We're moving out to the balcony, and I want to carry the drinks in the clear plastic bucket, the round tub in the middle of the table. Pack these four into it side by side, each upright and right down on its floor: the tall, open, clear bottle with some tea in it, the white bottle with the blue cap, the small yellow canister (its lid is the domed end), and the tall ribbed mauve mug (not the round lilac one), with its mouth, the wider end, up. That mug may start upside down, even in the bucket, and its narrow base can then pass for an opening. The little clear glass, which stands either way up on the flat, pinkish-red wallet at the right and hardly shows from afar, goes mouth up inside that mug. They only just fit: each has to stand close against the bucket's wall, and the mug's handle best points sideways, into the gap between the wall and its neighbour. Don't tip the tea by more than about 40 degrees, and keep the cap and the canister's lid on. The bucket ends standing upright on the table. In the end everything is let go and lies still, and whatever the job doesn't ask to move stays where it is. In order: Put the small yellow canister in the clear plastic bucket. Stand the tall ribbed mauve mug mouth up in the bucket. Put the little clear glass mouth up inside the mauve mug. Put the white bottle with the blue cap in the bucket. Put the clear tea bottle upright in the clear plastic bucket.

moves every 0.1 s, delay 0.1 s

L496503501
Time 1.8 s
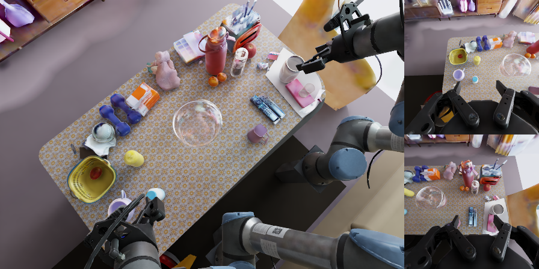C576 R581649350470590533574500567087 L456643236466587536574500567088

L485511506499500498500
L469525514498500496500
L456541524496500494500
L449555534495500493500
L449570544494500492500
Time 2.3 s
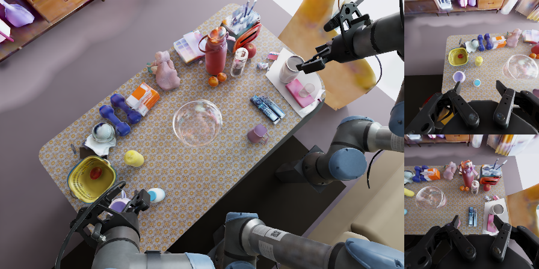C576 R581649350470590533574500567087 L444653242471589534574499567088

L453583552494500493500
L463592558494500494500
L475595559493500495500
L487592556493500495500
L496583548494500497500
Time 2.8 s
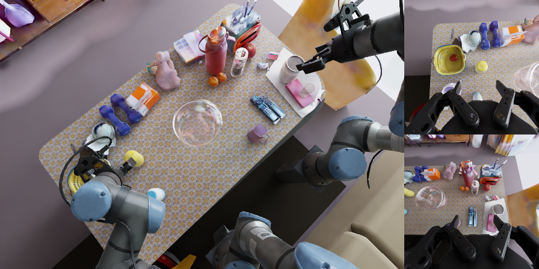C576 R581649350470590533574500567087 L426692266480595524574498568088

L501567537495500498500
L503543523497500499500
L502519510
L500504503
hold
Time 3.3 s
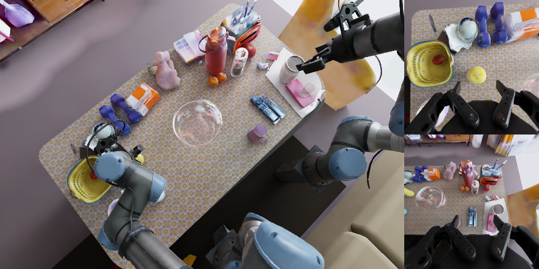C576 R581649350470590533574500567087 L425714279482597519574500568088

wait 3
L499506501
L498512502
L498516503
L498516503
L497516503
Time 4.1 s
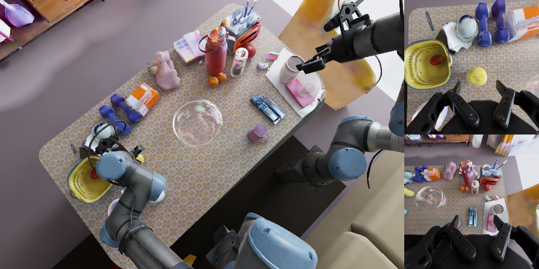C576 R581649350470590533574500567087 L425718279482597519574500568088

L497516503
L497516503
L498516503
L497516503
L498515503
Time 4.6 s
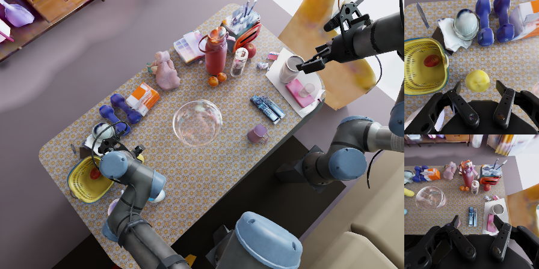C576 R581649350470590533574500567087 L423725281482597519574500568088

L497515502
L498515502
L498512502
L499506501
hold
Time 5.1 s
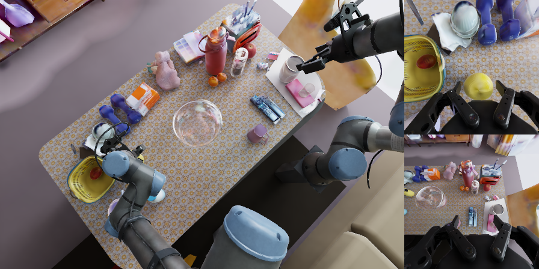C576 R581649350470590533574500567087 L422731282482597519574500568088

L500500500500500500460
L500500500500500500460
L500500500500500500460
L500500500500500500460
L500500500500500500460
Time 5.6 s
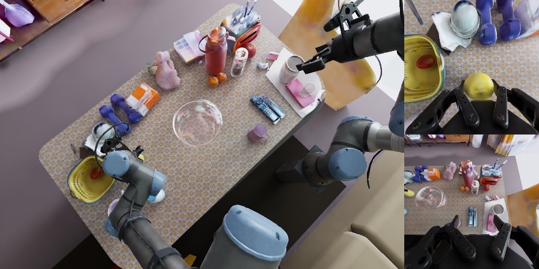C576 R581649350470590533574500567087 L422731282482597519574500568068

L500500500500500500460
L500500500500500500460
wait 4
L500494500
L500488500
L500483500
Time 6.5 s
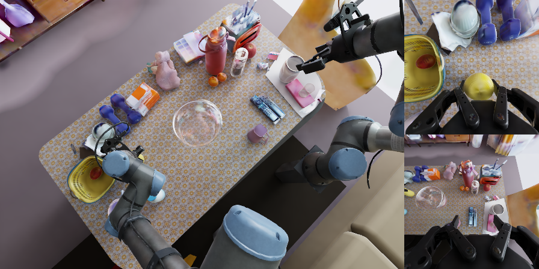C576 R581649350470590533574500567087 L422731282483597519574500568068

L499482500
L499483500
L499482500
L499481500
L499480500
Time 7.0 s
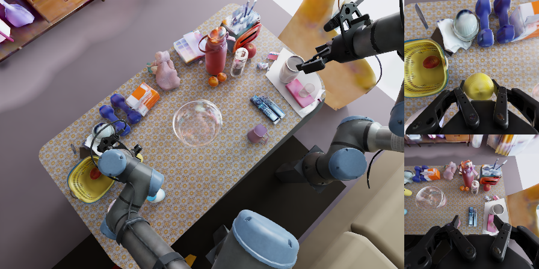C576 R581649350470590533574500567087 L422724282483597519574500568068

L499481501
L499481501
L499486500
L499491500
L499496500
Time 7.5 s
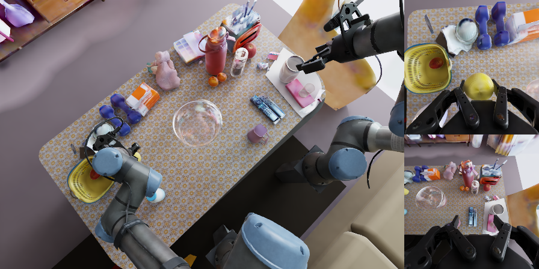C576 R581649350470590533574500567087 L422717282483597519574500568068

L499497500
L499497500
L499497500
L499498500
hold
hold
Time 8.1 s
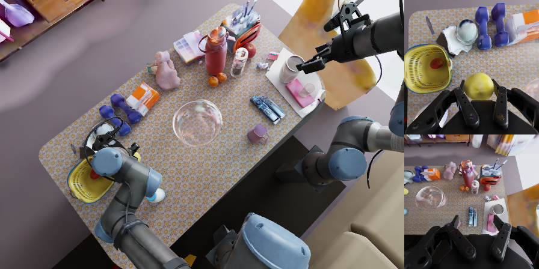C576 R581649350470590533574500567087 L422717282483597519574500568068

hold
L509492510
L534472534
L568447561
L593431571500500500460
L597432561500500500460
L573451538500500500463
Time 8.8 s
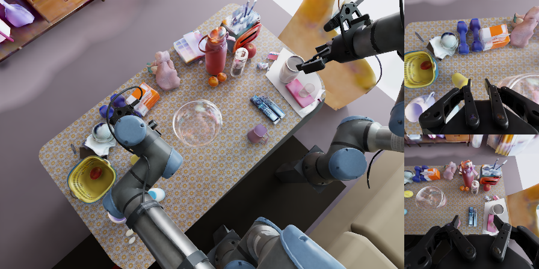C576 R581649350470590533574500567087 L446697303482597519574500568029

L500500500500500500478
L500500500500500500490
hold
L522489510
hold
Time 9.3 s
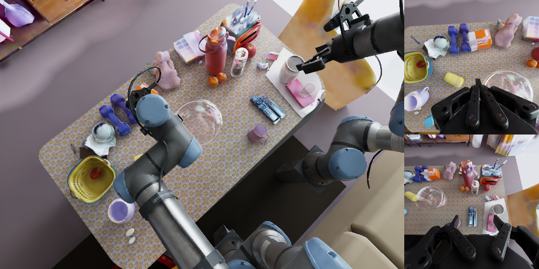C576 R581649350470590533574500567087 L457689309482596519574500568000

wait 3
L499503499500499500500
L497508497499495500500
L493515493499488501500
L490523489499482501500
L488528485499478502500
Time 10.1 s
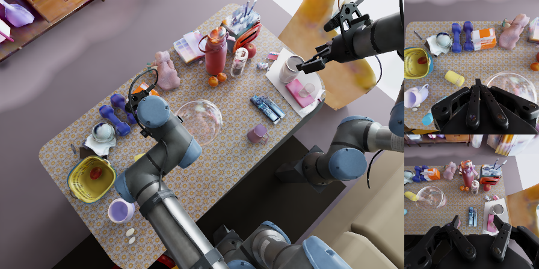C576 R581649350470590533574500567087 L456693307480596517567501574000

L487532482499475502500
L485534479499471504500
L485536477500469504500
L486535475500469506500
L488533474501470506500
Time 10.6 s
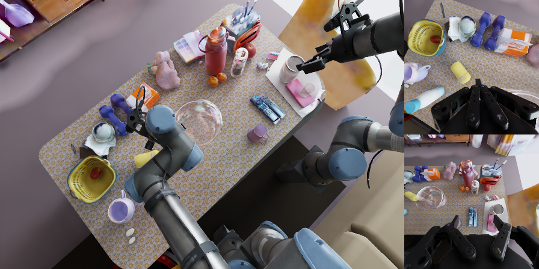C576 R581649350470590533574500567087 L449707298470595505529504595000

L489531474502471507500
L490528476502473507500
L492524477502476507500
L494518480502480506500
L496513485502485505500
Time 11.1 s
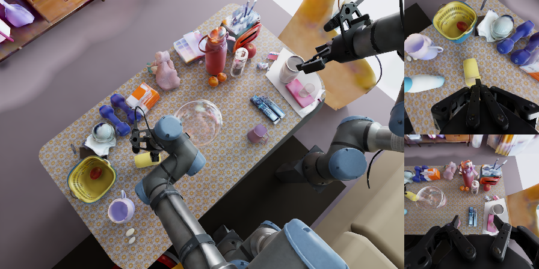C576 R581649350470590533574500567087 L445720287460591492486502599000

L497508491501491503500
L499504496500496501500
L500502499
hold
hold
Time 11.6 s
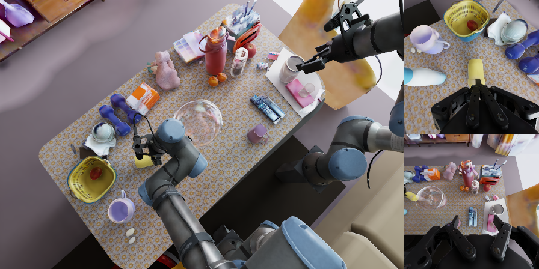C576 R581649350470590533574500567087 L444723284458590489476500597000

hold
hold
L500500500500500500540
L500500500500500500540
L500500500500500500540
L500500500500500500540
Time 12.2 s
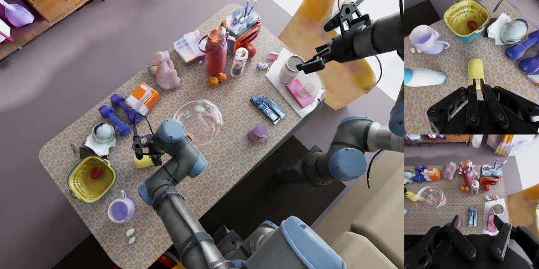C576 R581649350470590533574500567087 L444723284458590489476500597019

L500500500500500500540
L500500500500500500540
L500500500500500500537
L500500500500500500524
L500500500500500500512
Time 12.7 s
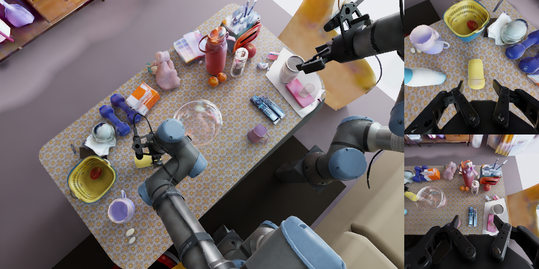C576 R581649350470590533574500567087 L444723284458590489476500597081

hold
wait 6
L499506500
L497512499
L497516499
L497517498
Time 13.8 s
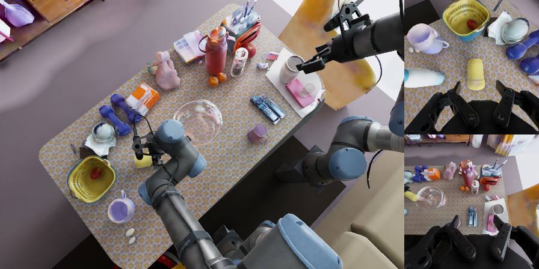C576 R581649350470590533574500567087 L443725284458590489475500597087

L498515498
L497515498
L496515498
L495517498
L495517498500501500500
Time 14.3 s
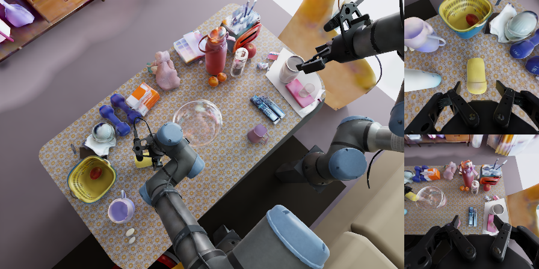C576 R581649350470590533574500567087 L442732283458590489475500597087

L496517498
L496516498
L496516498
L496514498
L496514498
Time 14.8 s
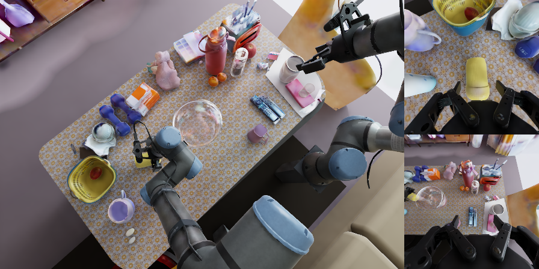C576 R581649350470590533574500567087 L439739282458590490476500597087

L495515498
L494516498
L496511498
L498505499
hold
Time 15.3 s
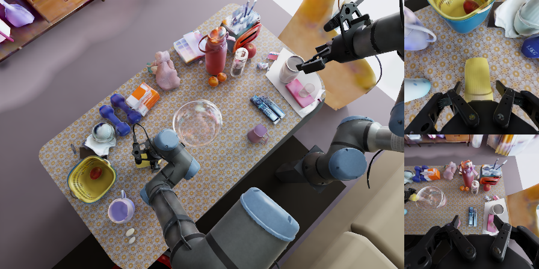C576 R581649350470590533574500567087 L437744282458590489476500597087

L501501499500501500460
L501501500500501500460
L501501500500500500460
L500500500500500500460
L500500500500500500460
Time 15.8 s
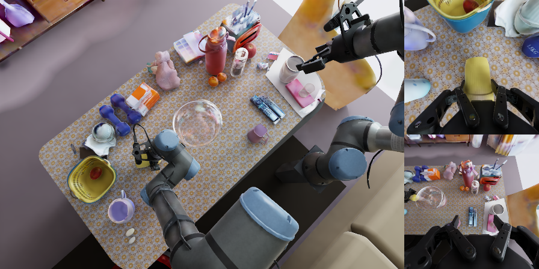C576 R581649350470590533574500567087 L437745282458590490476500597065

L500500500500500500460
L500500500500500500460
hold
hold
hold
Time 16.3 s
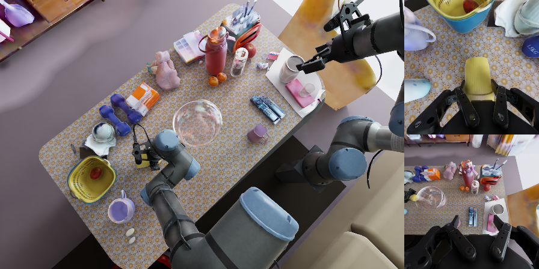C576 R581649350470590533574500567087 L437745282458590490477500597065

hold
L500494500
L500488500
L500483500
L499483501
L499483501
L499482501
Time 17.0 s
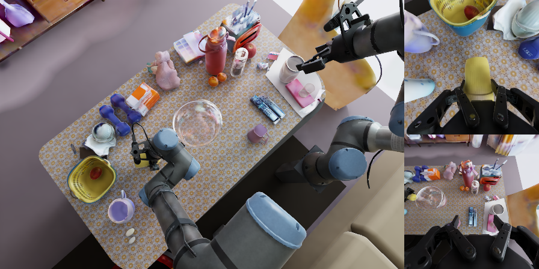C576 R581649350470590533574500567087 L437740281458590489477501597065

L500481500
L500481500
L499481501
L499481501
L499486501
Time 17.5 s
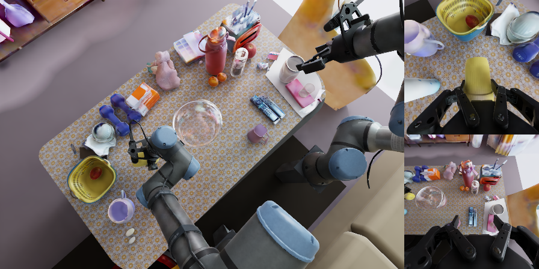C576 R581649350470590533574500567087 L437733281458590489477501597065

L500492500
L499497501
L500497500
L500498500
hold
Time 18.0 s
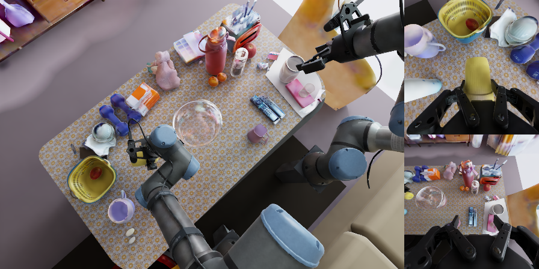C576 R581649350470590533574500567087 L437730282458590490477500597065

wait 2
L500500500500500499490
L500503499498502494490
L501507497495505488490
L501509494493507483490
L504510491492508478490
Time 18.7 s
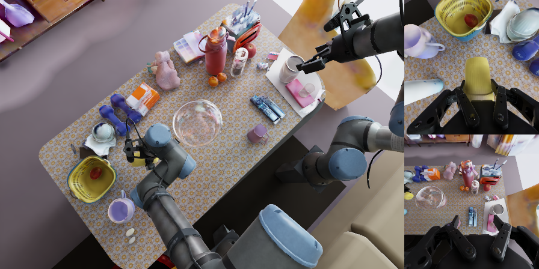C576 R581649350470590533574500567087 L437731281466593488481506598065

L507507489493509475490
L511502487495509472490
L514497487497508472490
L514491487499507472490
L515488489500506474490
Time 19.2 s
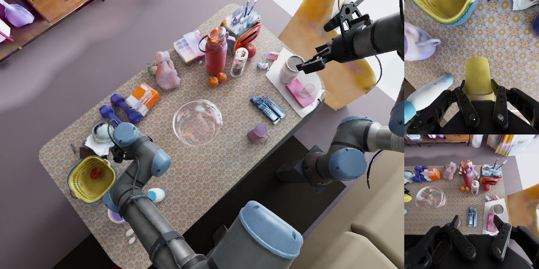C576 R581649350470590533574500567087 L442732275504598482499518598065

L513486491501505478490
L511488494501503483490
L506492496501501490490
L502497498501500495490
hold
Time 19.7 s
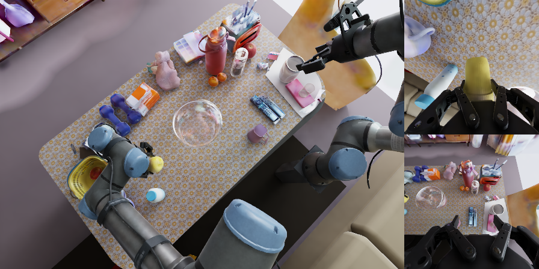C576 R581649350470590533574500567087 L447726272530594483510515598065

hold
hold
hold
L501502500499501498490
L504504500498503494490
L509506500497506488490
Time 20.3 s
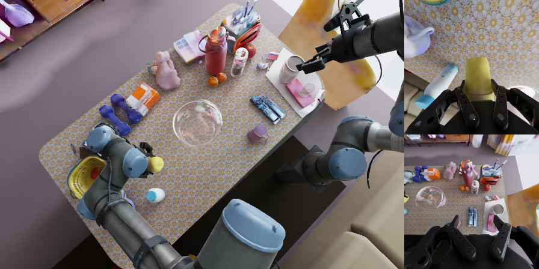C576 R581649350470590533574500567087 L447726272532593483511515598065

L514507500496508483490
L517506499495510478490
L519504499495510474490
L519501499496510472490
L519499500497509471490
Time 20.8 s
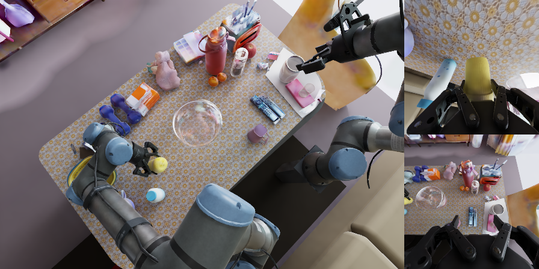C576 R581649350470590533574500567087 L454728272557577471528515595065

L517496500497508472490
L515494501497506474490
L512492501498505478490
L509493502499503482490
L506496501500502489490
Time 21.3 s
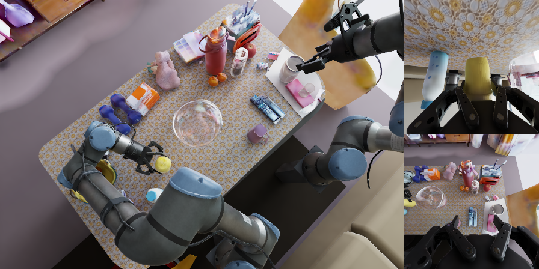C576 R581649350470590533574500567087 L461726272579548462542503591065

L503499501500501495490
hold
hold
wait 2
L500507500
L500512500
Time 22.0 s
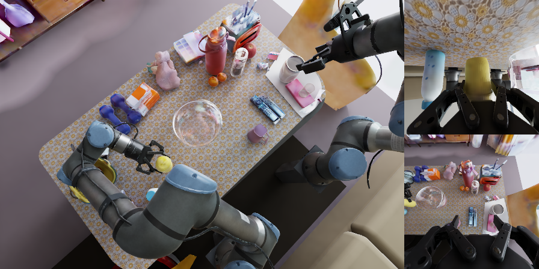C576 R581649350470590533574500567087 L462725272582542461543500590065

L501517500
L501517500
L501511500
L501511500
L501512499
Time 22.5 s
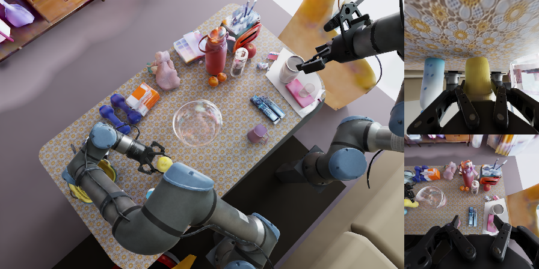C576 R581649350470590533574500567087 L462731272582543461544500590065

L501511500
L500505500
L500501500500500500522
L500500500500500500522
L500500500500500500522
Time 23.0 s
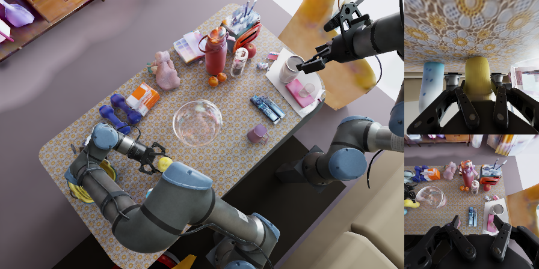C576 R581649350470590533574500567087 L462734272582542461544500590068

L500500500500500500517
hold
hold
hold
hold
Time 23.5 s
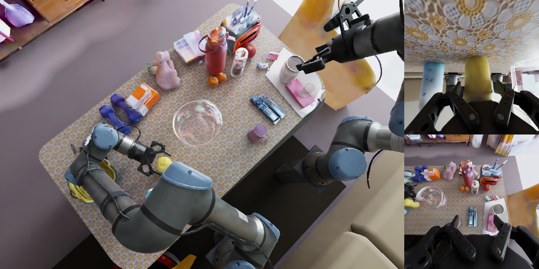C576 R581649350470590533574500567087 L462734272582542461544500590087

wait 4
L500494500
L500488500
L500482500
L500484500
L500485500
L500484500
L499482501
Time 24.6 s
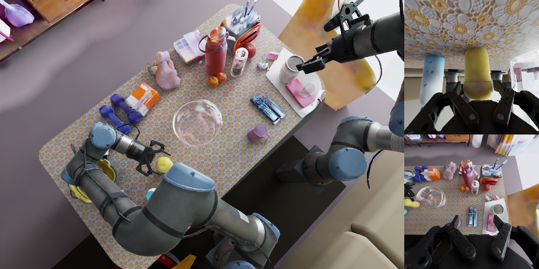C576 R581649350470590533574500567087 L462728272582542460544500590087

L499482500
L499482500
L500483500
L500483500
L500482500
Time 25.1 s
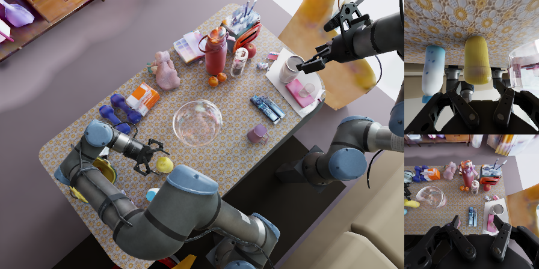C576 R581649350470590533574500567087 L462721272582542460544500590087

L499481500
L499481501
L500482500
L500483500
L500489500
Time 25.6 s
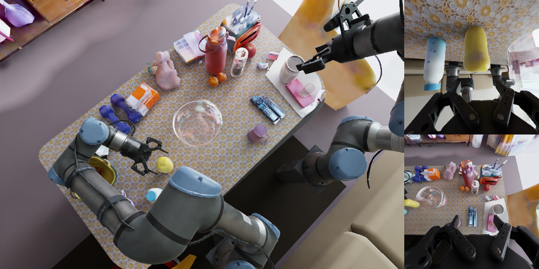C576 R581649350470590533574500567087 L462714272582542460544500590087

L499495500
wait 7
L500500500
L501502500500500504500
L501505500501501508500
L503508499501501513500
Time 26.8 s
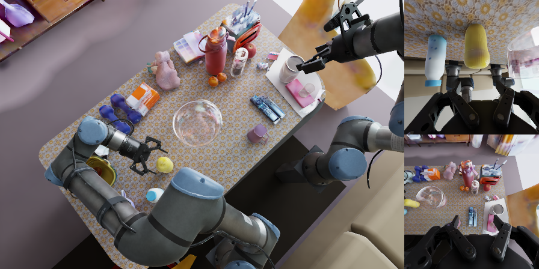C576 R581649350470590533574500567087 L462712272580545461544501590087

L503510499502501516500
L503511499503501519500
L501511500504501522500
L500510501505500525500
L499508502505499527500
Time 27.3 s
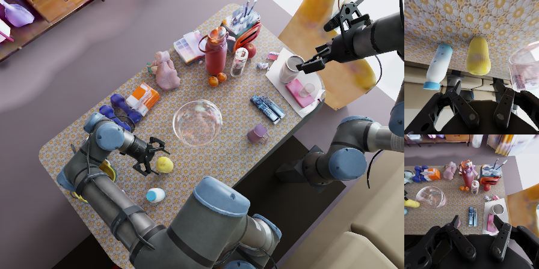C576 R581649350470590533574500567087 L462717272563568462543510590087

L499506502507498528500
L498503503508497528500
L498500503509495528500
L498496504510494528500
L499493503511494527500
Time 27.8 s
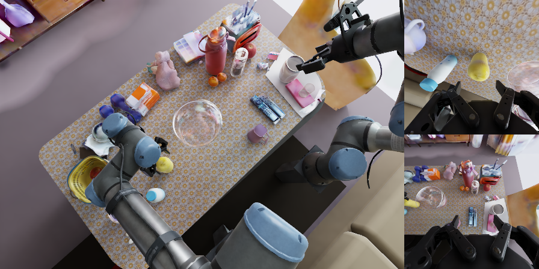C576 R581649350470590533574500567087 L461718273527593474532517593087

L500490502512494526500
L501488501511493524500
L502487500512493521500
L503486499511493518500
L504487498510494516500
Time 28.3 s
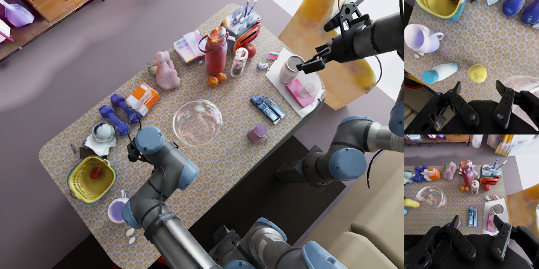C576 R581649350470590533574500567087 L460713274491599493517509598087

L504489498508495513500
L503492499507497509500
L502496499504498505500
L502499499
L502502499
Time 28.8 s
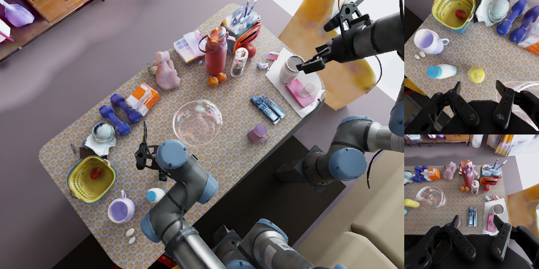C576 R581649350470590533574500567087 L461708273474597502510500600087

L502502500
L501502500
L501502500
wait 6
L499506500
L498512501
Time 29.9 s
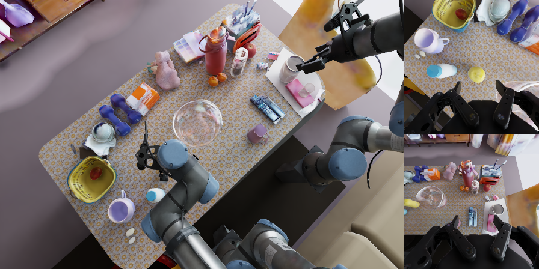C576 R581649350470590533574500567087 L461709273474597502510500600087

L498516501
L497516501
L497515500
L496515500
L497515500
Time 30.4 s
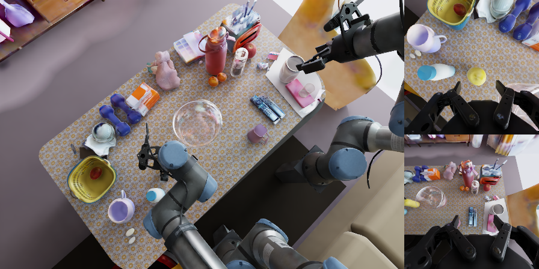C576 R581649350470590533574500567087 L460715274474597502510500600087

L496515501
L496515501
L496516500
L496516500
L496516500
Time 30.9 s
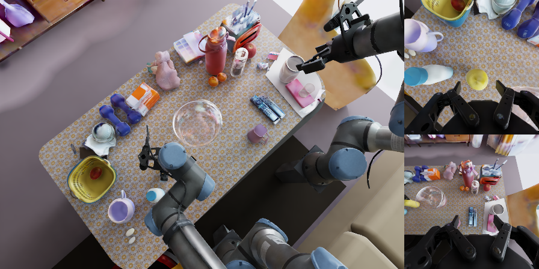C576 R581649350470590533574500567087 L459723274474597502510500600087

L496514501
L496515500
L496515500
L495516500
L496511500
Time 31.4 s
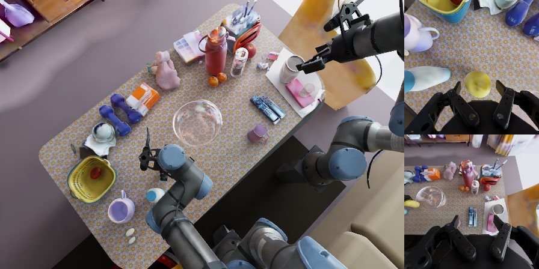C576 R581649350470590533574500567087 L457730274474597502510500600087

L498505500
hold
L500500500500500500460
L499500500500500500460
L499500500500500500460
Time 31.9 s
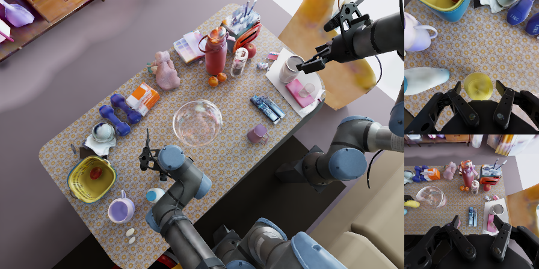C576 R581649350470590533574500567087 L457732274474597502510500600079

L500500500500500500460
L500500500500500500460
L500500500500500500460
L500500500500500500460
hold
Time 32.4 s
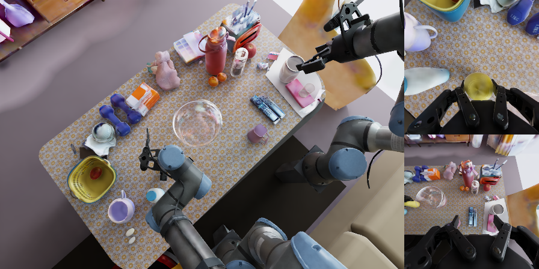C576 R581649350470590533574500567087 L457732274474597502510500600064

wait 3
L500494500
L500488500
L499482501
L499482501
L499483501
L499483500
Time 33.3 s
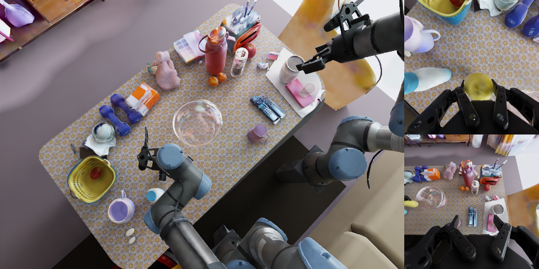C576 R581649350470590533574500567087 L457727274475597502510501600064

L499481501
L499481501
L499481501
L499482501
L499486501
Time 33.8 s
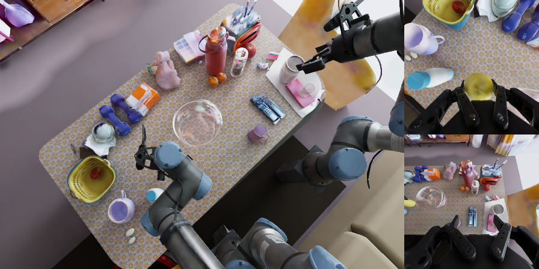C576 R581649350470590533574500567087 L457719274475597502510501600064

L500492501
L500496500
L500497500
L500498500
hold
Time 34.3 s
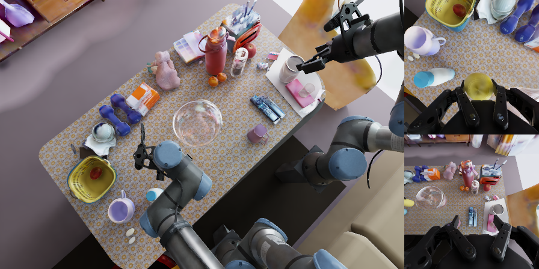C576 R581649350470590533574500567087 L457717274475597502510501600064

hold
L501482509501505500490
L508444525501516500490
L517409537500526500490
L520413531500525500490
L513453515500513500490
L504487503500504500490
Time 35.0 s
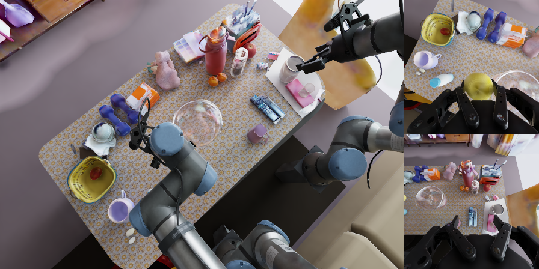C576 R581649350470590533574500567087 L462690285476597509536500593064

hold
hold
hold
L510498527500508500490
L537497587500525500490
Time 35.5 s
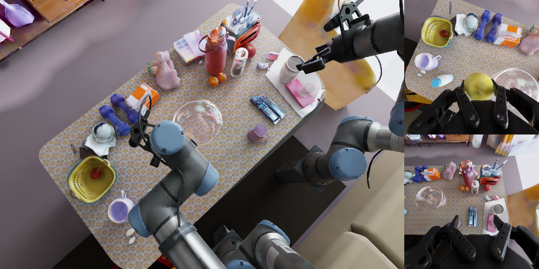C576 R581649350470590533574500567087 L462688286476597510538500592064

L572500639500541500490
L558502602500530500490
L547505567500520500490
L519503524500507500490
L516503520500506500490
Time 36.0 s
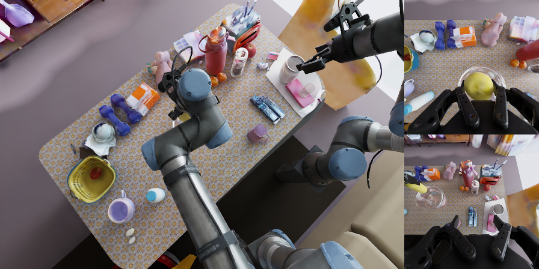C576 R581649350470590533574500567087 L483688326482597518571500570064

hold
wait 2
L499506500
L499513500
L500517500
L500518500
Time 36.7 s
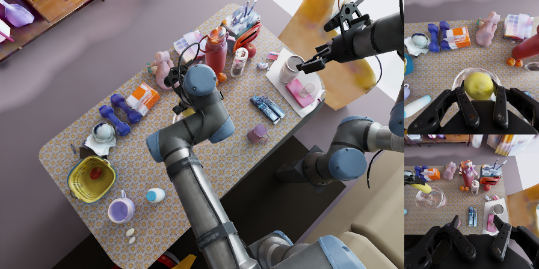C576 R581649350470590533574500567087 L485691328482597519573500568064

L500513500
L500513500
L500514500
L500518500
L500518500
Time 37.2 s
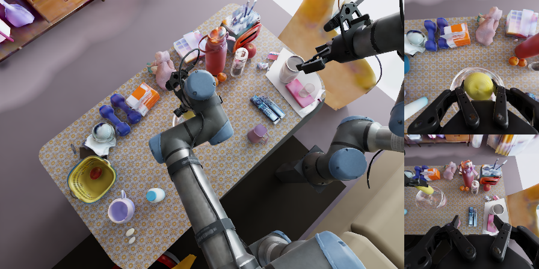C576 R581649350470590533574500567087 L485697328482597519573500568064

L501517500
L501517500
L500518501
L500512501
L501512500
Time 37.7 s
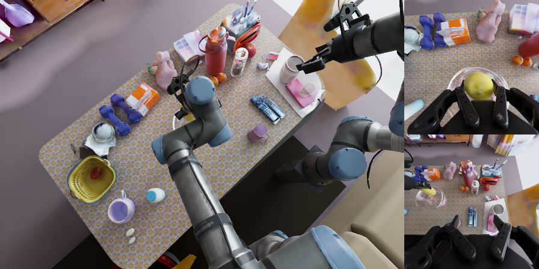C576 R581649350470590533574500567087 L485704328482597519573500568064

L501513499
L501518499
L501517500
L501518500
L501518500
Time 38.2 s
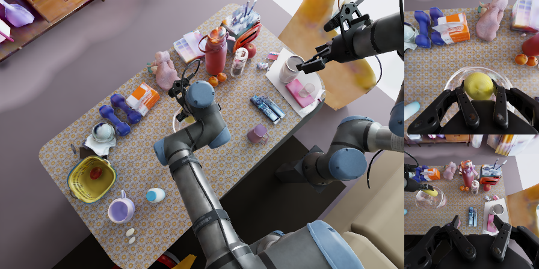C576 R581649350470590533574500567087 L485711328482597519573500568064

L501518500
L501511500
L501511500
L501513499
L502518499
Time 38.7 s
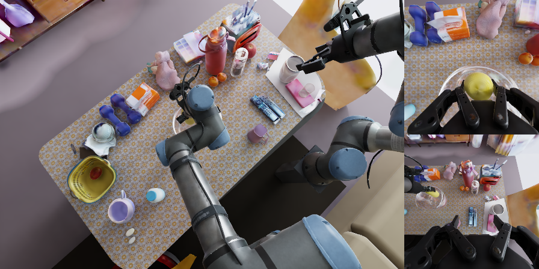C576 R581649350470590533574500567087 L485717328482597519573500568064

L502518499
L501518500
L501516500
L501516500
L501516500
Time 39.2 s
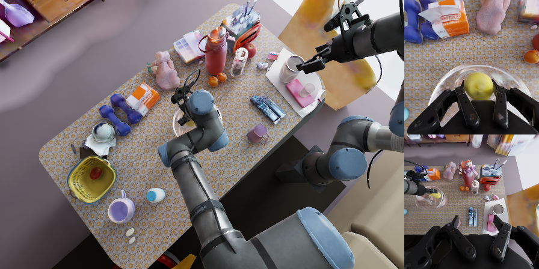C576 R581649350470590533574500567087 L485724328482597519573500568064

L501518500
L501512500
L501509500
L500506502
L500506501
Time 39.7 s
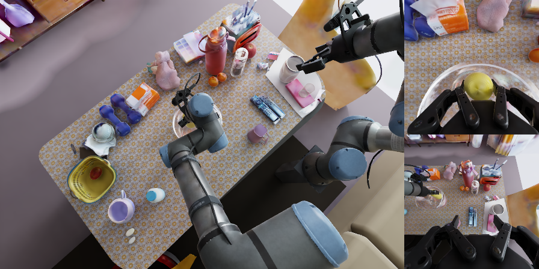C576 R581649350470590533574500567087 L485729328482597519573500568064

L500503501
L500500501500500500514
L500501500500500500513
L500501500500500500513
L500501501500500500509
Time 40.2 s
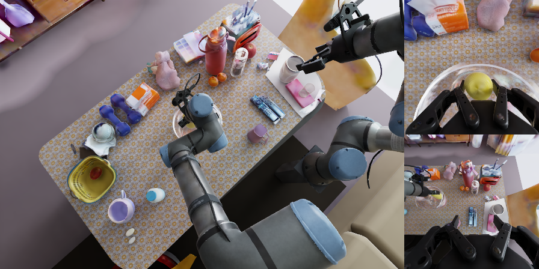C576 R581649350470590533574500567087 L485730328482597519573500568072

hold
hold
hold
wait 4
L500494500
L500488500
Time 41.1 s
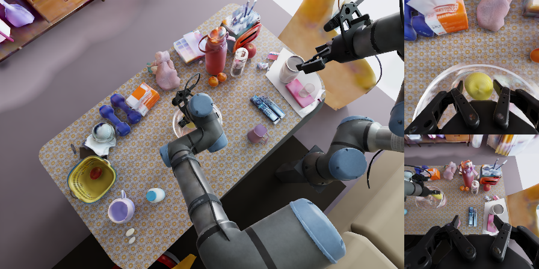C576 R581649350470590533574500567087 L485730328482597519573500568077

L500482500
L500481500
L500482500
L500482500
L500481500
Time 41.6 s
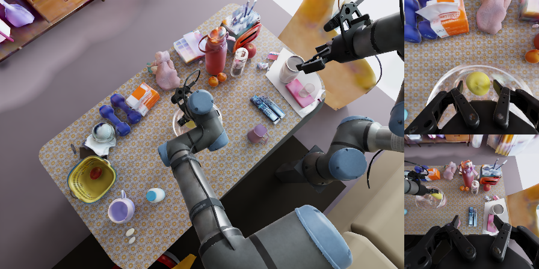C576 R581649350470590533574500567087 L485724328482597518573500568077

L500481500
L500481500
L500481500
L500484500
L499484500501500500460
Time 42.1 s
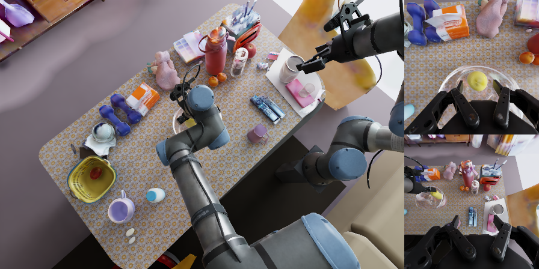C576 R581649350470590533574500567087 L485717328482597518573500568077

L499484500500500500460
L500481500500500500460
L500481500500500500471
L500481500501500500487
L499481501501500500495
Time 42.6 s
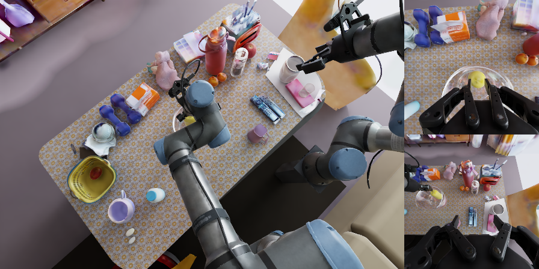C576 R581649350470590533574500567087 L485710328483597518573500568034

L499485500
L499490500
L500496499
L499497500
L499498500
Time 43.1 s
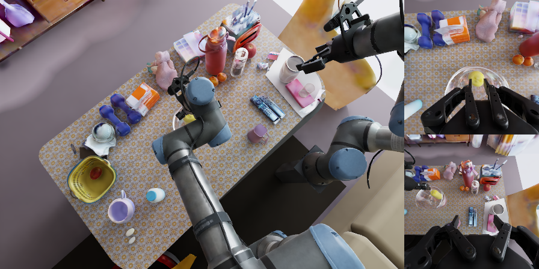C576 R581649350470590533574500567087 L485706328483597519573500568032

L499498500
L500498500
L500498500
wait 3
L495497495500498500500
L482490482501492498500
L465481462503483496500
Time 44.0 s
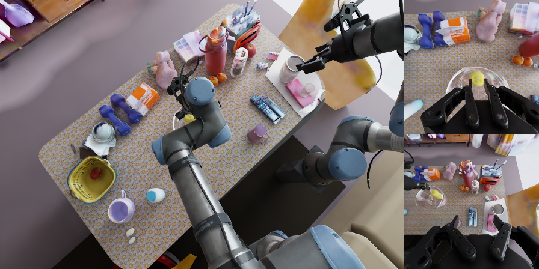C576 R581649350470590533574500567087 L484704327482597519572500569032

L451473441505475494500
L444468424507468493500
L444466410509462491500
L451468401510458491500
L462471397511456491500
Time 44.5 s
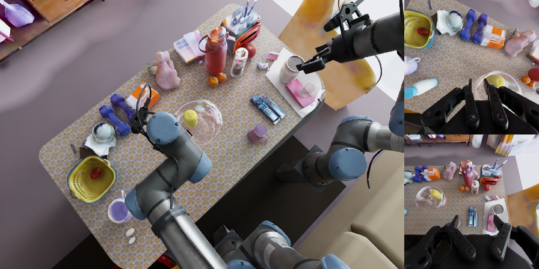C576 R581649350470590533574500567087 L462691296483596521533485593032

L473477399511456492500
L484483406512457492500
L493489417511460493500
L500494431511464494500
L503499445509470495500
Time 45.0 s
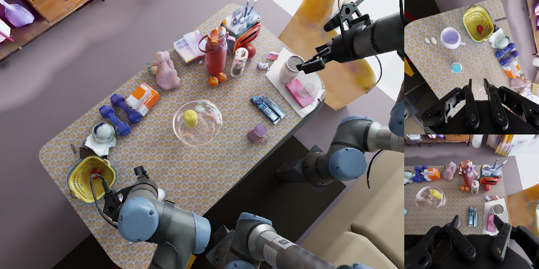C576 R581649350470590533574500567087 L453681253479594526466468588032

L504502461507477497500
L503502477504486498500
L502502491502494499500
L501502497
L501502500
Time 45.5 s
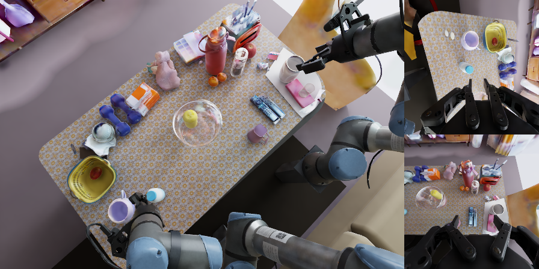C576 R581649350470590533574500567087 L454681239474593528443462573032

L501502500
hold
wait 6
R490515494497500499500
R467554477490499495500
R444603451482498490500
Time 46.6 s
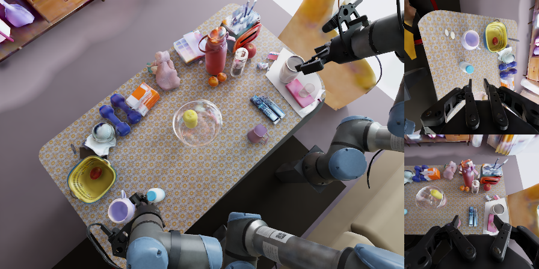C576 R579653348471591531574501567087 L454681239475593528442462572032

R442637425477499484500
R467593445485500488500
R485588441487501486500
R497581442490501486500
R501583440490501485500
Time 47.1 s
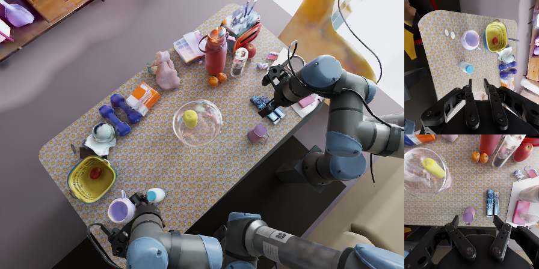C576 R562699322490599506574503567087 L454681239475593528442462572032

R504536473496500493500
R502509494
hold
hold
hold
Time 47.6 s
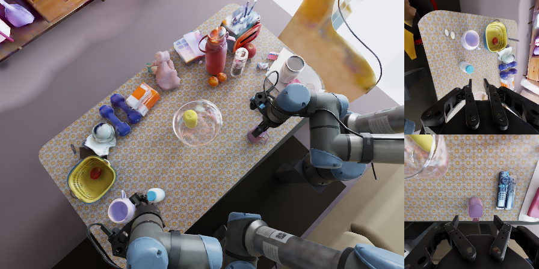C576 R563714311500600500574500567087 L454681239475593528442462572032

R500506500500499500491
R500512500500499500491
R500517500500498500491
R501516500
R501516500500497500500
R501516500
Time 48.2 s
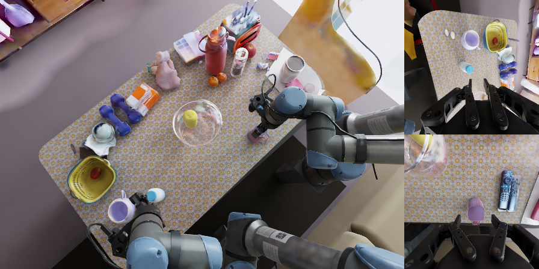C576 R563719311500600500573500568078 L454681239475593528442462572032

R500516500500497500500
R500516500
R500516500500498500500
R501514500
R501514500
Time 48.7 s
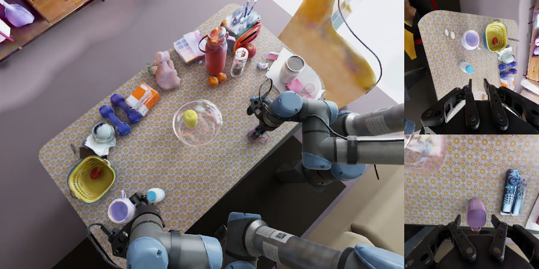C576 R563726311499600500571500571078 L454681239475593528442462572032

R501515500500499500500
R500512500
R500506500
hold
R500500500500500499460
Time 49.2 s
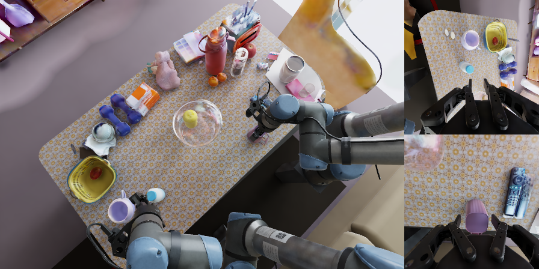C576 R563731311499600500570501572078 L454681239475593528442462572032

R500500500500500499460
R500500500500500500460
R500500500500500500460
R500498500500500500460
R500499500500500500460
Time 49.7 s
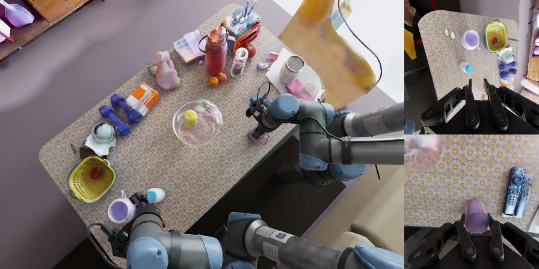C576 R563731311500600500570500572057 L454681239475593528442462572032

R500498500500500500460
hold
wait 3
R500493500
R500488500
R500483500
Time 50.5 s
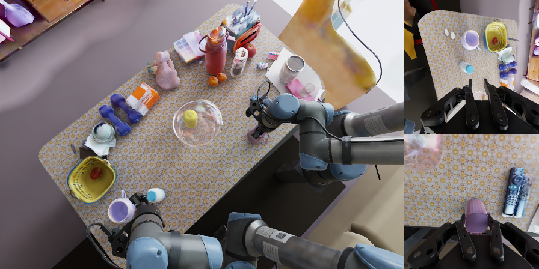C576 R563729311500600500570500572057 L454681239475593528442462572032

R500485500
R500484500
R500484500
R500483500
R500484500
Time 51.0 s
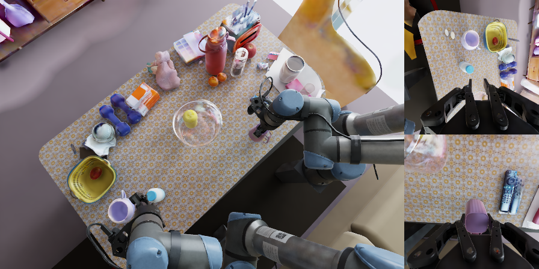C576 R563722311500600500570500572057 L454681239475593528442462572032

R500484500
R500483500
R500487500
R500493500
hold
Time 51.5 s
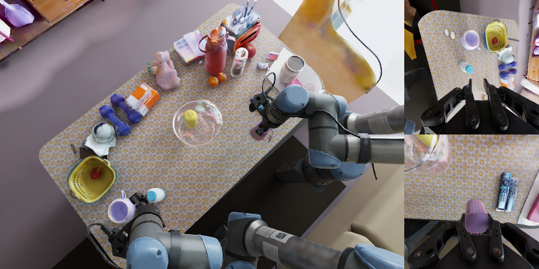C576 R563716311500600500570500571057 L454681239475593528442462572032

hold
hold
R498500500500499502490
R492498502501497506490
R485495503502494512490
R478491505504492517490
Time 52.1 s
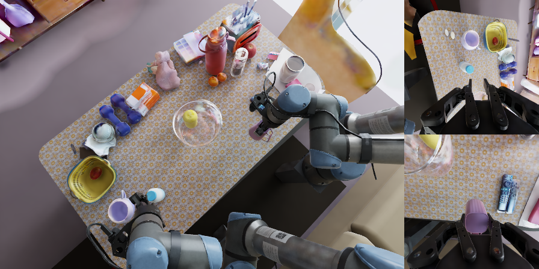C576 R561715311495600500568503573057 L454681239475593528442462572032

R474486506505490522490
R472480507507489525490
R474474507508488527490
R477469507509488526490
R482467507510489525490
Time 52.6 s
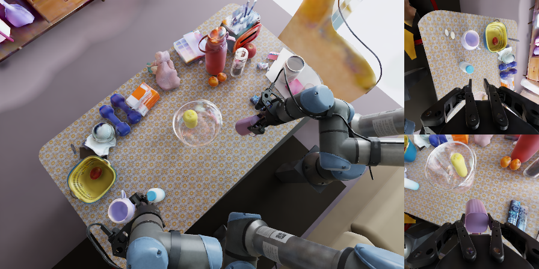C576 R549706314459591505551518584057 L454681239475593528442462572032

R487467506510491523490
R492470504510492520490
R496475503508494516490
R498484502505497510490
R500494501502499504490
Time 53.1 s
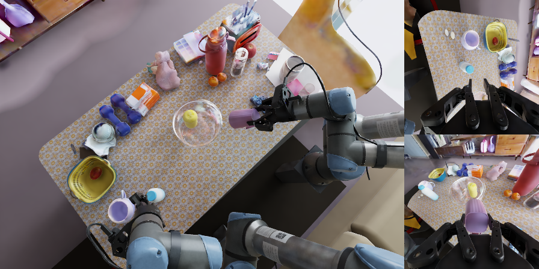C576 R544692316431571509532519593057 L454681239475593528442462572032

hold
hold
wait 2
R499500500
R495497500500499502490
R489494501500499504490
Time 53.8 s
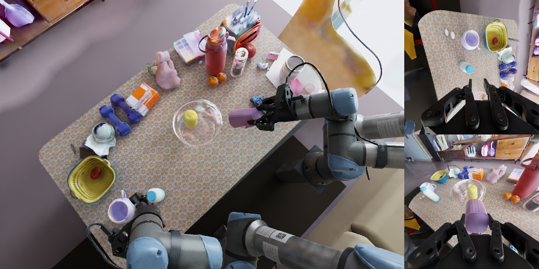C576 R544691316429570510531519593057 L454681239475593528442462572032

R483490501499498506490
R479487501499497508490
R475484502499496510490
R472482503500496511490
R471482504501495512490
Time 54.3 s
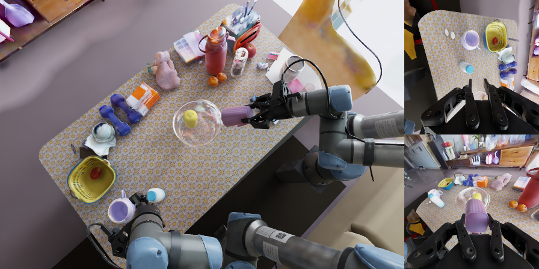C576 R536686317421561506525523594057 L454681239475593528442462572032

R471481504502495514490
R472482506502494515490
R473482507503494515490
R476484508504494515490
R479486507505494515490
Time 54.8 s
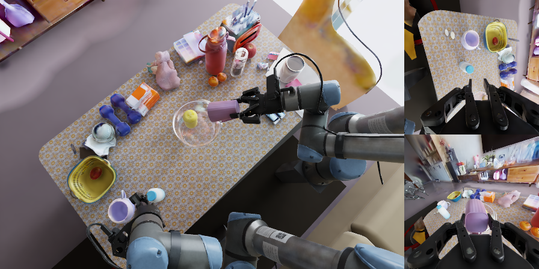C576 R523677319409542500511524596057 L454681239475593528442462572032

R483489508506494515490
R487492508507494515490
R492495507507494515490
R496497505507495514490
R499500505508495512490
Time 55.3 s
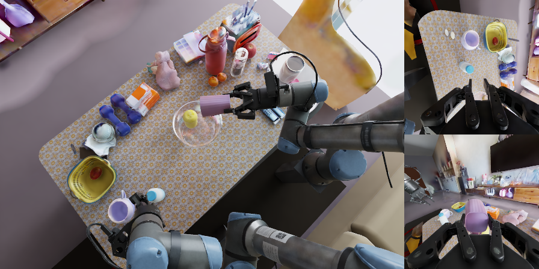C576 R516673322402519493496516599057 L454681239475593528442462572032

R501502504508496511490
R503503503507496510490
R504504501506497509490
R504504501505498507490
R503504501504498505490
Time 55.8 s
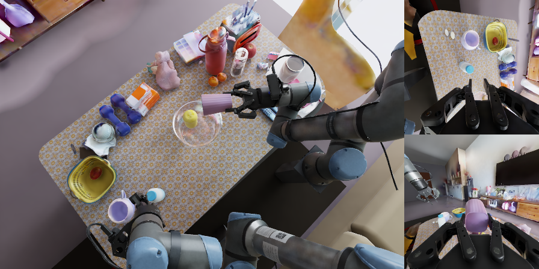C576 R517674323401503489489504599057 L454681239475593528442462572032

R502503501503499502490
R501502501
hold
hold
hold
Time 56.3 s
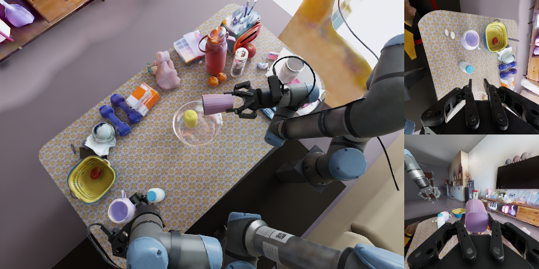C576 R518675323401500487487500599057 L454681239475593528442462572032

hold
L501500501500501499500
L503502505500503496500
L506503511500506492500
L510505518500509488500
L514505523501512485500
L518505527502514482500
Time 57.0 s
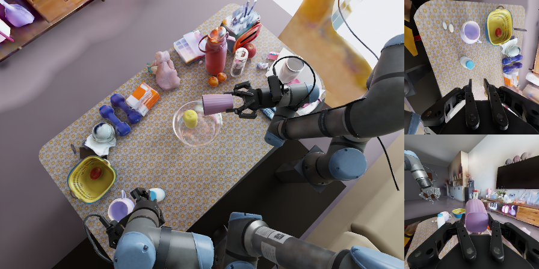C576 R518675323401500487487500599057 L457683244488595530445469577032

L521504531503516478500
L525503534503517475500
L527500536503517473500
L530497537504517472500
L530493539505516471500
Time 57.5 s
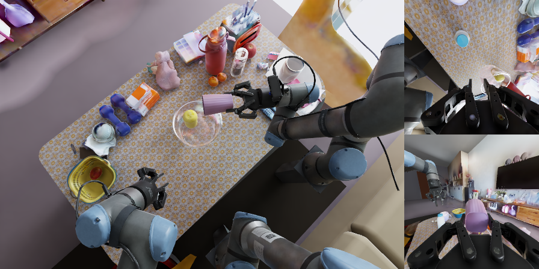C576 R518675323401500487487500599057 L468684259531589532457483589032

L530491540505515470500
L528488541505514469500
L526487541504512469500
L523486542504510469500
L519486542503507470500
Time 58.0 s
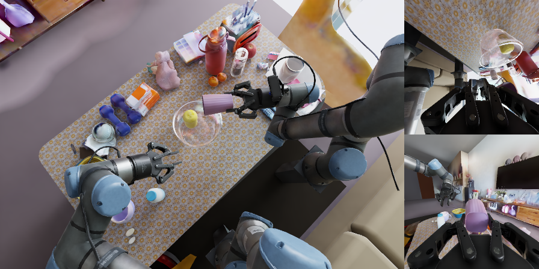C576 R518675323401500487487500599057 L481679277576560526472493596032

L516487542502505472500
L513489542501503474500
L511491541500502476500
L508494539499501478500
L506496535498500481500
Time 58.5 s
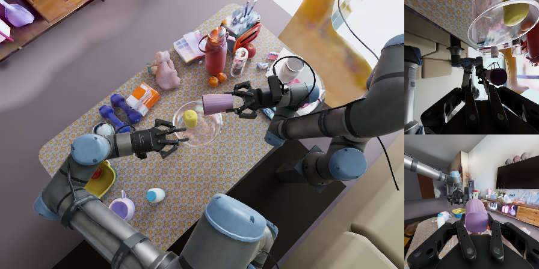C576 R518675323401500487487500599057 L487674296595521522477501597032

L505499531498500485500
L504500525498499488500
L503501519499500491500
L501501512499499495500
L500501506
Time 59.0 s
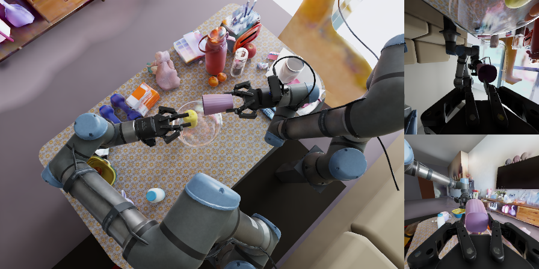C576 R518675323401500487487500599057 L489673308598501522478508597032

hold
hold
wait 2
L506500501
L512500502
L516499503
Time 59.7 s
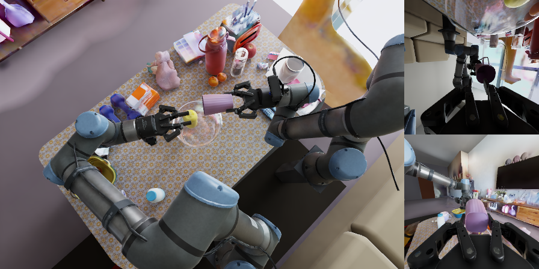C576 R518675323401500487487500599057 L490674310597501522478509597032

L515498503
L513499503
L512499502
L511499502
L511499502
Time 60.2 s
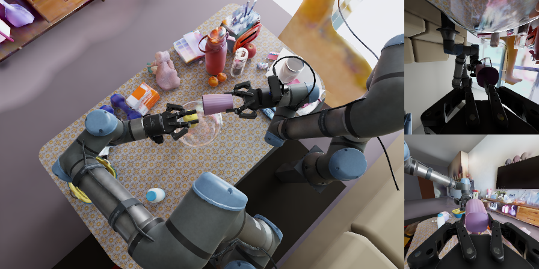C576 R518675323401500487487500599057 L496674311597501522478509597032

L510499502
L509499502
L508499501
L507499501
L506499501
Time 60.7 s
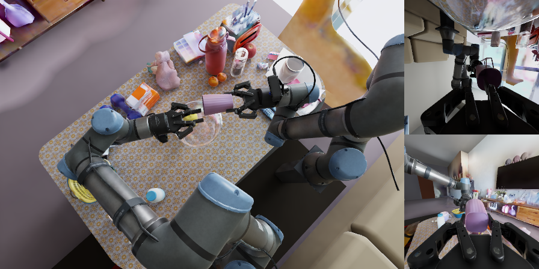C576 R518675323401500487487500599057 L500674312597501522478509597032

L504499501
L504499501
L504499501
L505499501
L505499500
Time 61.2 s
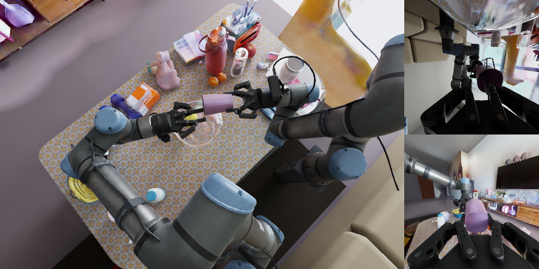C576 R518675323401500487487500599057 L502674312597501522478509597032

L504499500
L504499500
L503499501
L503499501
L503499501
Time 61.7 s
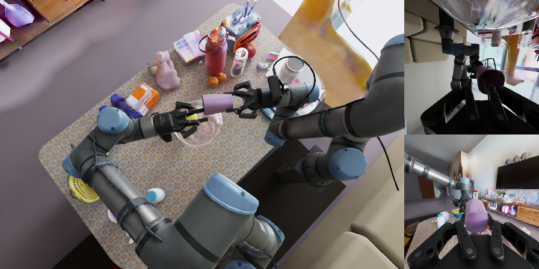C576 R518675323401500487487500599057 L504674313597501522478509597032

L503499500
L503499500
L503498500
L503499501
L504499501
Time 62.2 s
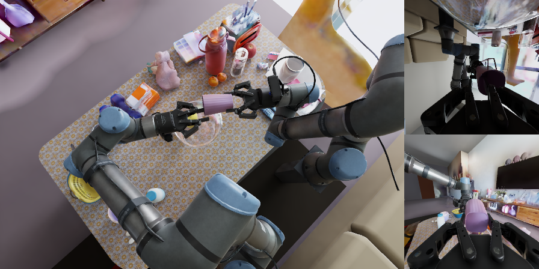C576 R518675323401500487487500599057 L505674313597501522478509597032

L503499501
L503499500
L502499500
hold
L500499500500500500468
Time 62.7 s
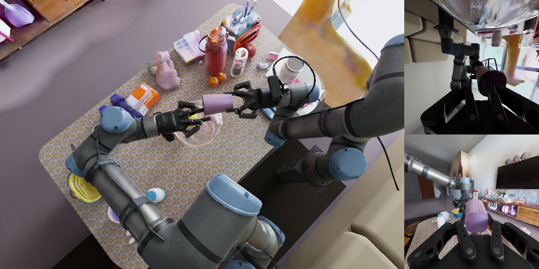C576 R518675323401500487487500599057 L506674313597501522478509597032

L500499500500500500468
L500499500500500500469
L500499500500500500485
L500499499500501500495
L500499499500501500495
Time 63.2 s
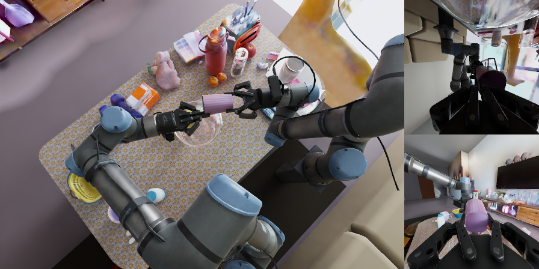C576 R518675323401500487487500599057 L506674313597501522478509597005

L500500499500500500495
hold
hold
hold
hold
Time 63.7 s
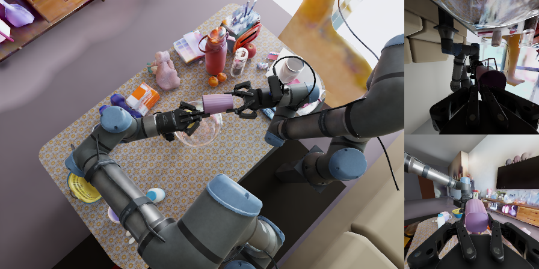C576 R518674323401500487487500599057 L506674313597501522478509597005

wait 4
R500500501500500500523
R500500501500500500523
R500500500500500500523
R500500500500500500515
hold
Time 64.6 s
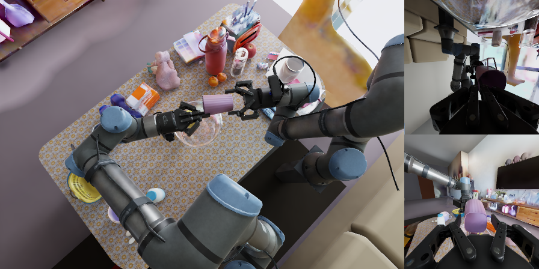C576 R518674323401500487487500599078 L506674313597501522478509597005

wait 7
R505500500
R510500501
R514500501
R512500501
R509500501
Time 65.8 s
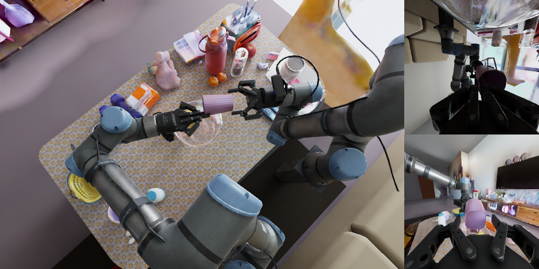C576 R521675324401500487487500599079 L506674313597501522478509597005

R508500501500500500460
R509500501500500500460
R509499500500500500460
R508499500500500501463
R507499500500500500479
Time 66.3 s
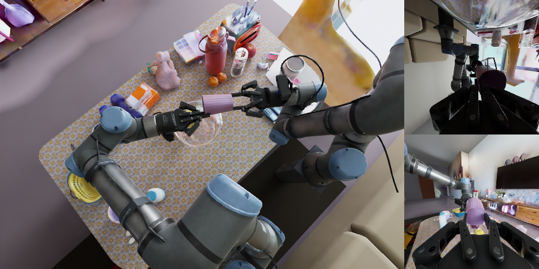C576 R525674324401500487487500599041 L506674313597501523478509597005

R507501501500500500488
R506501501
R505500501
R504501500
R504500500
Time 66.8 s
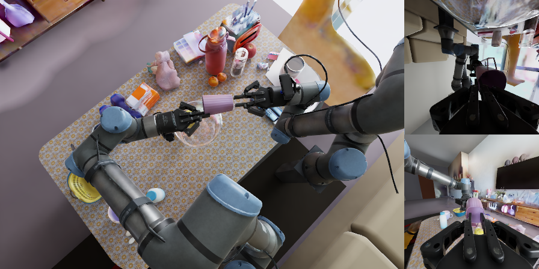C576 R528674325401500487487500599024 L506674313597501522478509597005

R504500500
R504500500
R504500500
R504500500
R503500500
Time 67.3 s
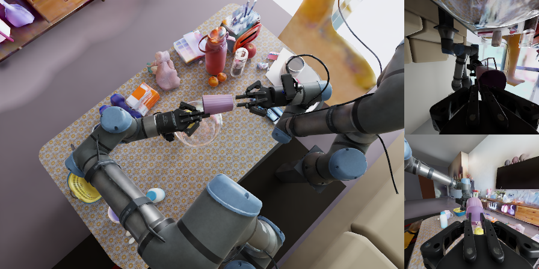C576 R529675325401500487487500599024 L506674313597501522478509597005

R503500500
R503500500
R503500500
R503500500
R503499500
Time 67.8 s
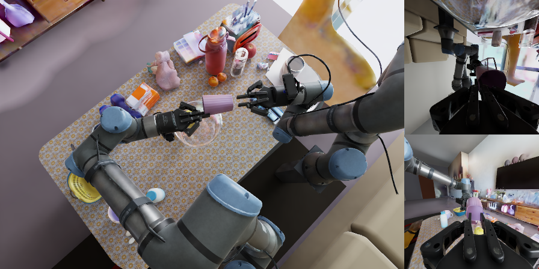C576 R531675325401500487487500599024 L506674313597501522478509597005

R504499500
R503500500
R502500500
hold
hold
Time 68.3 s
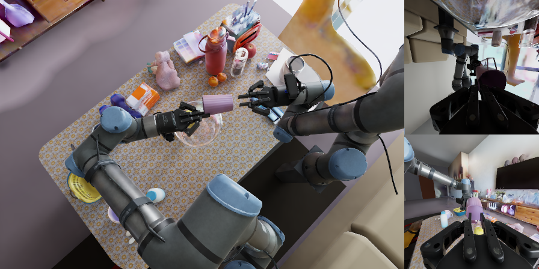C576 R532674325401500487487500599024 L506674313597501522478509597005

hold
R501500500
R504499503499501498500
R508498507499502495500
R512496510498504492500
R516496511498504491500
R520498511498505490500
R523500510498505489500
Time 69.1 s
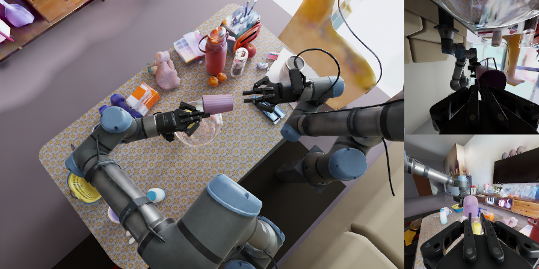C576 R536673329401510492492503600024 L506674313597501522478509597005

R525502507497505489500
R524503505497504490500
R522504503497503492500
R518504501498502494500
R512503501499502496500
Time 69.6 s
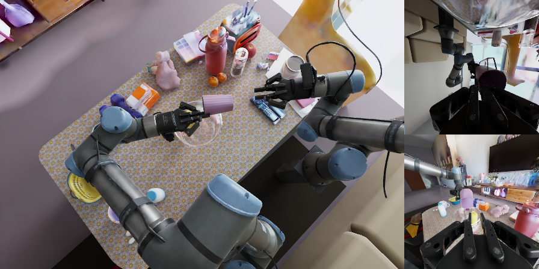C576 R547675332403525497499508600024 L506674313597501522478509597005

R505502500
hold
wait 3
R500501502
R501504506499501498500
R501508513498504495500
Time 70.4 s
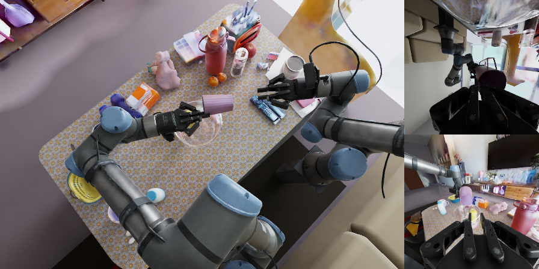C576 R549675332404528499501509600024 L506674313597501522478509597005

R502513520497506492500
R504517527496508490500
R508522531495509488500
R512525534495511486500
R517528535495512484500
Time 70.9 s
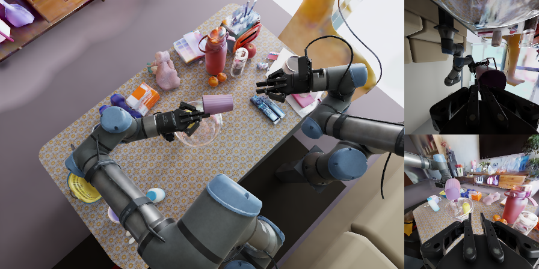C576 R551683343410542507514514598024 L506674313597501522478509597005

R522531536494513482500
R528533534494513480500
R535533531494512479500
R541532526494511478500
R547531522493511477500
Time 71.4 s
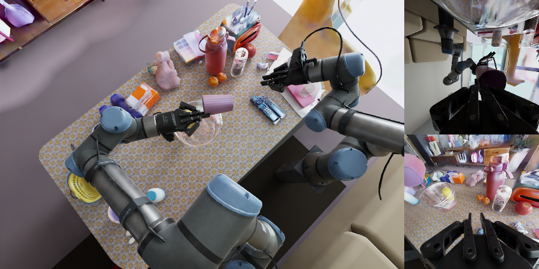C576 R563698358430569518537514592024 L506674313597501522478509597005

R552529517493510477500
R556526511492509477500
R558522506492508477500
R558517501493507477500
R558513497493506478500
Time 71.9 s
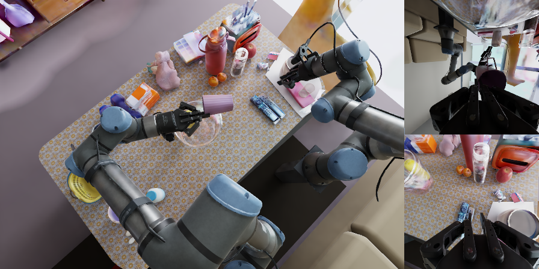C576 R588711364463591516555507583024 L506674313597501522478509597005

R556509493493505480500
R553505491493504482500
R547501490494502484500
R541499490495501486500
R533498491495501489500
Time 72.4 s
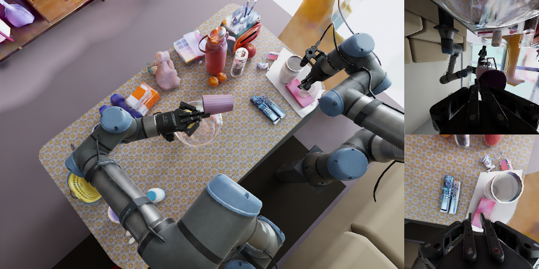C576 R612715361493599508561498580024 L506674313597501522478509597005

R525498493497501492500
R515498496498501496500
R506499498
hold
hold
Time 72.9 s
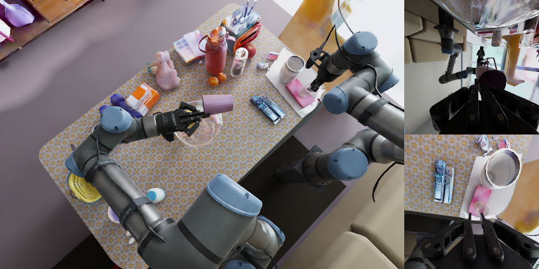C576 R621714358503600504561495579024 L506674313597501522478509597005

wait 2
L501498501503504504495
L502495502510513516495
L499491506518523532495
L492488512522527543495
L485483519521524543495
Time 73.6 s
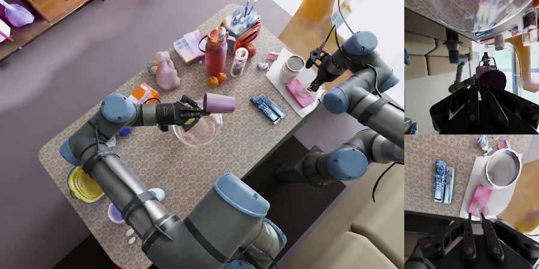C576 R621714358502600504561495579024 L506672314597524506496491600005

L485485518515516531495
L492491510507507515495
L498497502502501504495
hold
hold
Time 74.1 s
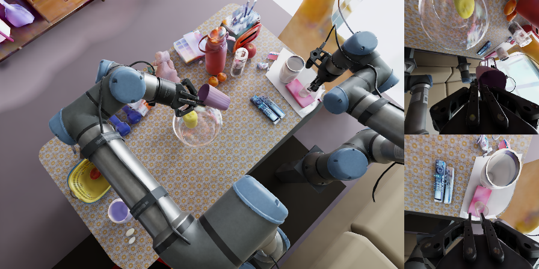C576 R621714358502600504561495579024 L502668319583556496520478596005

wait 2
L500501500501501501495
L502506498503504505495
L504513496505508510495
L506519495508512514495
L504524495510515518495
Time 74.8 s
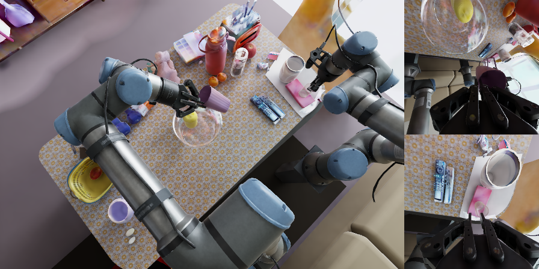C576 R621714358502600504561495579024 L502671319578563493527476593005

L502526496512517522495
L500525498513517525495
L498522501513517526495
L495518504513516526495
L494513506513515525495
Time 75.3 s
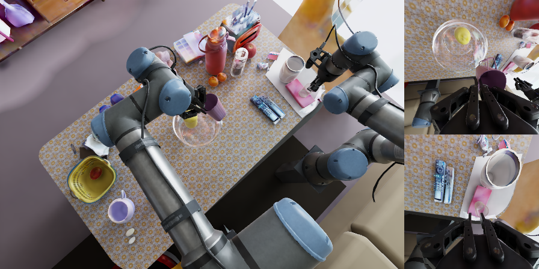C576 R621714358502600504561495579024 L502682318547588491559476577005

L493508507513513524495
L494503507512511522495
L495500507510509518495
L497498506508507514495
L498498504505504508495
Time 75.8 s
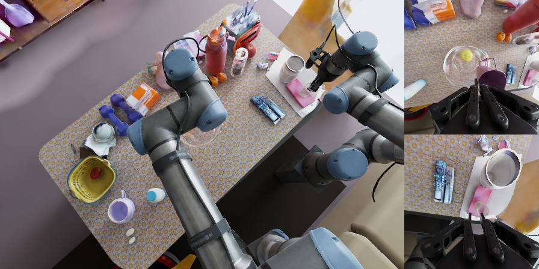C576 R621714358502600504561495579024 L499684321513599503578488561005

L499499501502501504495
hold
hold
hold
hold
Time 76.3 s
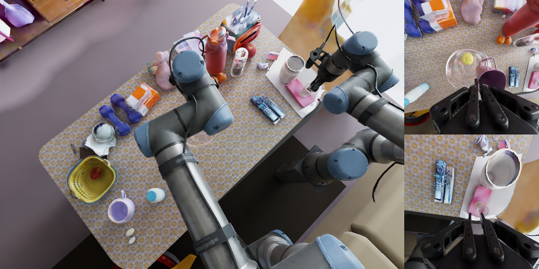C576 R621714358502600504561495579024 L499684321508600505580491559005

L501506500500501500495
L501512500500502500495
L500517500
L500518500500502500495
L500514500
L500513500500502500495
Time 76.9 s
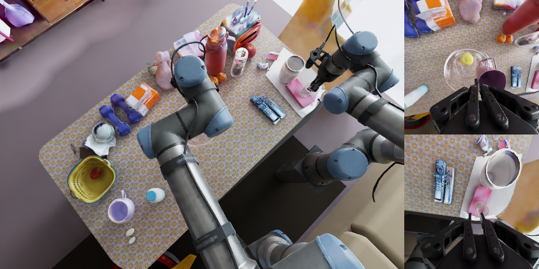C576 R621714358502600504561495579024 L499689321508600506581491557005

L500515500
L500519500500502499495
L500519500
L499518500499502500495
L499518500
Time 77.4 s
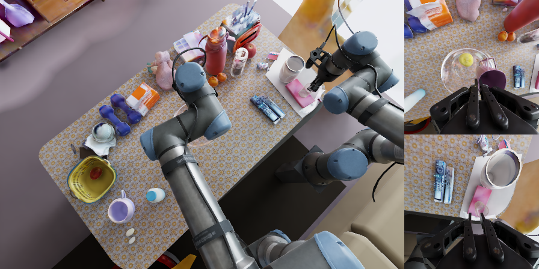C576 R621714358502600504561495579024 L499695321508599506583490555005

L499518500499502500495
L499519500
L499518499
L498518499
L498518499
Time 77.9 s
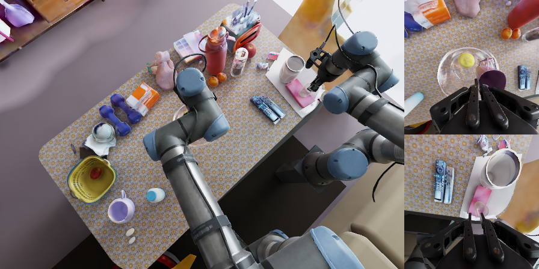C576 R621714358502600504561495579024 L499703321508600505584491554005

L498519499
L498519499
L498519499500501500495
L498518499
L498518499
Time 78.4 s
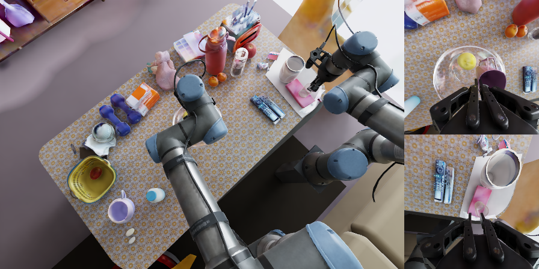C576 R621714358502600504561495579024 L498710320508600505584491553005

L498518499
L498519499
L498519499
L498517499
L498517499
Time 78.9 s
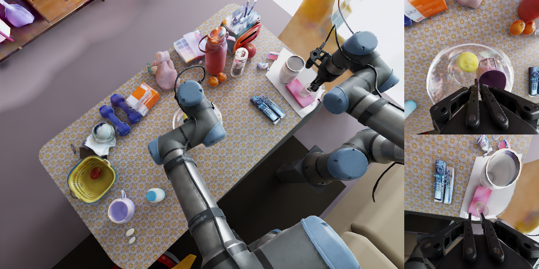C576 R621714358502600504561495579024 L497718320508600505584491553004

L498517499
L498518499
L499513499
L500510500
L501508500
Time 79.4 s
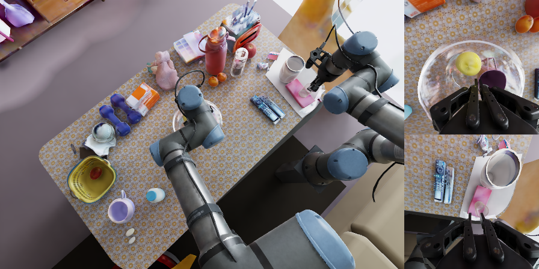C576 R621714358502600504561495579024 L497724320508600505584491553004

L501507500
L501504500
L500502500500500500514
L500502500500500500513
L500502500500500500513
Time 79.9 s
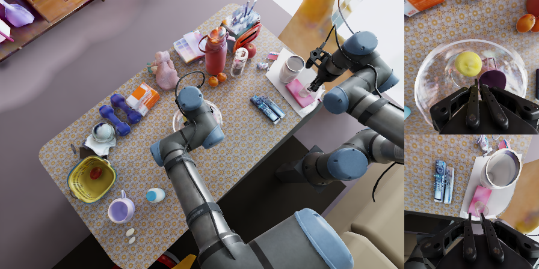C576 R621714358502600504561495579024 L497725320508600505584491553009

hold
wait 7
L500494500
L500488500
L500483500
L500486501
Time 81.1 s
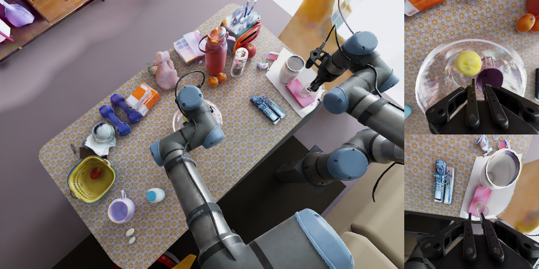C576 R621714358502600504561495579024 L497724320508600505584491553018

L500486501
L500484501
L500480501
L500480501
L500481501
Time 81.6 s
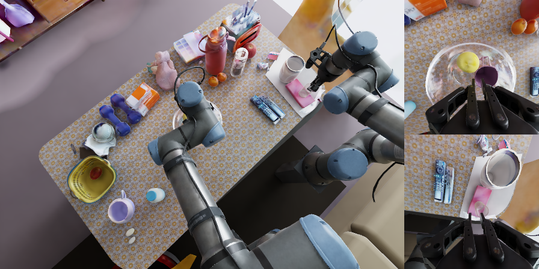C576 R621714358502600504561495579024 L497718320508600505584491553018

L499485500
L500485500500500500540
L500484500500500500540
L499481501500500500540
L499481500500500500540
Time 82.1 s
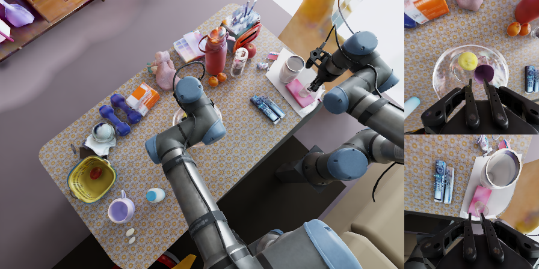C576 R621714358502600504561495579024 L497711320508600504584491553037

L499480500501500500540
L500485500501500500532
L499491501501500500519
L499496501500500500507
L499497500
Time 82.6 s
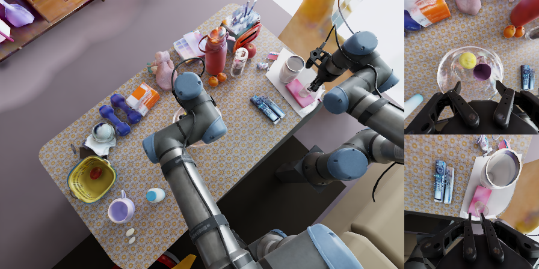C576 R621714358502600504561495579024 L497706320509600505584490553087

hold
hold
hold
L493499495
L477500482498501502500
L454502462495503503500
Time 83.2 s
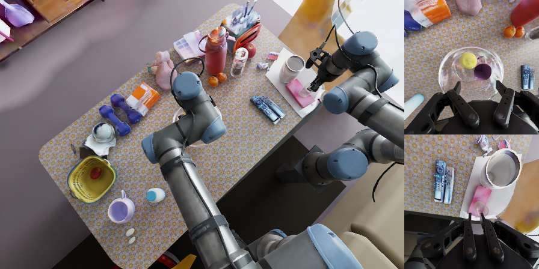C576 R621714358502600504561495579024 L496705319508600505584490553087

L435504441493504503500
L425504423491505502500
L425504409490506501500
L431503400489507500500
L442503398489507498500
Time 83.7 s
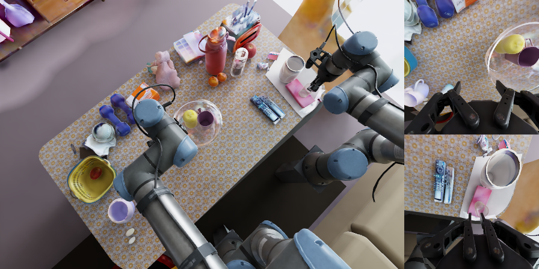C576 R621714358502600504561495579024 L466707287505599491588500547087

L455502402490506496500
L468502414491505495500
L480501432493504496500
L490501458496503497500
L496500481
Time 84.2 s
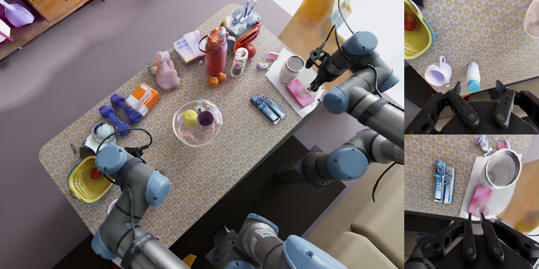C576 R621714358502600504561495579024 L449708248509597477592500539087

L499500496
L501500500
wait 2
R502505501
R503511501
R504517501
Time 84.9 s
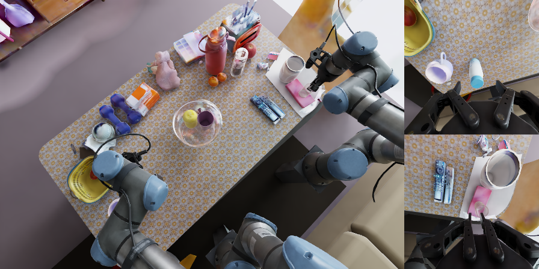C576 R621715358502600504561495579024 L449708245510597476592500538087

R503512500
R502512500
R501513500
R502517501
R502517501
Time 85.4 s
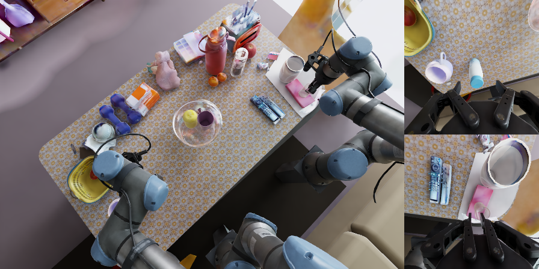C576 R621721359502600504561495579024 L449708245510597476592500538087

R502513500
R501513500
R501513500
R501510500
R501505499
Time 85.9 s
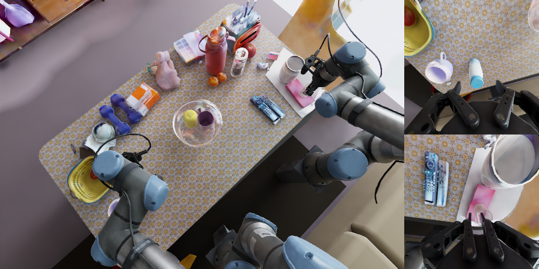C576 R622727359502600504561495579024 L449708245510597476592500538087

R501501500500500499476
R501501500500500499476
R500500500500500500478
R500500499499500500493
R500500500500500500493
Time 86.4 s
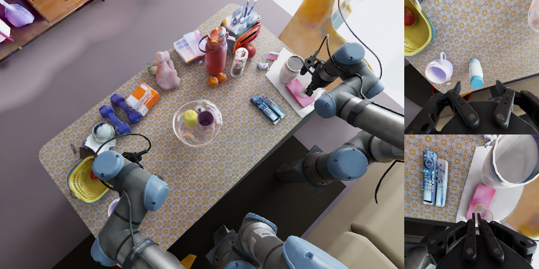C576 R622728359503600504561495579007 L449708245510597476592500538087

R500500500500500500494
hold
hold
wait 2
R500494500
R500488500
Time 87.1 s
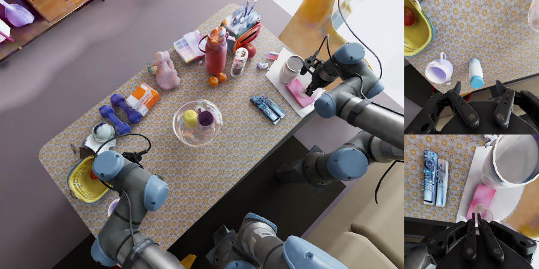C576 R622728359503600504561495579007 L449708245510597476592500538087

R500483501
R500485501
R500485501
R500484500
R500483500
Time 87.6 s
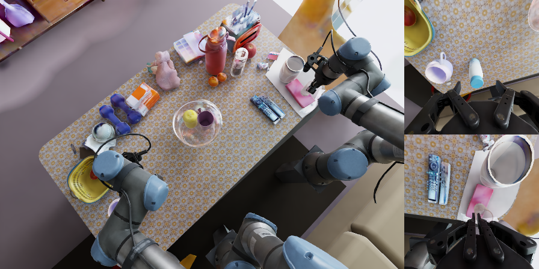C576 R622721359503600504561495579007 L449708245510597476592500538087

R500483500
R499483501
R499483501
R499488501
R500494500
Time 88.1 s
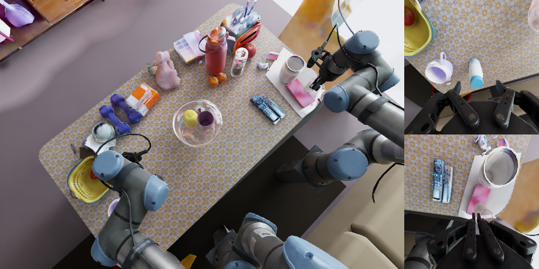C576 R622714359503600504561495579007 L449708245510597476592500538087

hold
hold
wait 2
R492497503
R471491509500498500494
R439482515499495500494
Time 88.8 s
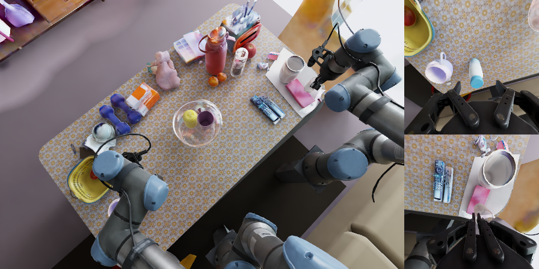C576 R620712359502600504561495579007 L449708245510597476592500538087

R407475516499492501494
R380470509499491502494
R359469495499490502494
R346470475498490501494
R400482477498493500494
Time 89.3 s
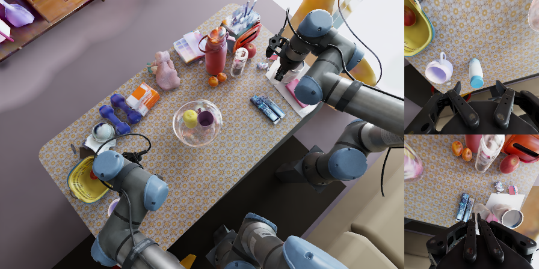C576 R571700362500600503550498586007 L449708245510597476592500538087

R402484464498493500494
R395484448498492500494
R406486453499493500494
R422491448499494500494
R428492443499495500494
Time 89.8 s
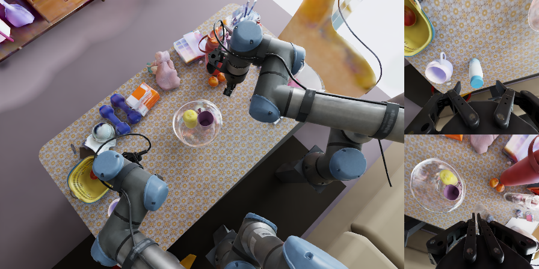C576 R525692342499600500540500592007 L449708245510597476592500538087

R417491429499494500494
R452496453499496499494
R479499479
R495500495
hold
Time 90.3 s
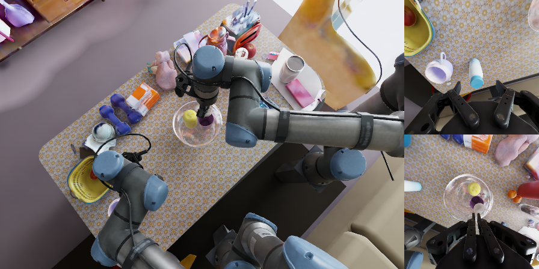C576 R502689322500600499534501594007 L449708245510597476592500538087

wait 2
R500507500
R500513500
R500517500
R500517500
R500512500
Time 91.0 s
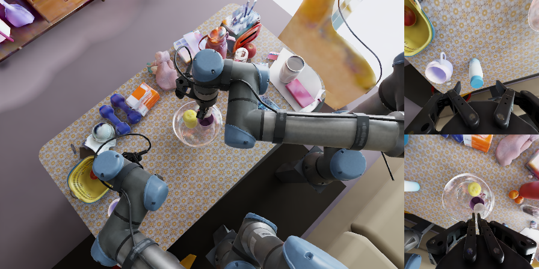C576 R502693322500600499534501594007 L449708245510597476592500538087

R500512500
R500513500
R501517500
R501517500
R500518500
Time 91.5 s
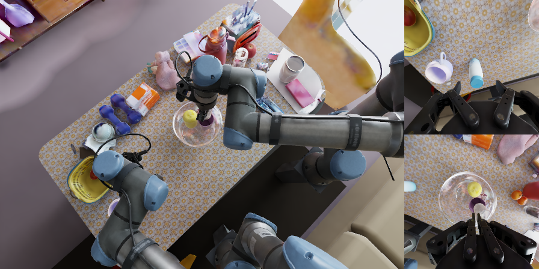C576 R502699322500600499534501594007 L449708245510597476592500538087

R500518500
R500516500
R501515500
R500516500
R501518500
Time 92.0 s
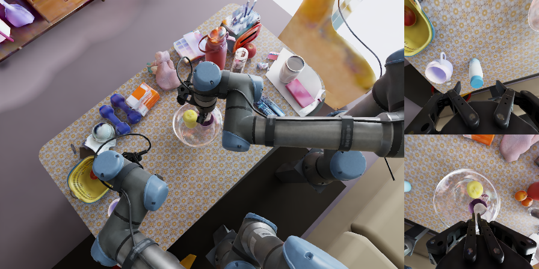C576 R502706322500600499534501594007 L449708245510597476592500538087

R500518500
R501517500
R500517500
R501516500
R500516500
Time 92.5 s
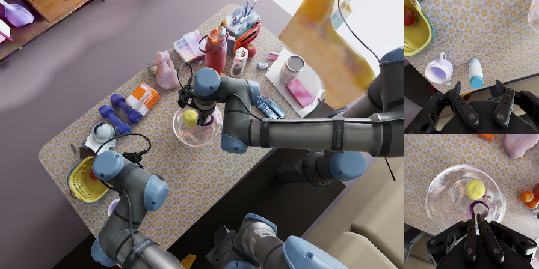C576 R502714322500600499534501594007 L449708245510597476592500538087

R501516500
R501517500
R501517500
R500517500
R500515500
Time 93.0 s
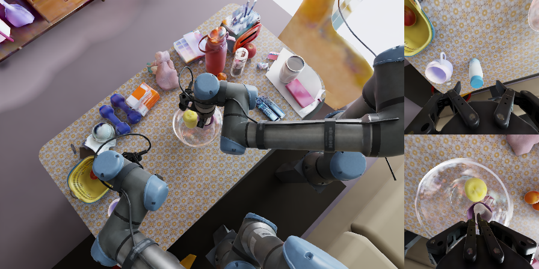C576 R502721322500600499534501594007 L449708245510597476592500538087

R501515500
R501515500
R501517500
R500511500
R501509500
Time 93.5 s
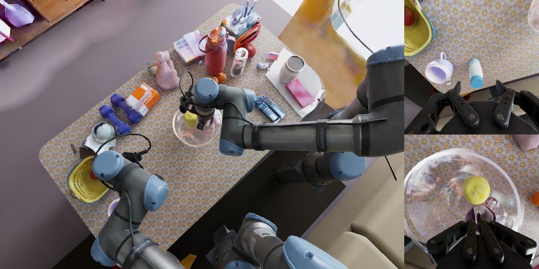C576 R502728322500600499534501594007 L449708245510597476592500538087

R501507500
R501506500
R500503500
R501501502500500500514
R502501504500500500510
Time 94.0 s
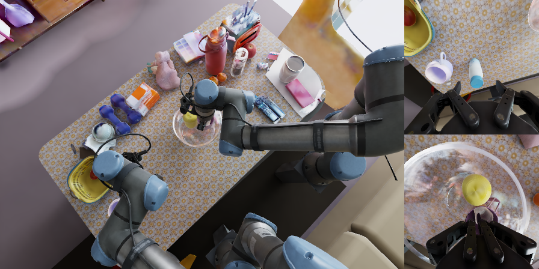C576 R502730322500600499534501594007 L449708245510597476592500538087

R502500503500500500510
R501500502
R501494501
R501488501
R500485501
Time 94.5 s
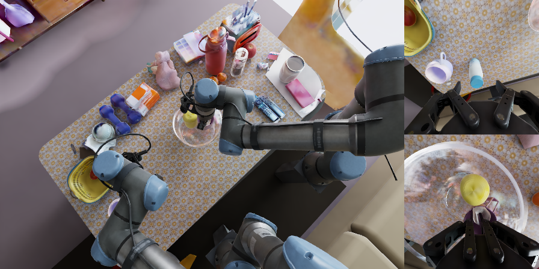C576 R502729323500600499534501594016 L449708245510597476592500538087

R500484501
R500484501
R500482501
R500482500
R500482500
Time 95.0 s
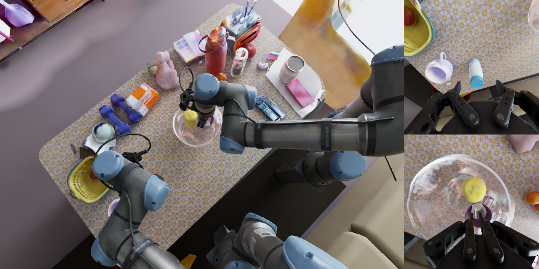C576 R502722323500600499534501594016 L449708245510597476592500538087

R500482500
R500487501
R500487500500500501540
R500486500500500501540
R500482500500500501540
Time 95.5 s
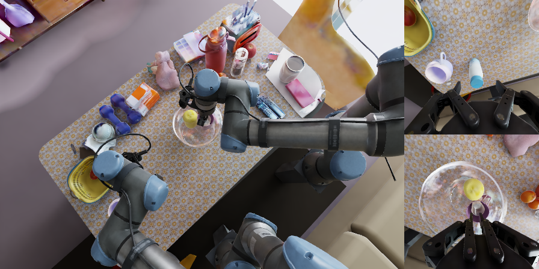C576 R502716323500600499534501594025 L449708245510597476592500538087

R500483500500500500540
R500483500500500500538
R500482500500500500525
R500482499500500500513
R500486499
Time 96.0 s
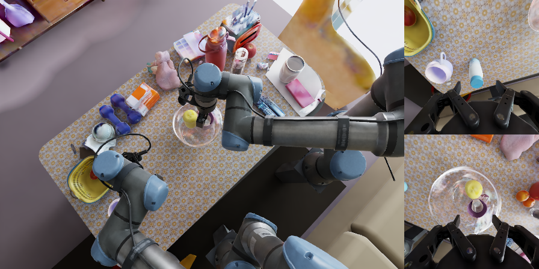C576 R502708323500600498534502594082 L449708245510597476592500538087

R500492500
R500497500
hold
hold
R502498511500502501500
R510495540501507501500
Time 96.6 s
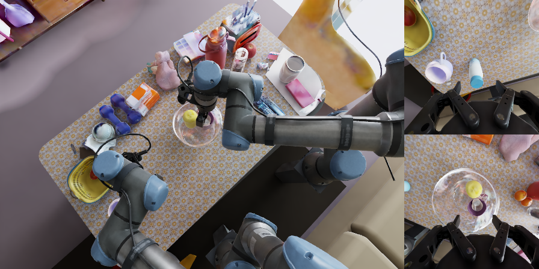C576 R502706323500600498534501594082 L449708245510597476592500538087

R524491579501514500500
R543489612501520499500
R561488628500524499500
R576488628500524500500
R582489614500523500500
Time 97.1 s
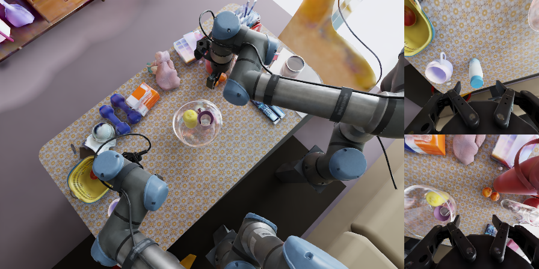C576 R519701365500600499558501582082 L449708245510597476592500538087

R576492590501518499500
R553495556500512499500
R525499525500505499500
R506500506
hold
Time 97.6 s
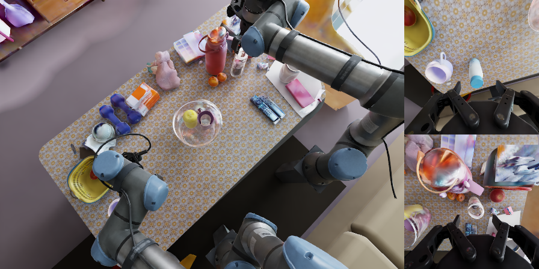C576 R543698396500600500574500567082 L449708245510597476592500538087

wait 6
L500506498
L501512496
L502516495
L501516495
L501516495
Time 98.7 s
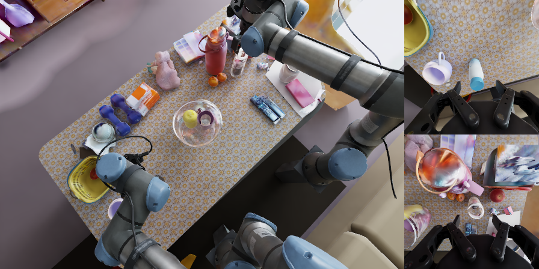C576 R543698396500600500574500567082 L449712244510597476592500538087

L501517494
L502517494
L501517495
L501517495
L501515495
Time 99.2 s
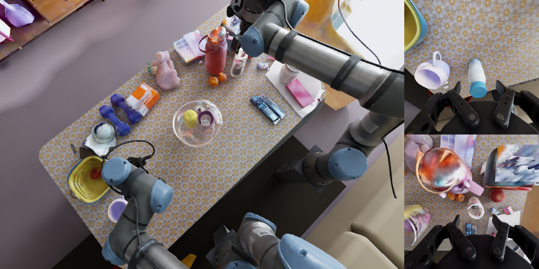C576 R543698396500600500574500567082 L450719242510597476592500538087

L502515495
L502516495
L501513496
L500507498
L500502499
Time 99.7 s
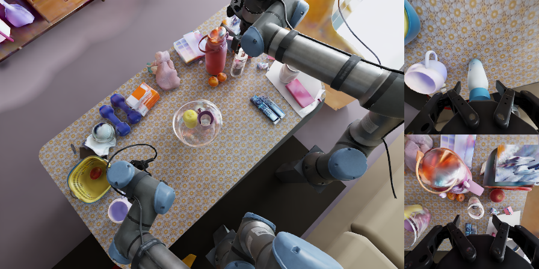C576 R543698396500600500574500567082 L450724241510597476592500538087

L500502499499500500460
L500502499500500500460
L500501500500500500460
L501501500500500500460
L500500500500500500460
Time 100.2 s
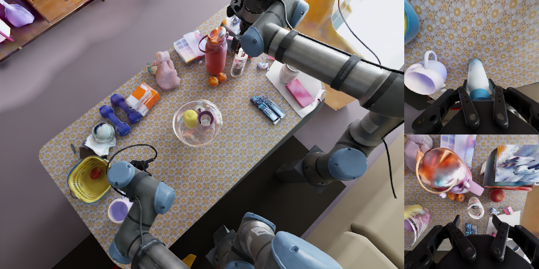C576 R543698396500600500574500567082 L451725240510597476592500538053

L500500500500500500460
L500500500500500500460
L500500500500500500460
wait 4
L500494500
L500488500
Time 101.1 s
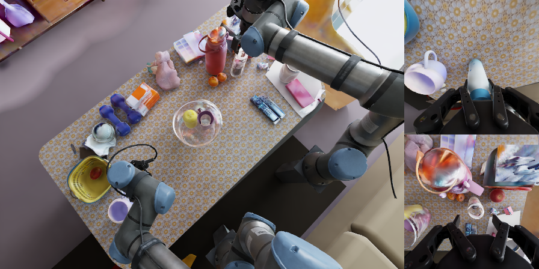C576 R543698396500600500574500567082 L451725240510597476592500538051

L499482500
L499484500
L499484500
L499484500
L499482500
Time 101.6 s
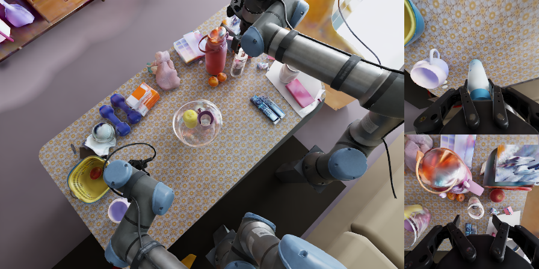C576 R543698396500600500574500567082 L451719240510597476593499538051

L499482500
L499482500
L499482500
L500487500
L500493500
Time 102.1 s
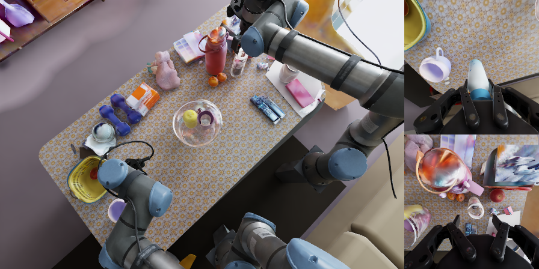C576 R543698396500600500574500567082 L451711240510597476593499538051

L499497500
L499498501
L499498501
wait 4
L504494510
L515478535500503500490
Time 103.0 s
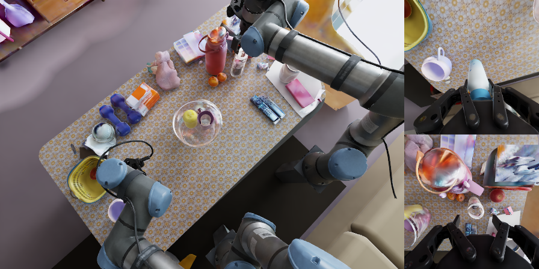C576 R543698396500600500574500567082 L451710241510597476592500538050

L534459566500506500490
L555444585500509500490
L571440585500508500490
L572445569500507500490
L554463544499505500490
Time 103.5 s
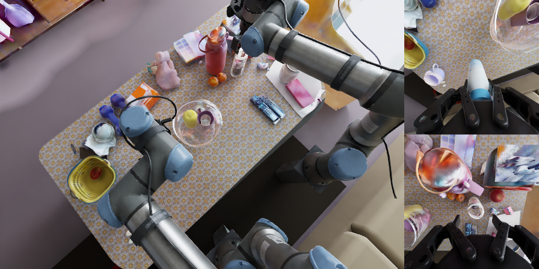C576 R543698396500600500574500567082 L471688271507597476596500529050

L526484519
L506498505
hold
hold
hold
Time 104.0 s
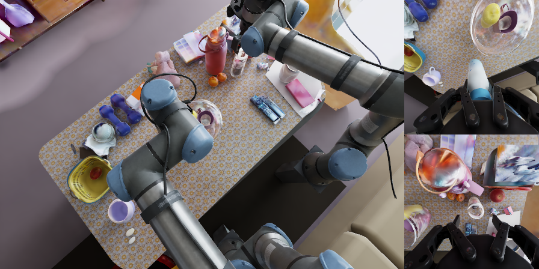C576 R543698396500600500574500567082 L481682280506597475597500525050

hold
L510500517500501500490
L536499553500504500490
L566499584500507499490
L567501576500507499490
L539502539500504500490
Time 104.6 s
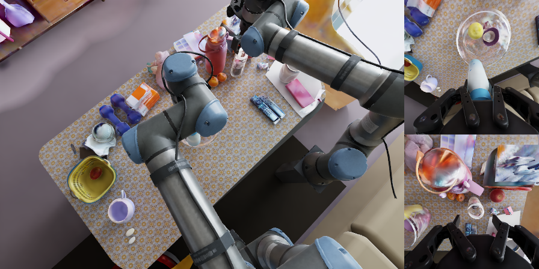C576 R543698396500600500574500567082 L495681299505597474598500520050

L511501509
hold
hold
hold
L501505500
L501511500
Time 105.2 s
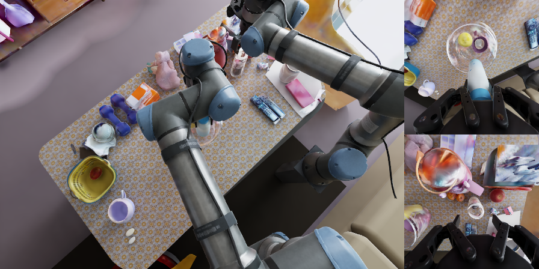C576 R543698396500600500574500567082 L501682306504596474598500518050

L501516500
L501517500500499500490
L501512500
L501512500
L500514500
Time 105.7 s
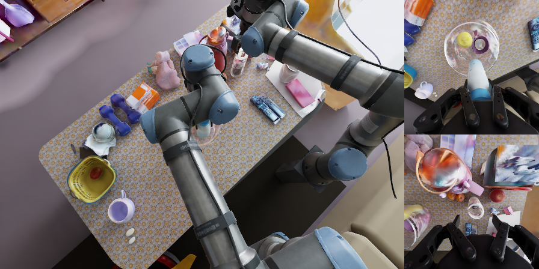C576 R543698396500600500574500567082 L501688305504597475598500519050

L500518501
L500518501
L500518501
L501518500500499499490
L501518500
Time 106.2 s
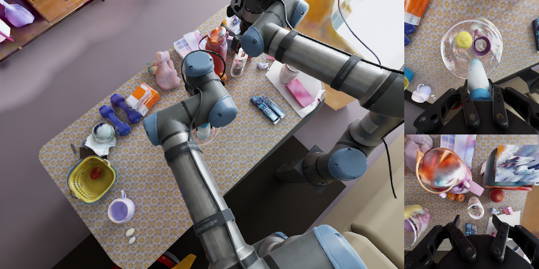C576 R543698396500600500574500567082 L501695306504597475598500519050

L500512500
L499512501
L499514502
L499518502
L499518502
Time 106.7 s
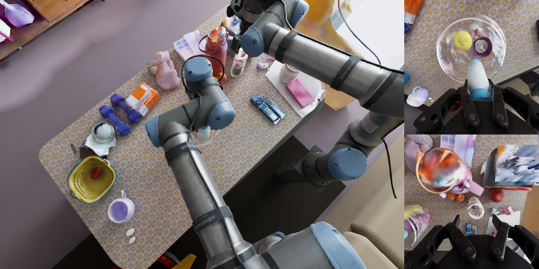C576 R543698396500600500574500567082 L501701306505597475598500519050

L499518501
L499518501
L499518501
L499518502
L499518502
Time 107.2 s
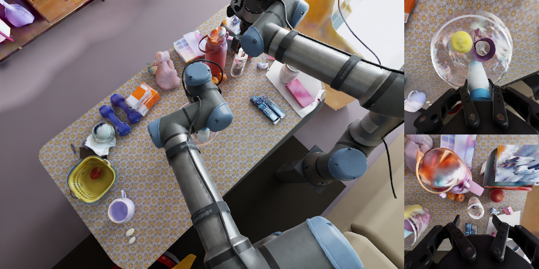C576 R543698396500600500574500567082 L501708307505597475598500519050

L498518502
L498518501
L498518501
L499516501
L499516502
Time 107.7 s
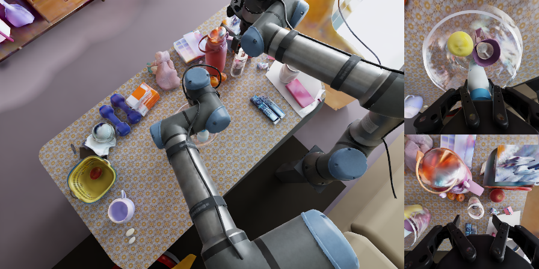C576 R543698396500600500574500567082 L500716307505597475598500519050

L499516502
L499518502
L500512501
L500510499
L501508498
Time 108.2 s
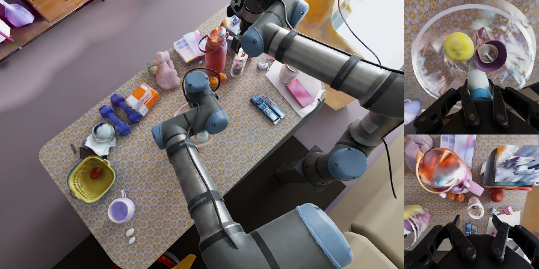C576 R543698396500600500574500567082 L500722308505597475598500519050

L501507498
L501504499
L500502500500500500514
L500501500500500500513
L500501500500500500513
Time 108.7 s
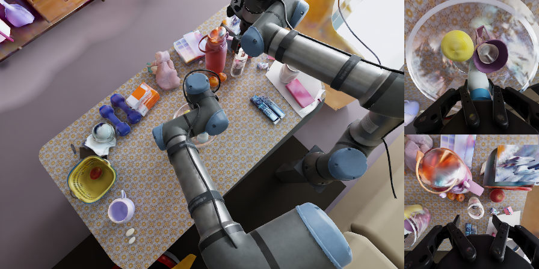C576 R543698396500600500574500567082 L500723308505597475598500519052

L500501500499500500509
hold
hold
hold
hold
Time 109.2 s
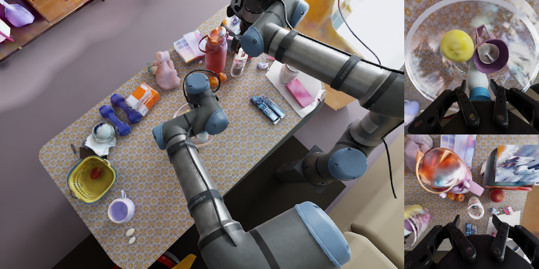C576 R543698396500600500574500567082 L500724308505596474598500519063

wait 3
L500493500
L500487500
L500483500
L500486500
L500486500
L500485500
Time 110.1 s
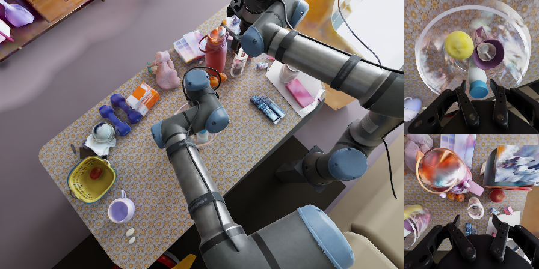C576 R543698396500600500574500567082 L500719308505596474598500519063

L500482500
L500482500
L500482500
L500484500
L500484500
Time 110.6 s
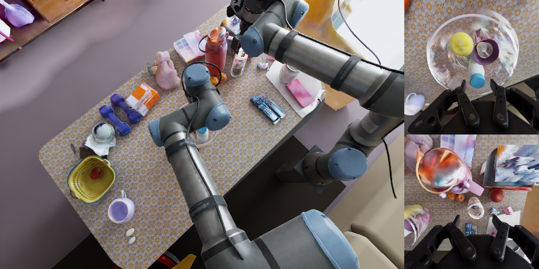C576 R543698396500600500574500567082 L500712308505596474598500519063

L500484500
L500483500
L500483500
L500482500
L500484500
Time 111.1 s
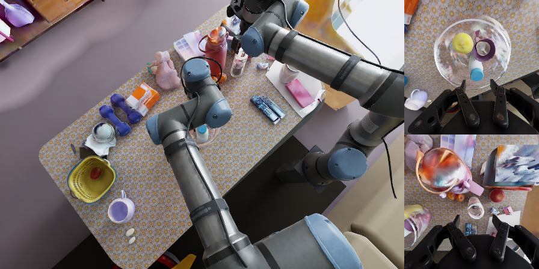C576 R543698396500600500574500567082 L500705308505596474598500519063

L500490500
L500496500
hold
hold
L495497497502499500500
L483491488504499499500
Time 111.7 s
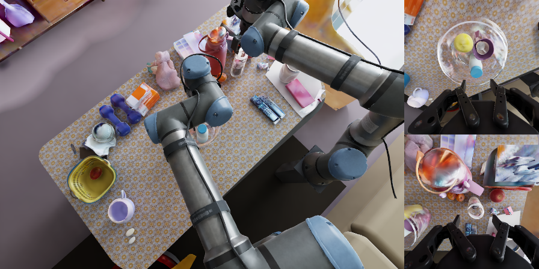C576 R543698396500600500574500567082 L500701308505596474598500519063

L465484475508499498500
L450478461512499497500
L441473449516499498500
L438472437518499500500
L440473429519499504500
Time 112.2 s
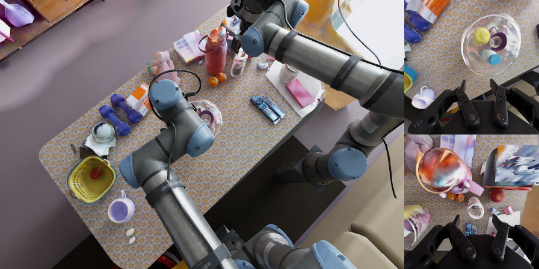C576 R543698396500600500574500567082 L481692292508599491598494521063

L446476423520499507500
L454480423519500511500
L463485425516501513500
L471490432512501515500
L478494440509501516500
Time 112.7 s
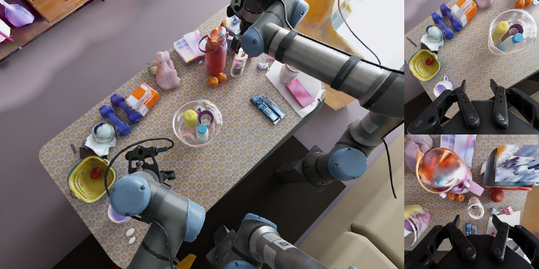C576 R543698396500600500574500567082 L460682258493598520598503520063

L484498451507500515500
L490501463504500512500
L495502478502500507500
L498502491
L499501498
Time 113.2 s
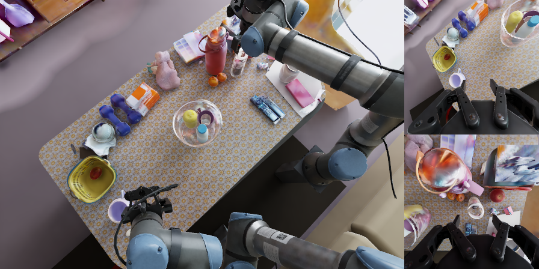C576 R543698396500600500574500567082 L454681239475593527596520520063

hold
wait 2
R500506500
R500512500
R500517501
R501516501
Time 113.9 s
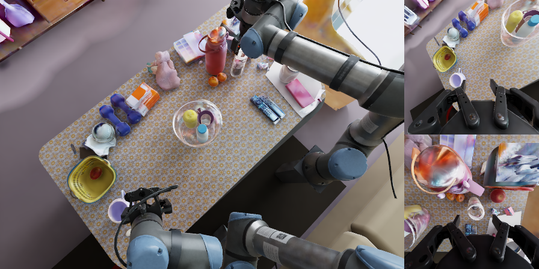C576 R543701396500600500574500567082 L454681239474593527596520520063

R501516501
R501517501
R501517501
R501517501
R501517501
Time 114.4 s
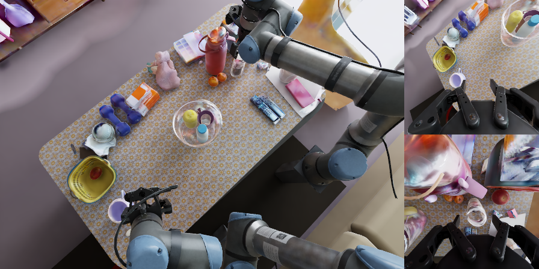C576 R543708396500600500574500567082 L454681239475593527596520520063

R501515501
R501514501
R501515501
R501513500
R501507500
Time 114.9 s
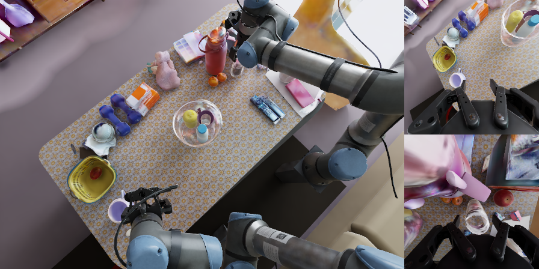C576 R543715397500600500574500567082 L454681239475593527596520520063

hold
R500500500500500500460
R500500500500500500460
R500500500500500500460
R500500501500500500460
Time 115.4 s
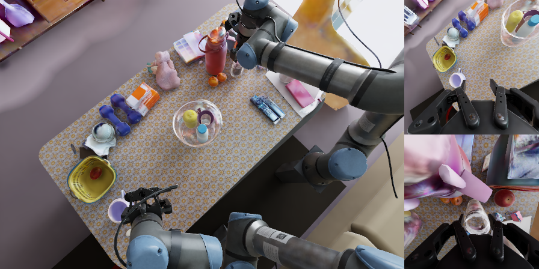C576 R543716397500600500574500567061 L454681239475593527596520520063

R500500501500500500460
R500500500500500500460
R500500500500500500460
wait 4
R500494500
R500488500
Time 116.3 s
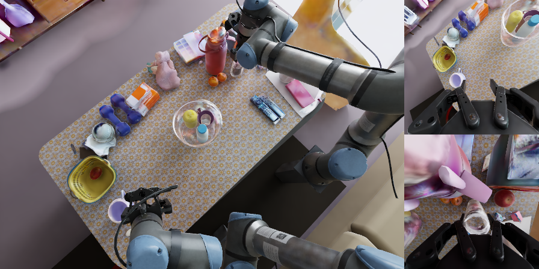C576 R543716397500600500574500567059 L454681239475593527596520520063

R500483500
R500482501
R500482501
R500482501
R499481500
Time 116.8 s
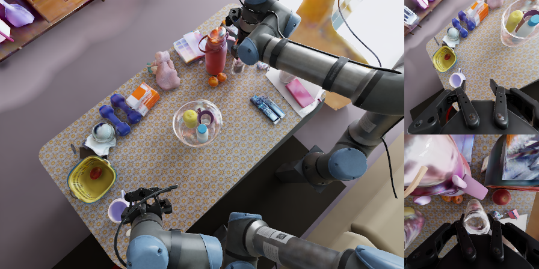C576 R544710397501600499574500567059 L454681239475593527596520520063

R499481500
R499480500
R499481500
R499485500
R499492500
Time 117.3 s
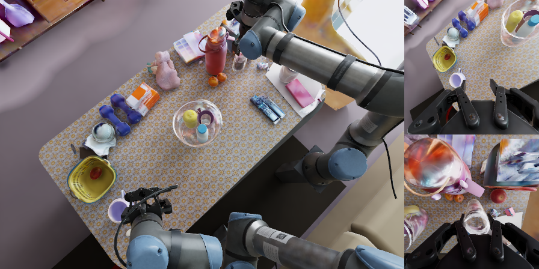C576 R544702397501600499574500567059 L454681239475593527596520520063

R499496500
R499497500
R499497500
R499497500
R499497500
R500498500
hold
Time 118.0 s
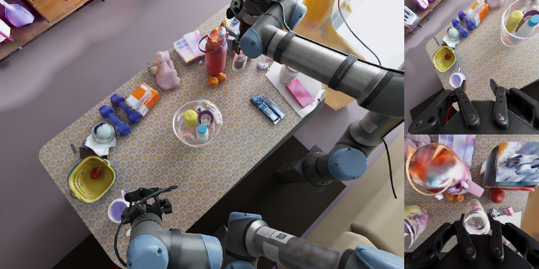C576 R543701397500600500574500567059 L454681239475593527596520520063

hold
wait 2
R480482481500492500490
R442443435500474500490
R416409390500458501490
R442433417500469501490
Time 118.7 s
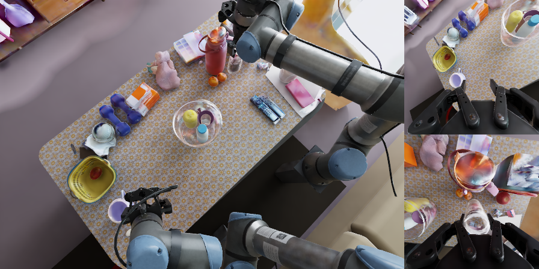C576 R531689383500600500560500580059 L454681239475593527596520520063

R468455441500479500490
R490484478500492499490
R491487482500493500490
hold
hold
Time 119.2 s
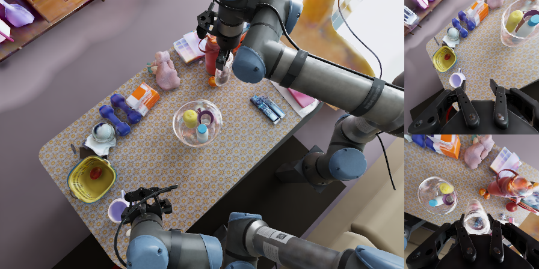C576 R519672362500600500536500593059 L454681239475593527596520520063

hold
hold
R490501491500497500490
R464500465500487500490
R434500430500475500490
R416501399500466500490
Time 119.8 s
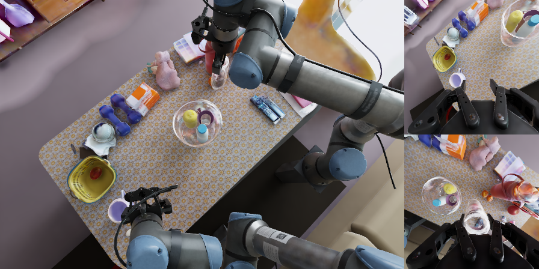C576 R512672354500600500527500596059 L454681239475593527596520520063

R418502384500464500490
R434502390500467500490
R459501422500477499490
R482501463500490499490
R495501491
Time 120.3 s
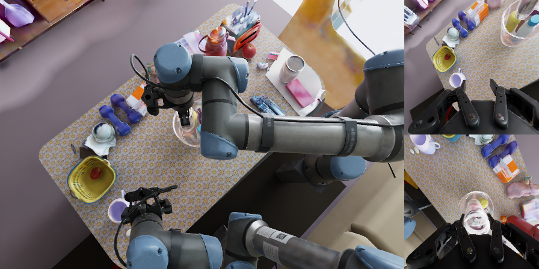C576 R483672310500600500480500598059 L454681239475593527596520520063

hold
hold
hold
hold
hold
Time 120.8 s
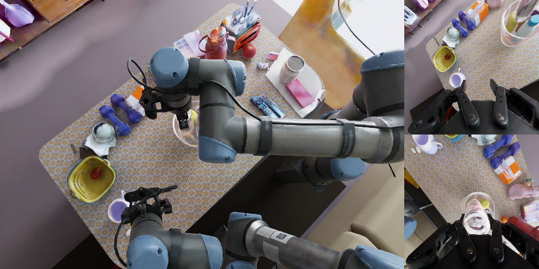C576 R482672309500600500480500598059 L454681239475593527596520520063

hold
R500506500
R500512500
R500517500
R500517500
R500513500
R501513500
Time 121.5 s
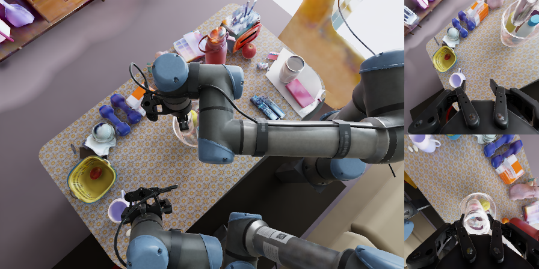C576 R482678309500600500480500598059 L454681239475593527596520520063

R501514500
R501517500
R500516500
R500517501
R501517501
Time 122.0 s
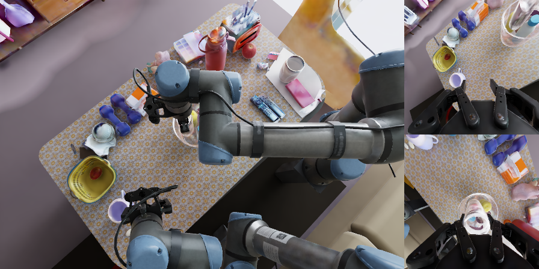C576 R482684309500600500480500598059 L454681239475593527596520520063

R501518501
R501511500
R501511501
R502513501
R502517501
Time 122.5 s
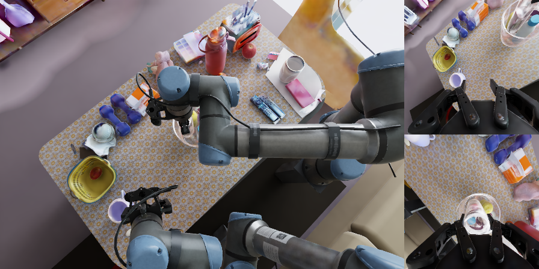C576 R482690309500600500480500598059 L454681239475593527596520520063

R502517501
R502517502
R503518502
R502517502
R502511501
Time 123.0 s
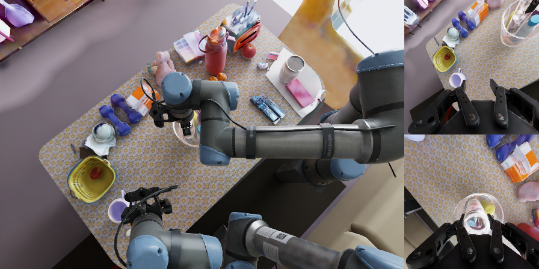C576 R483698310500600500480500598059 L454681239475593527596520520063

R502511501
R502513501
R502517502
R502517502
R503517502
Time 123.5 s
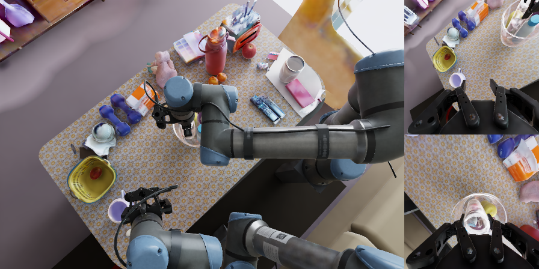C576 R484704311500600500480500598059 L454681239475593527596520520063

R503515502
R503516502
R502516501
R502517501
R502512501
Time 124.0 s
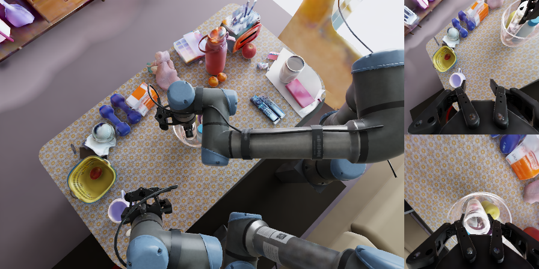C576 R484711311500600500480500598059 L454681239475593527596520520063

R501509500
R500508499
R500506499
R500503499
R500501500500500500514
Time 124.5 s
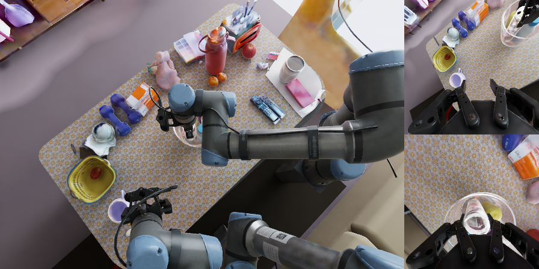C576 R485714311500600500480500598059 L454681239475593527596520520063

R500501500500500500513
R500500499500500500513
R501500499500500500508
hold
hold
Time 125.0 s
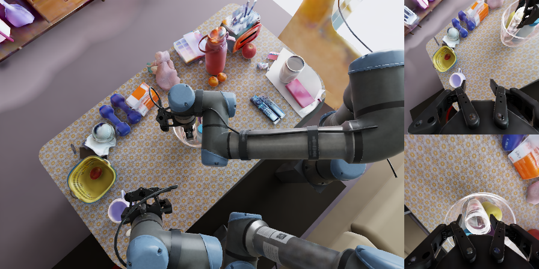C576 R485714311500600500480500598072 L454681239475593527596520520063

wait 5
R500494500
R500488500
R500483500
R499483500
R499487500
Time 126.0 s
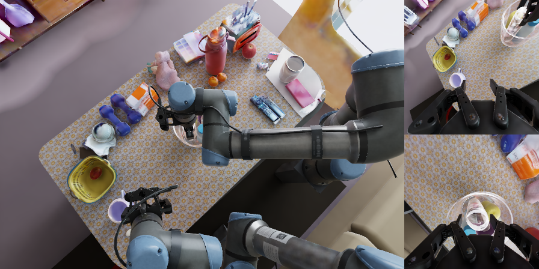C576 R485710311500600500480500598072 L454681239475593527596520520063

R499487500
R500486500
R500483500
R500483500
R499483500
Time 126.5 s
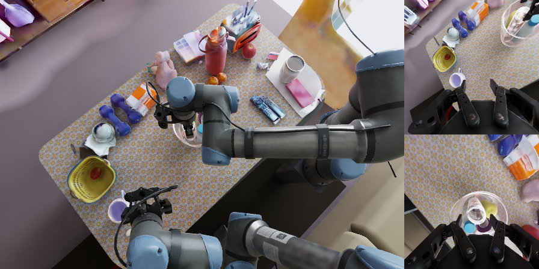C576 R485704311500600500480500598072 L454681239475593527596520520063

R499483500
R499483500
R500488500
R500494500
hold
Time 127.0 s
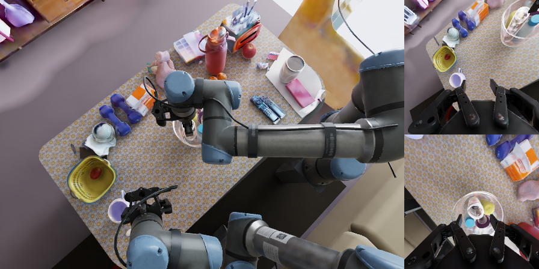C576 R485697311500600500480500598072 L454681239475593527596520520063

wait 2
R512494508
R545481525
R587469542
R615466547
R613474538
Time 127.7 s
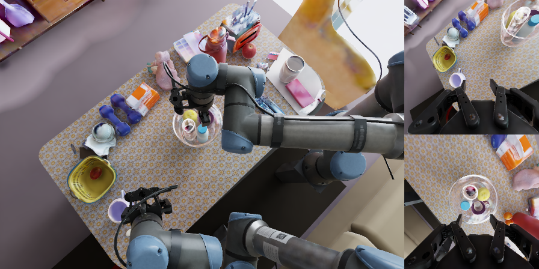C576 R504690321500600500480500598072 L454681239475593527596520520063

R582486524
R539495510
R510500503
hold
hold
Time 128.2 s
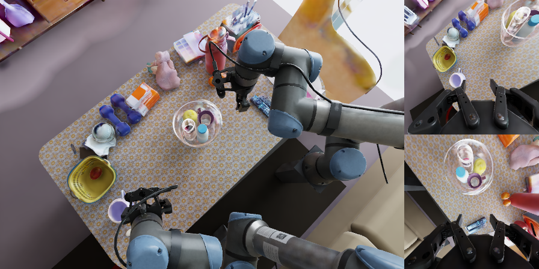C576 R531684330500600500480500598072 L454681239475593527596520520063

hold
hold
hold
hold
hold
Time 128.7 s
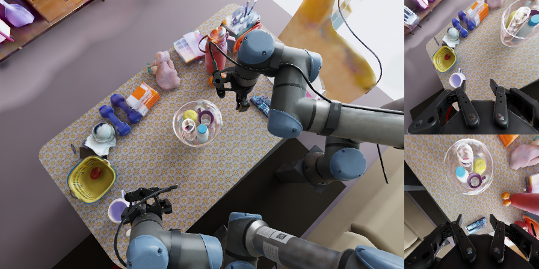C576 R531684330500600500480500598072 L454681239475593527596520520063

hold
hold
hold
hold
hold
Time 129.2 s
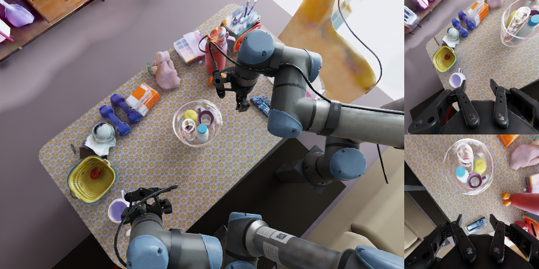C576 R531685330500600500480500598072 L454681239475593527596520520063

done
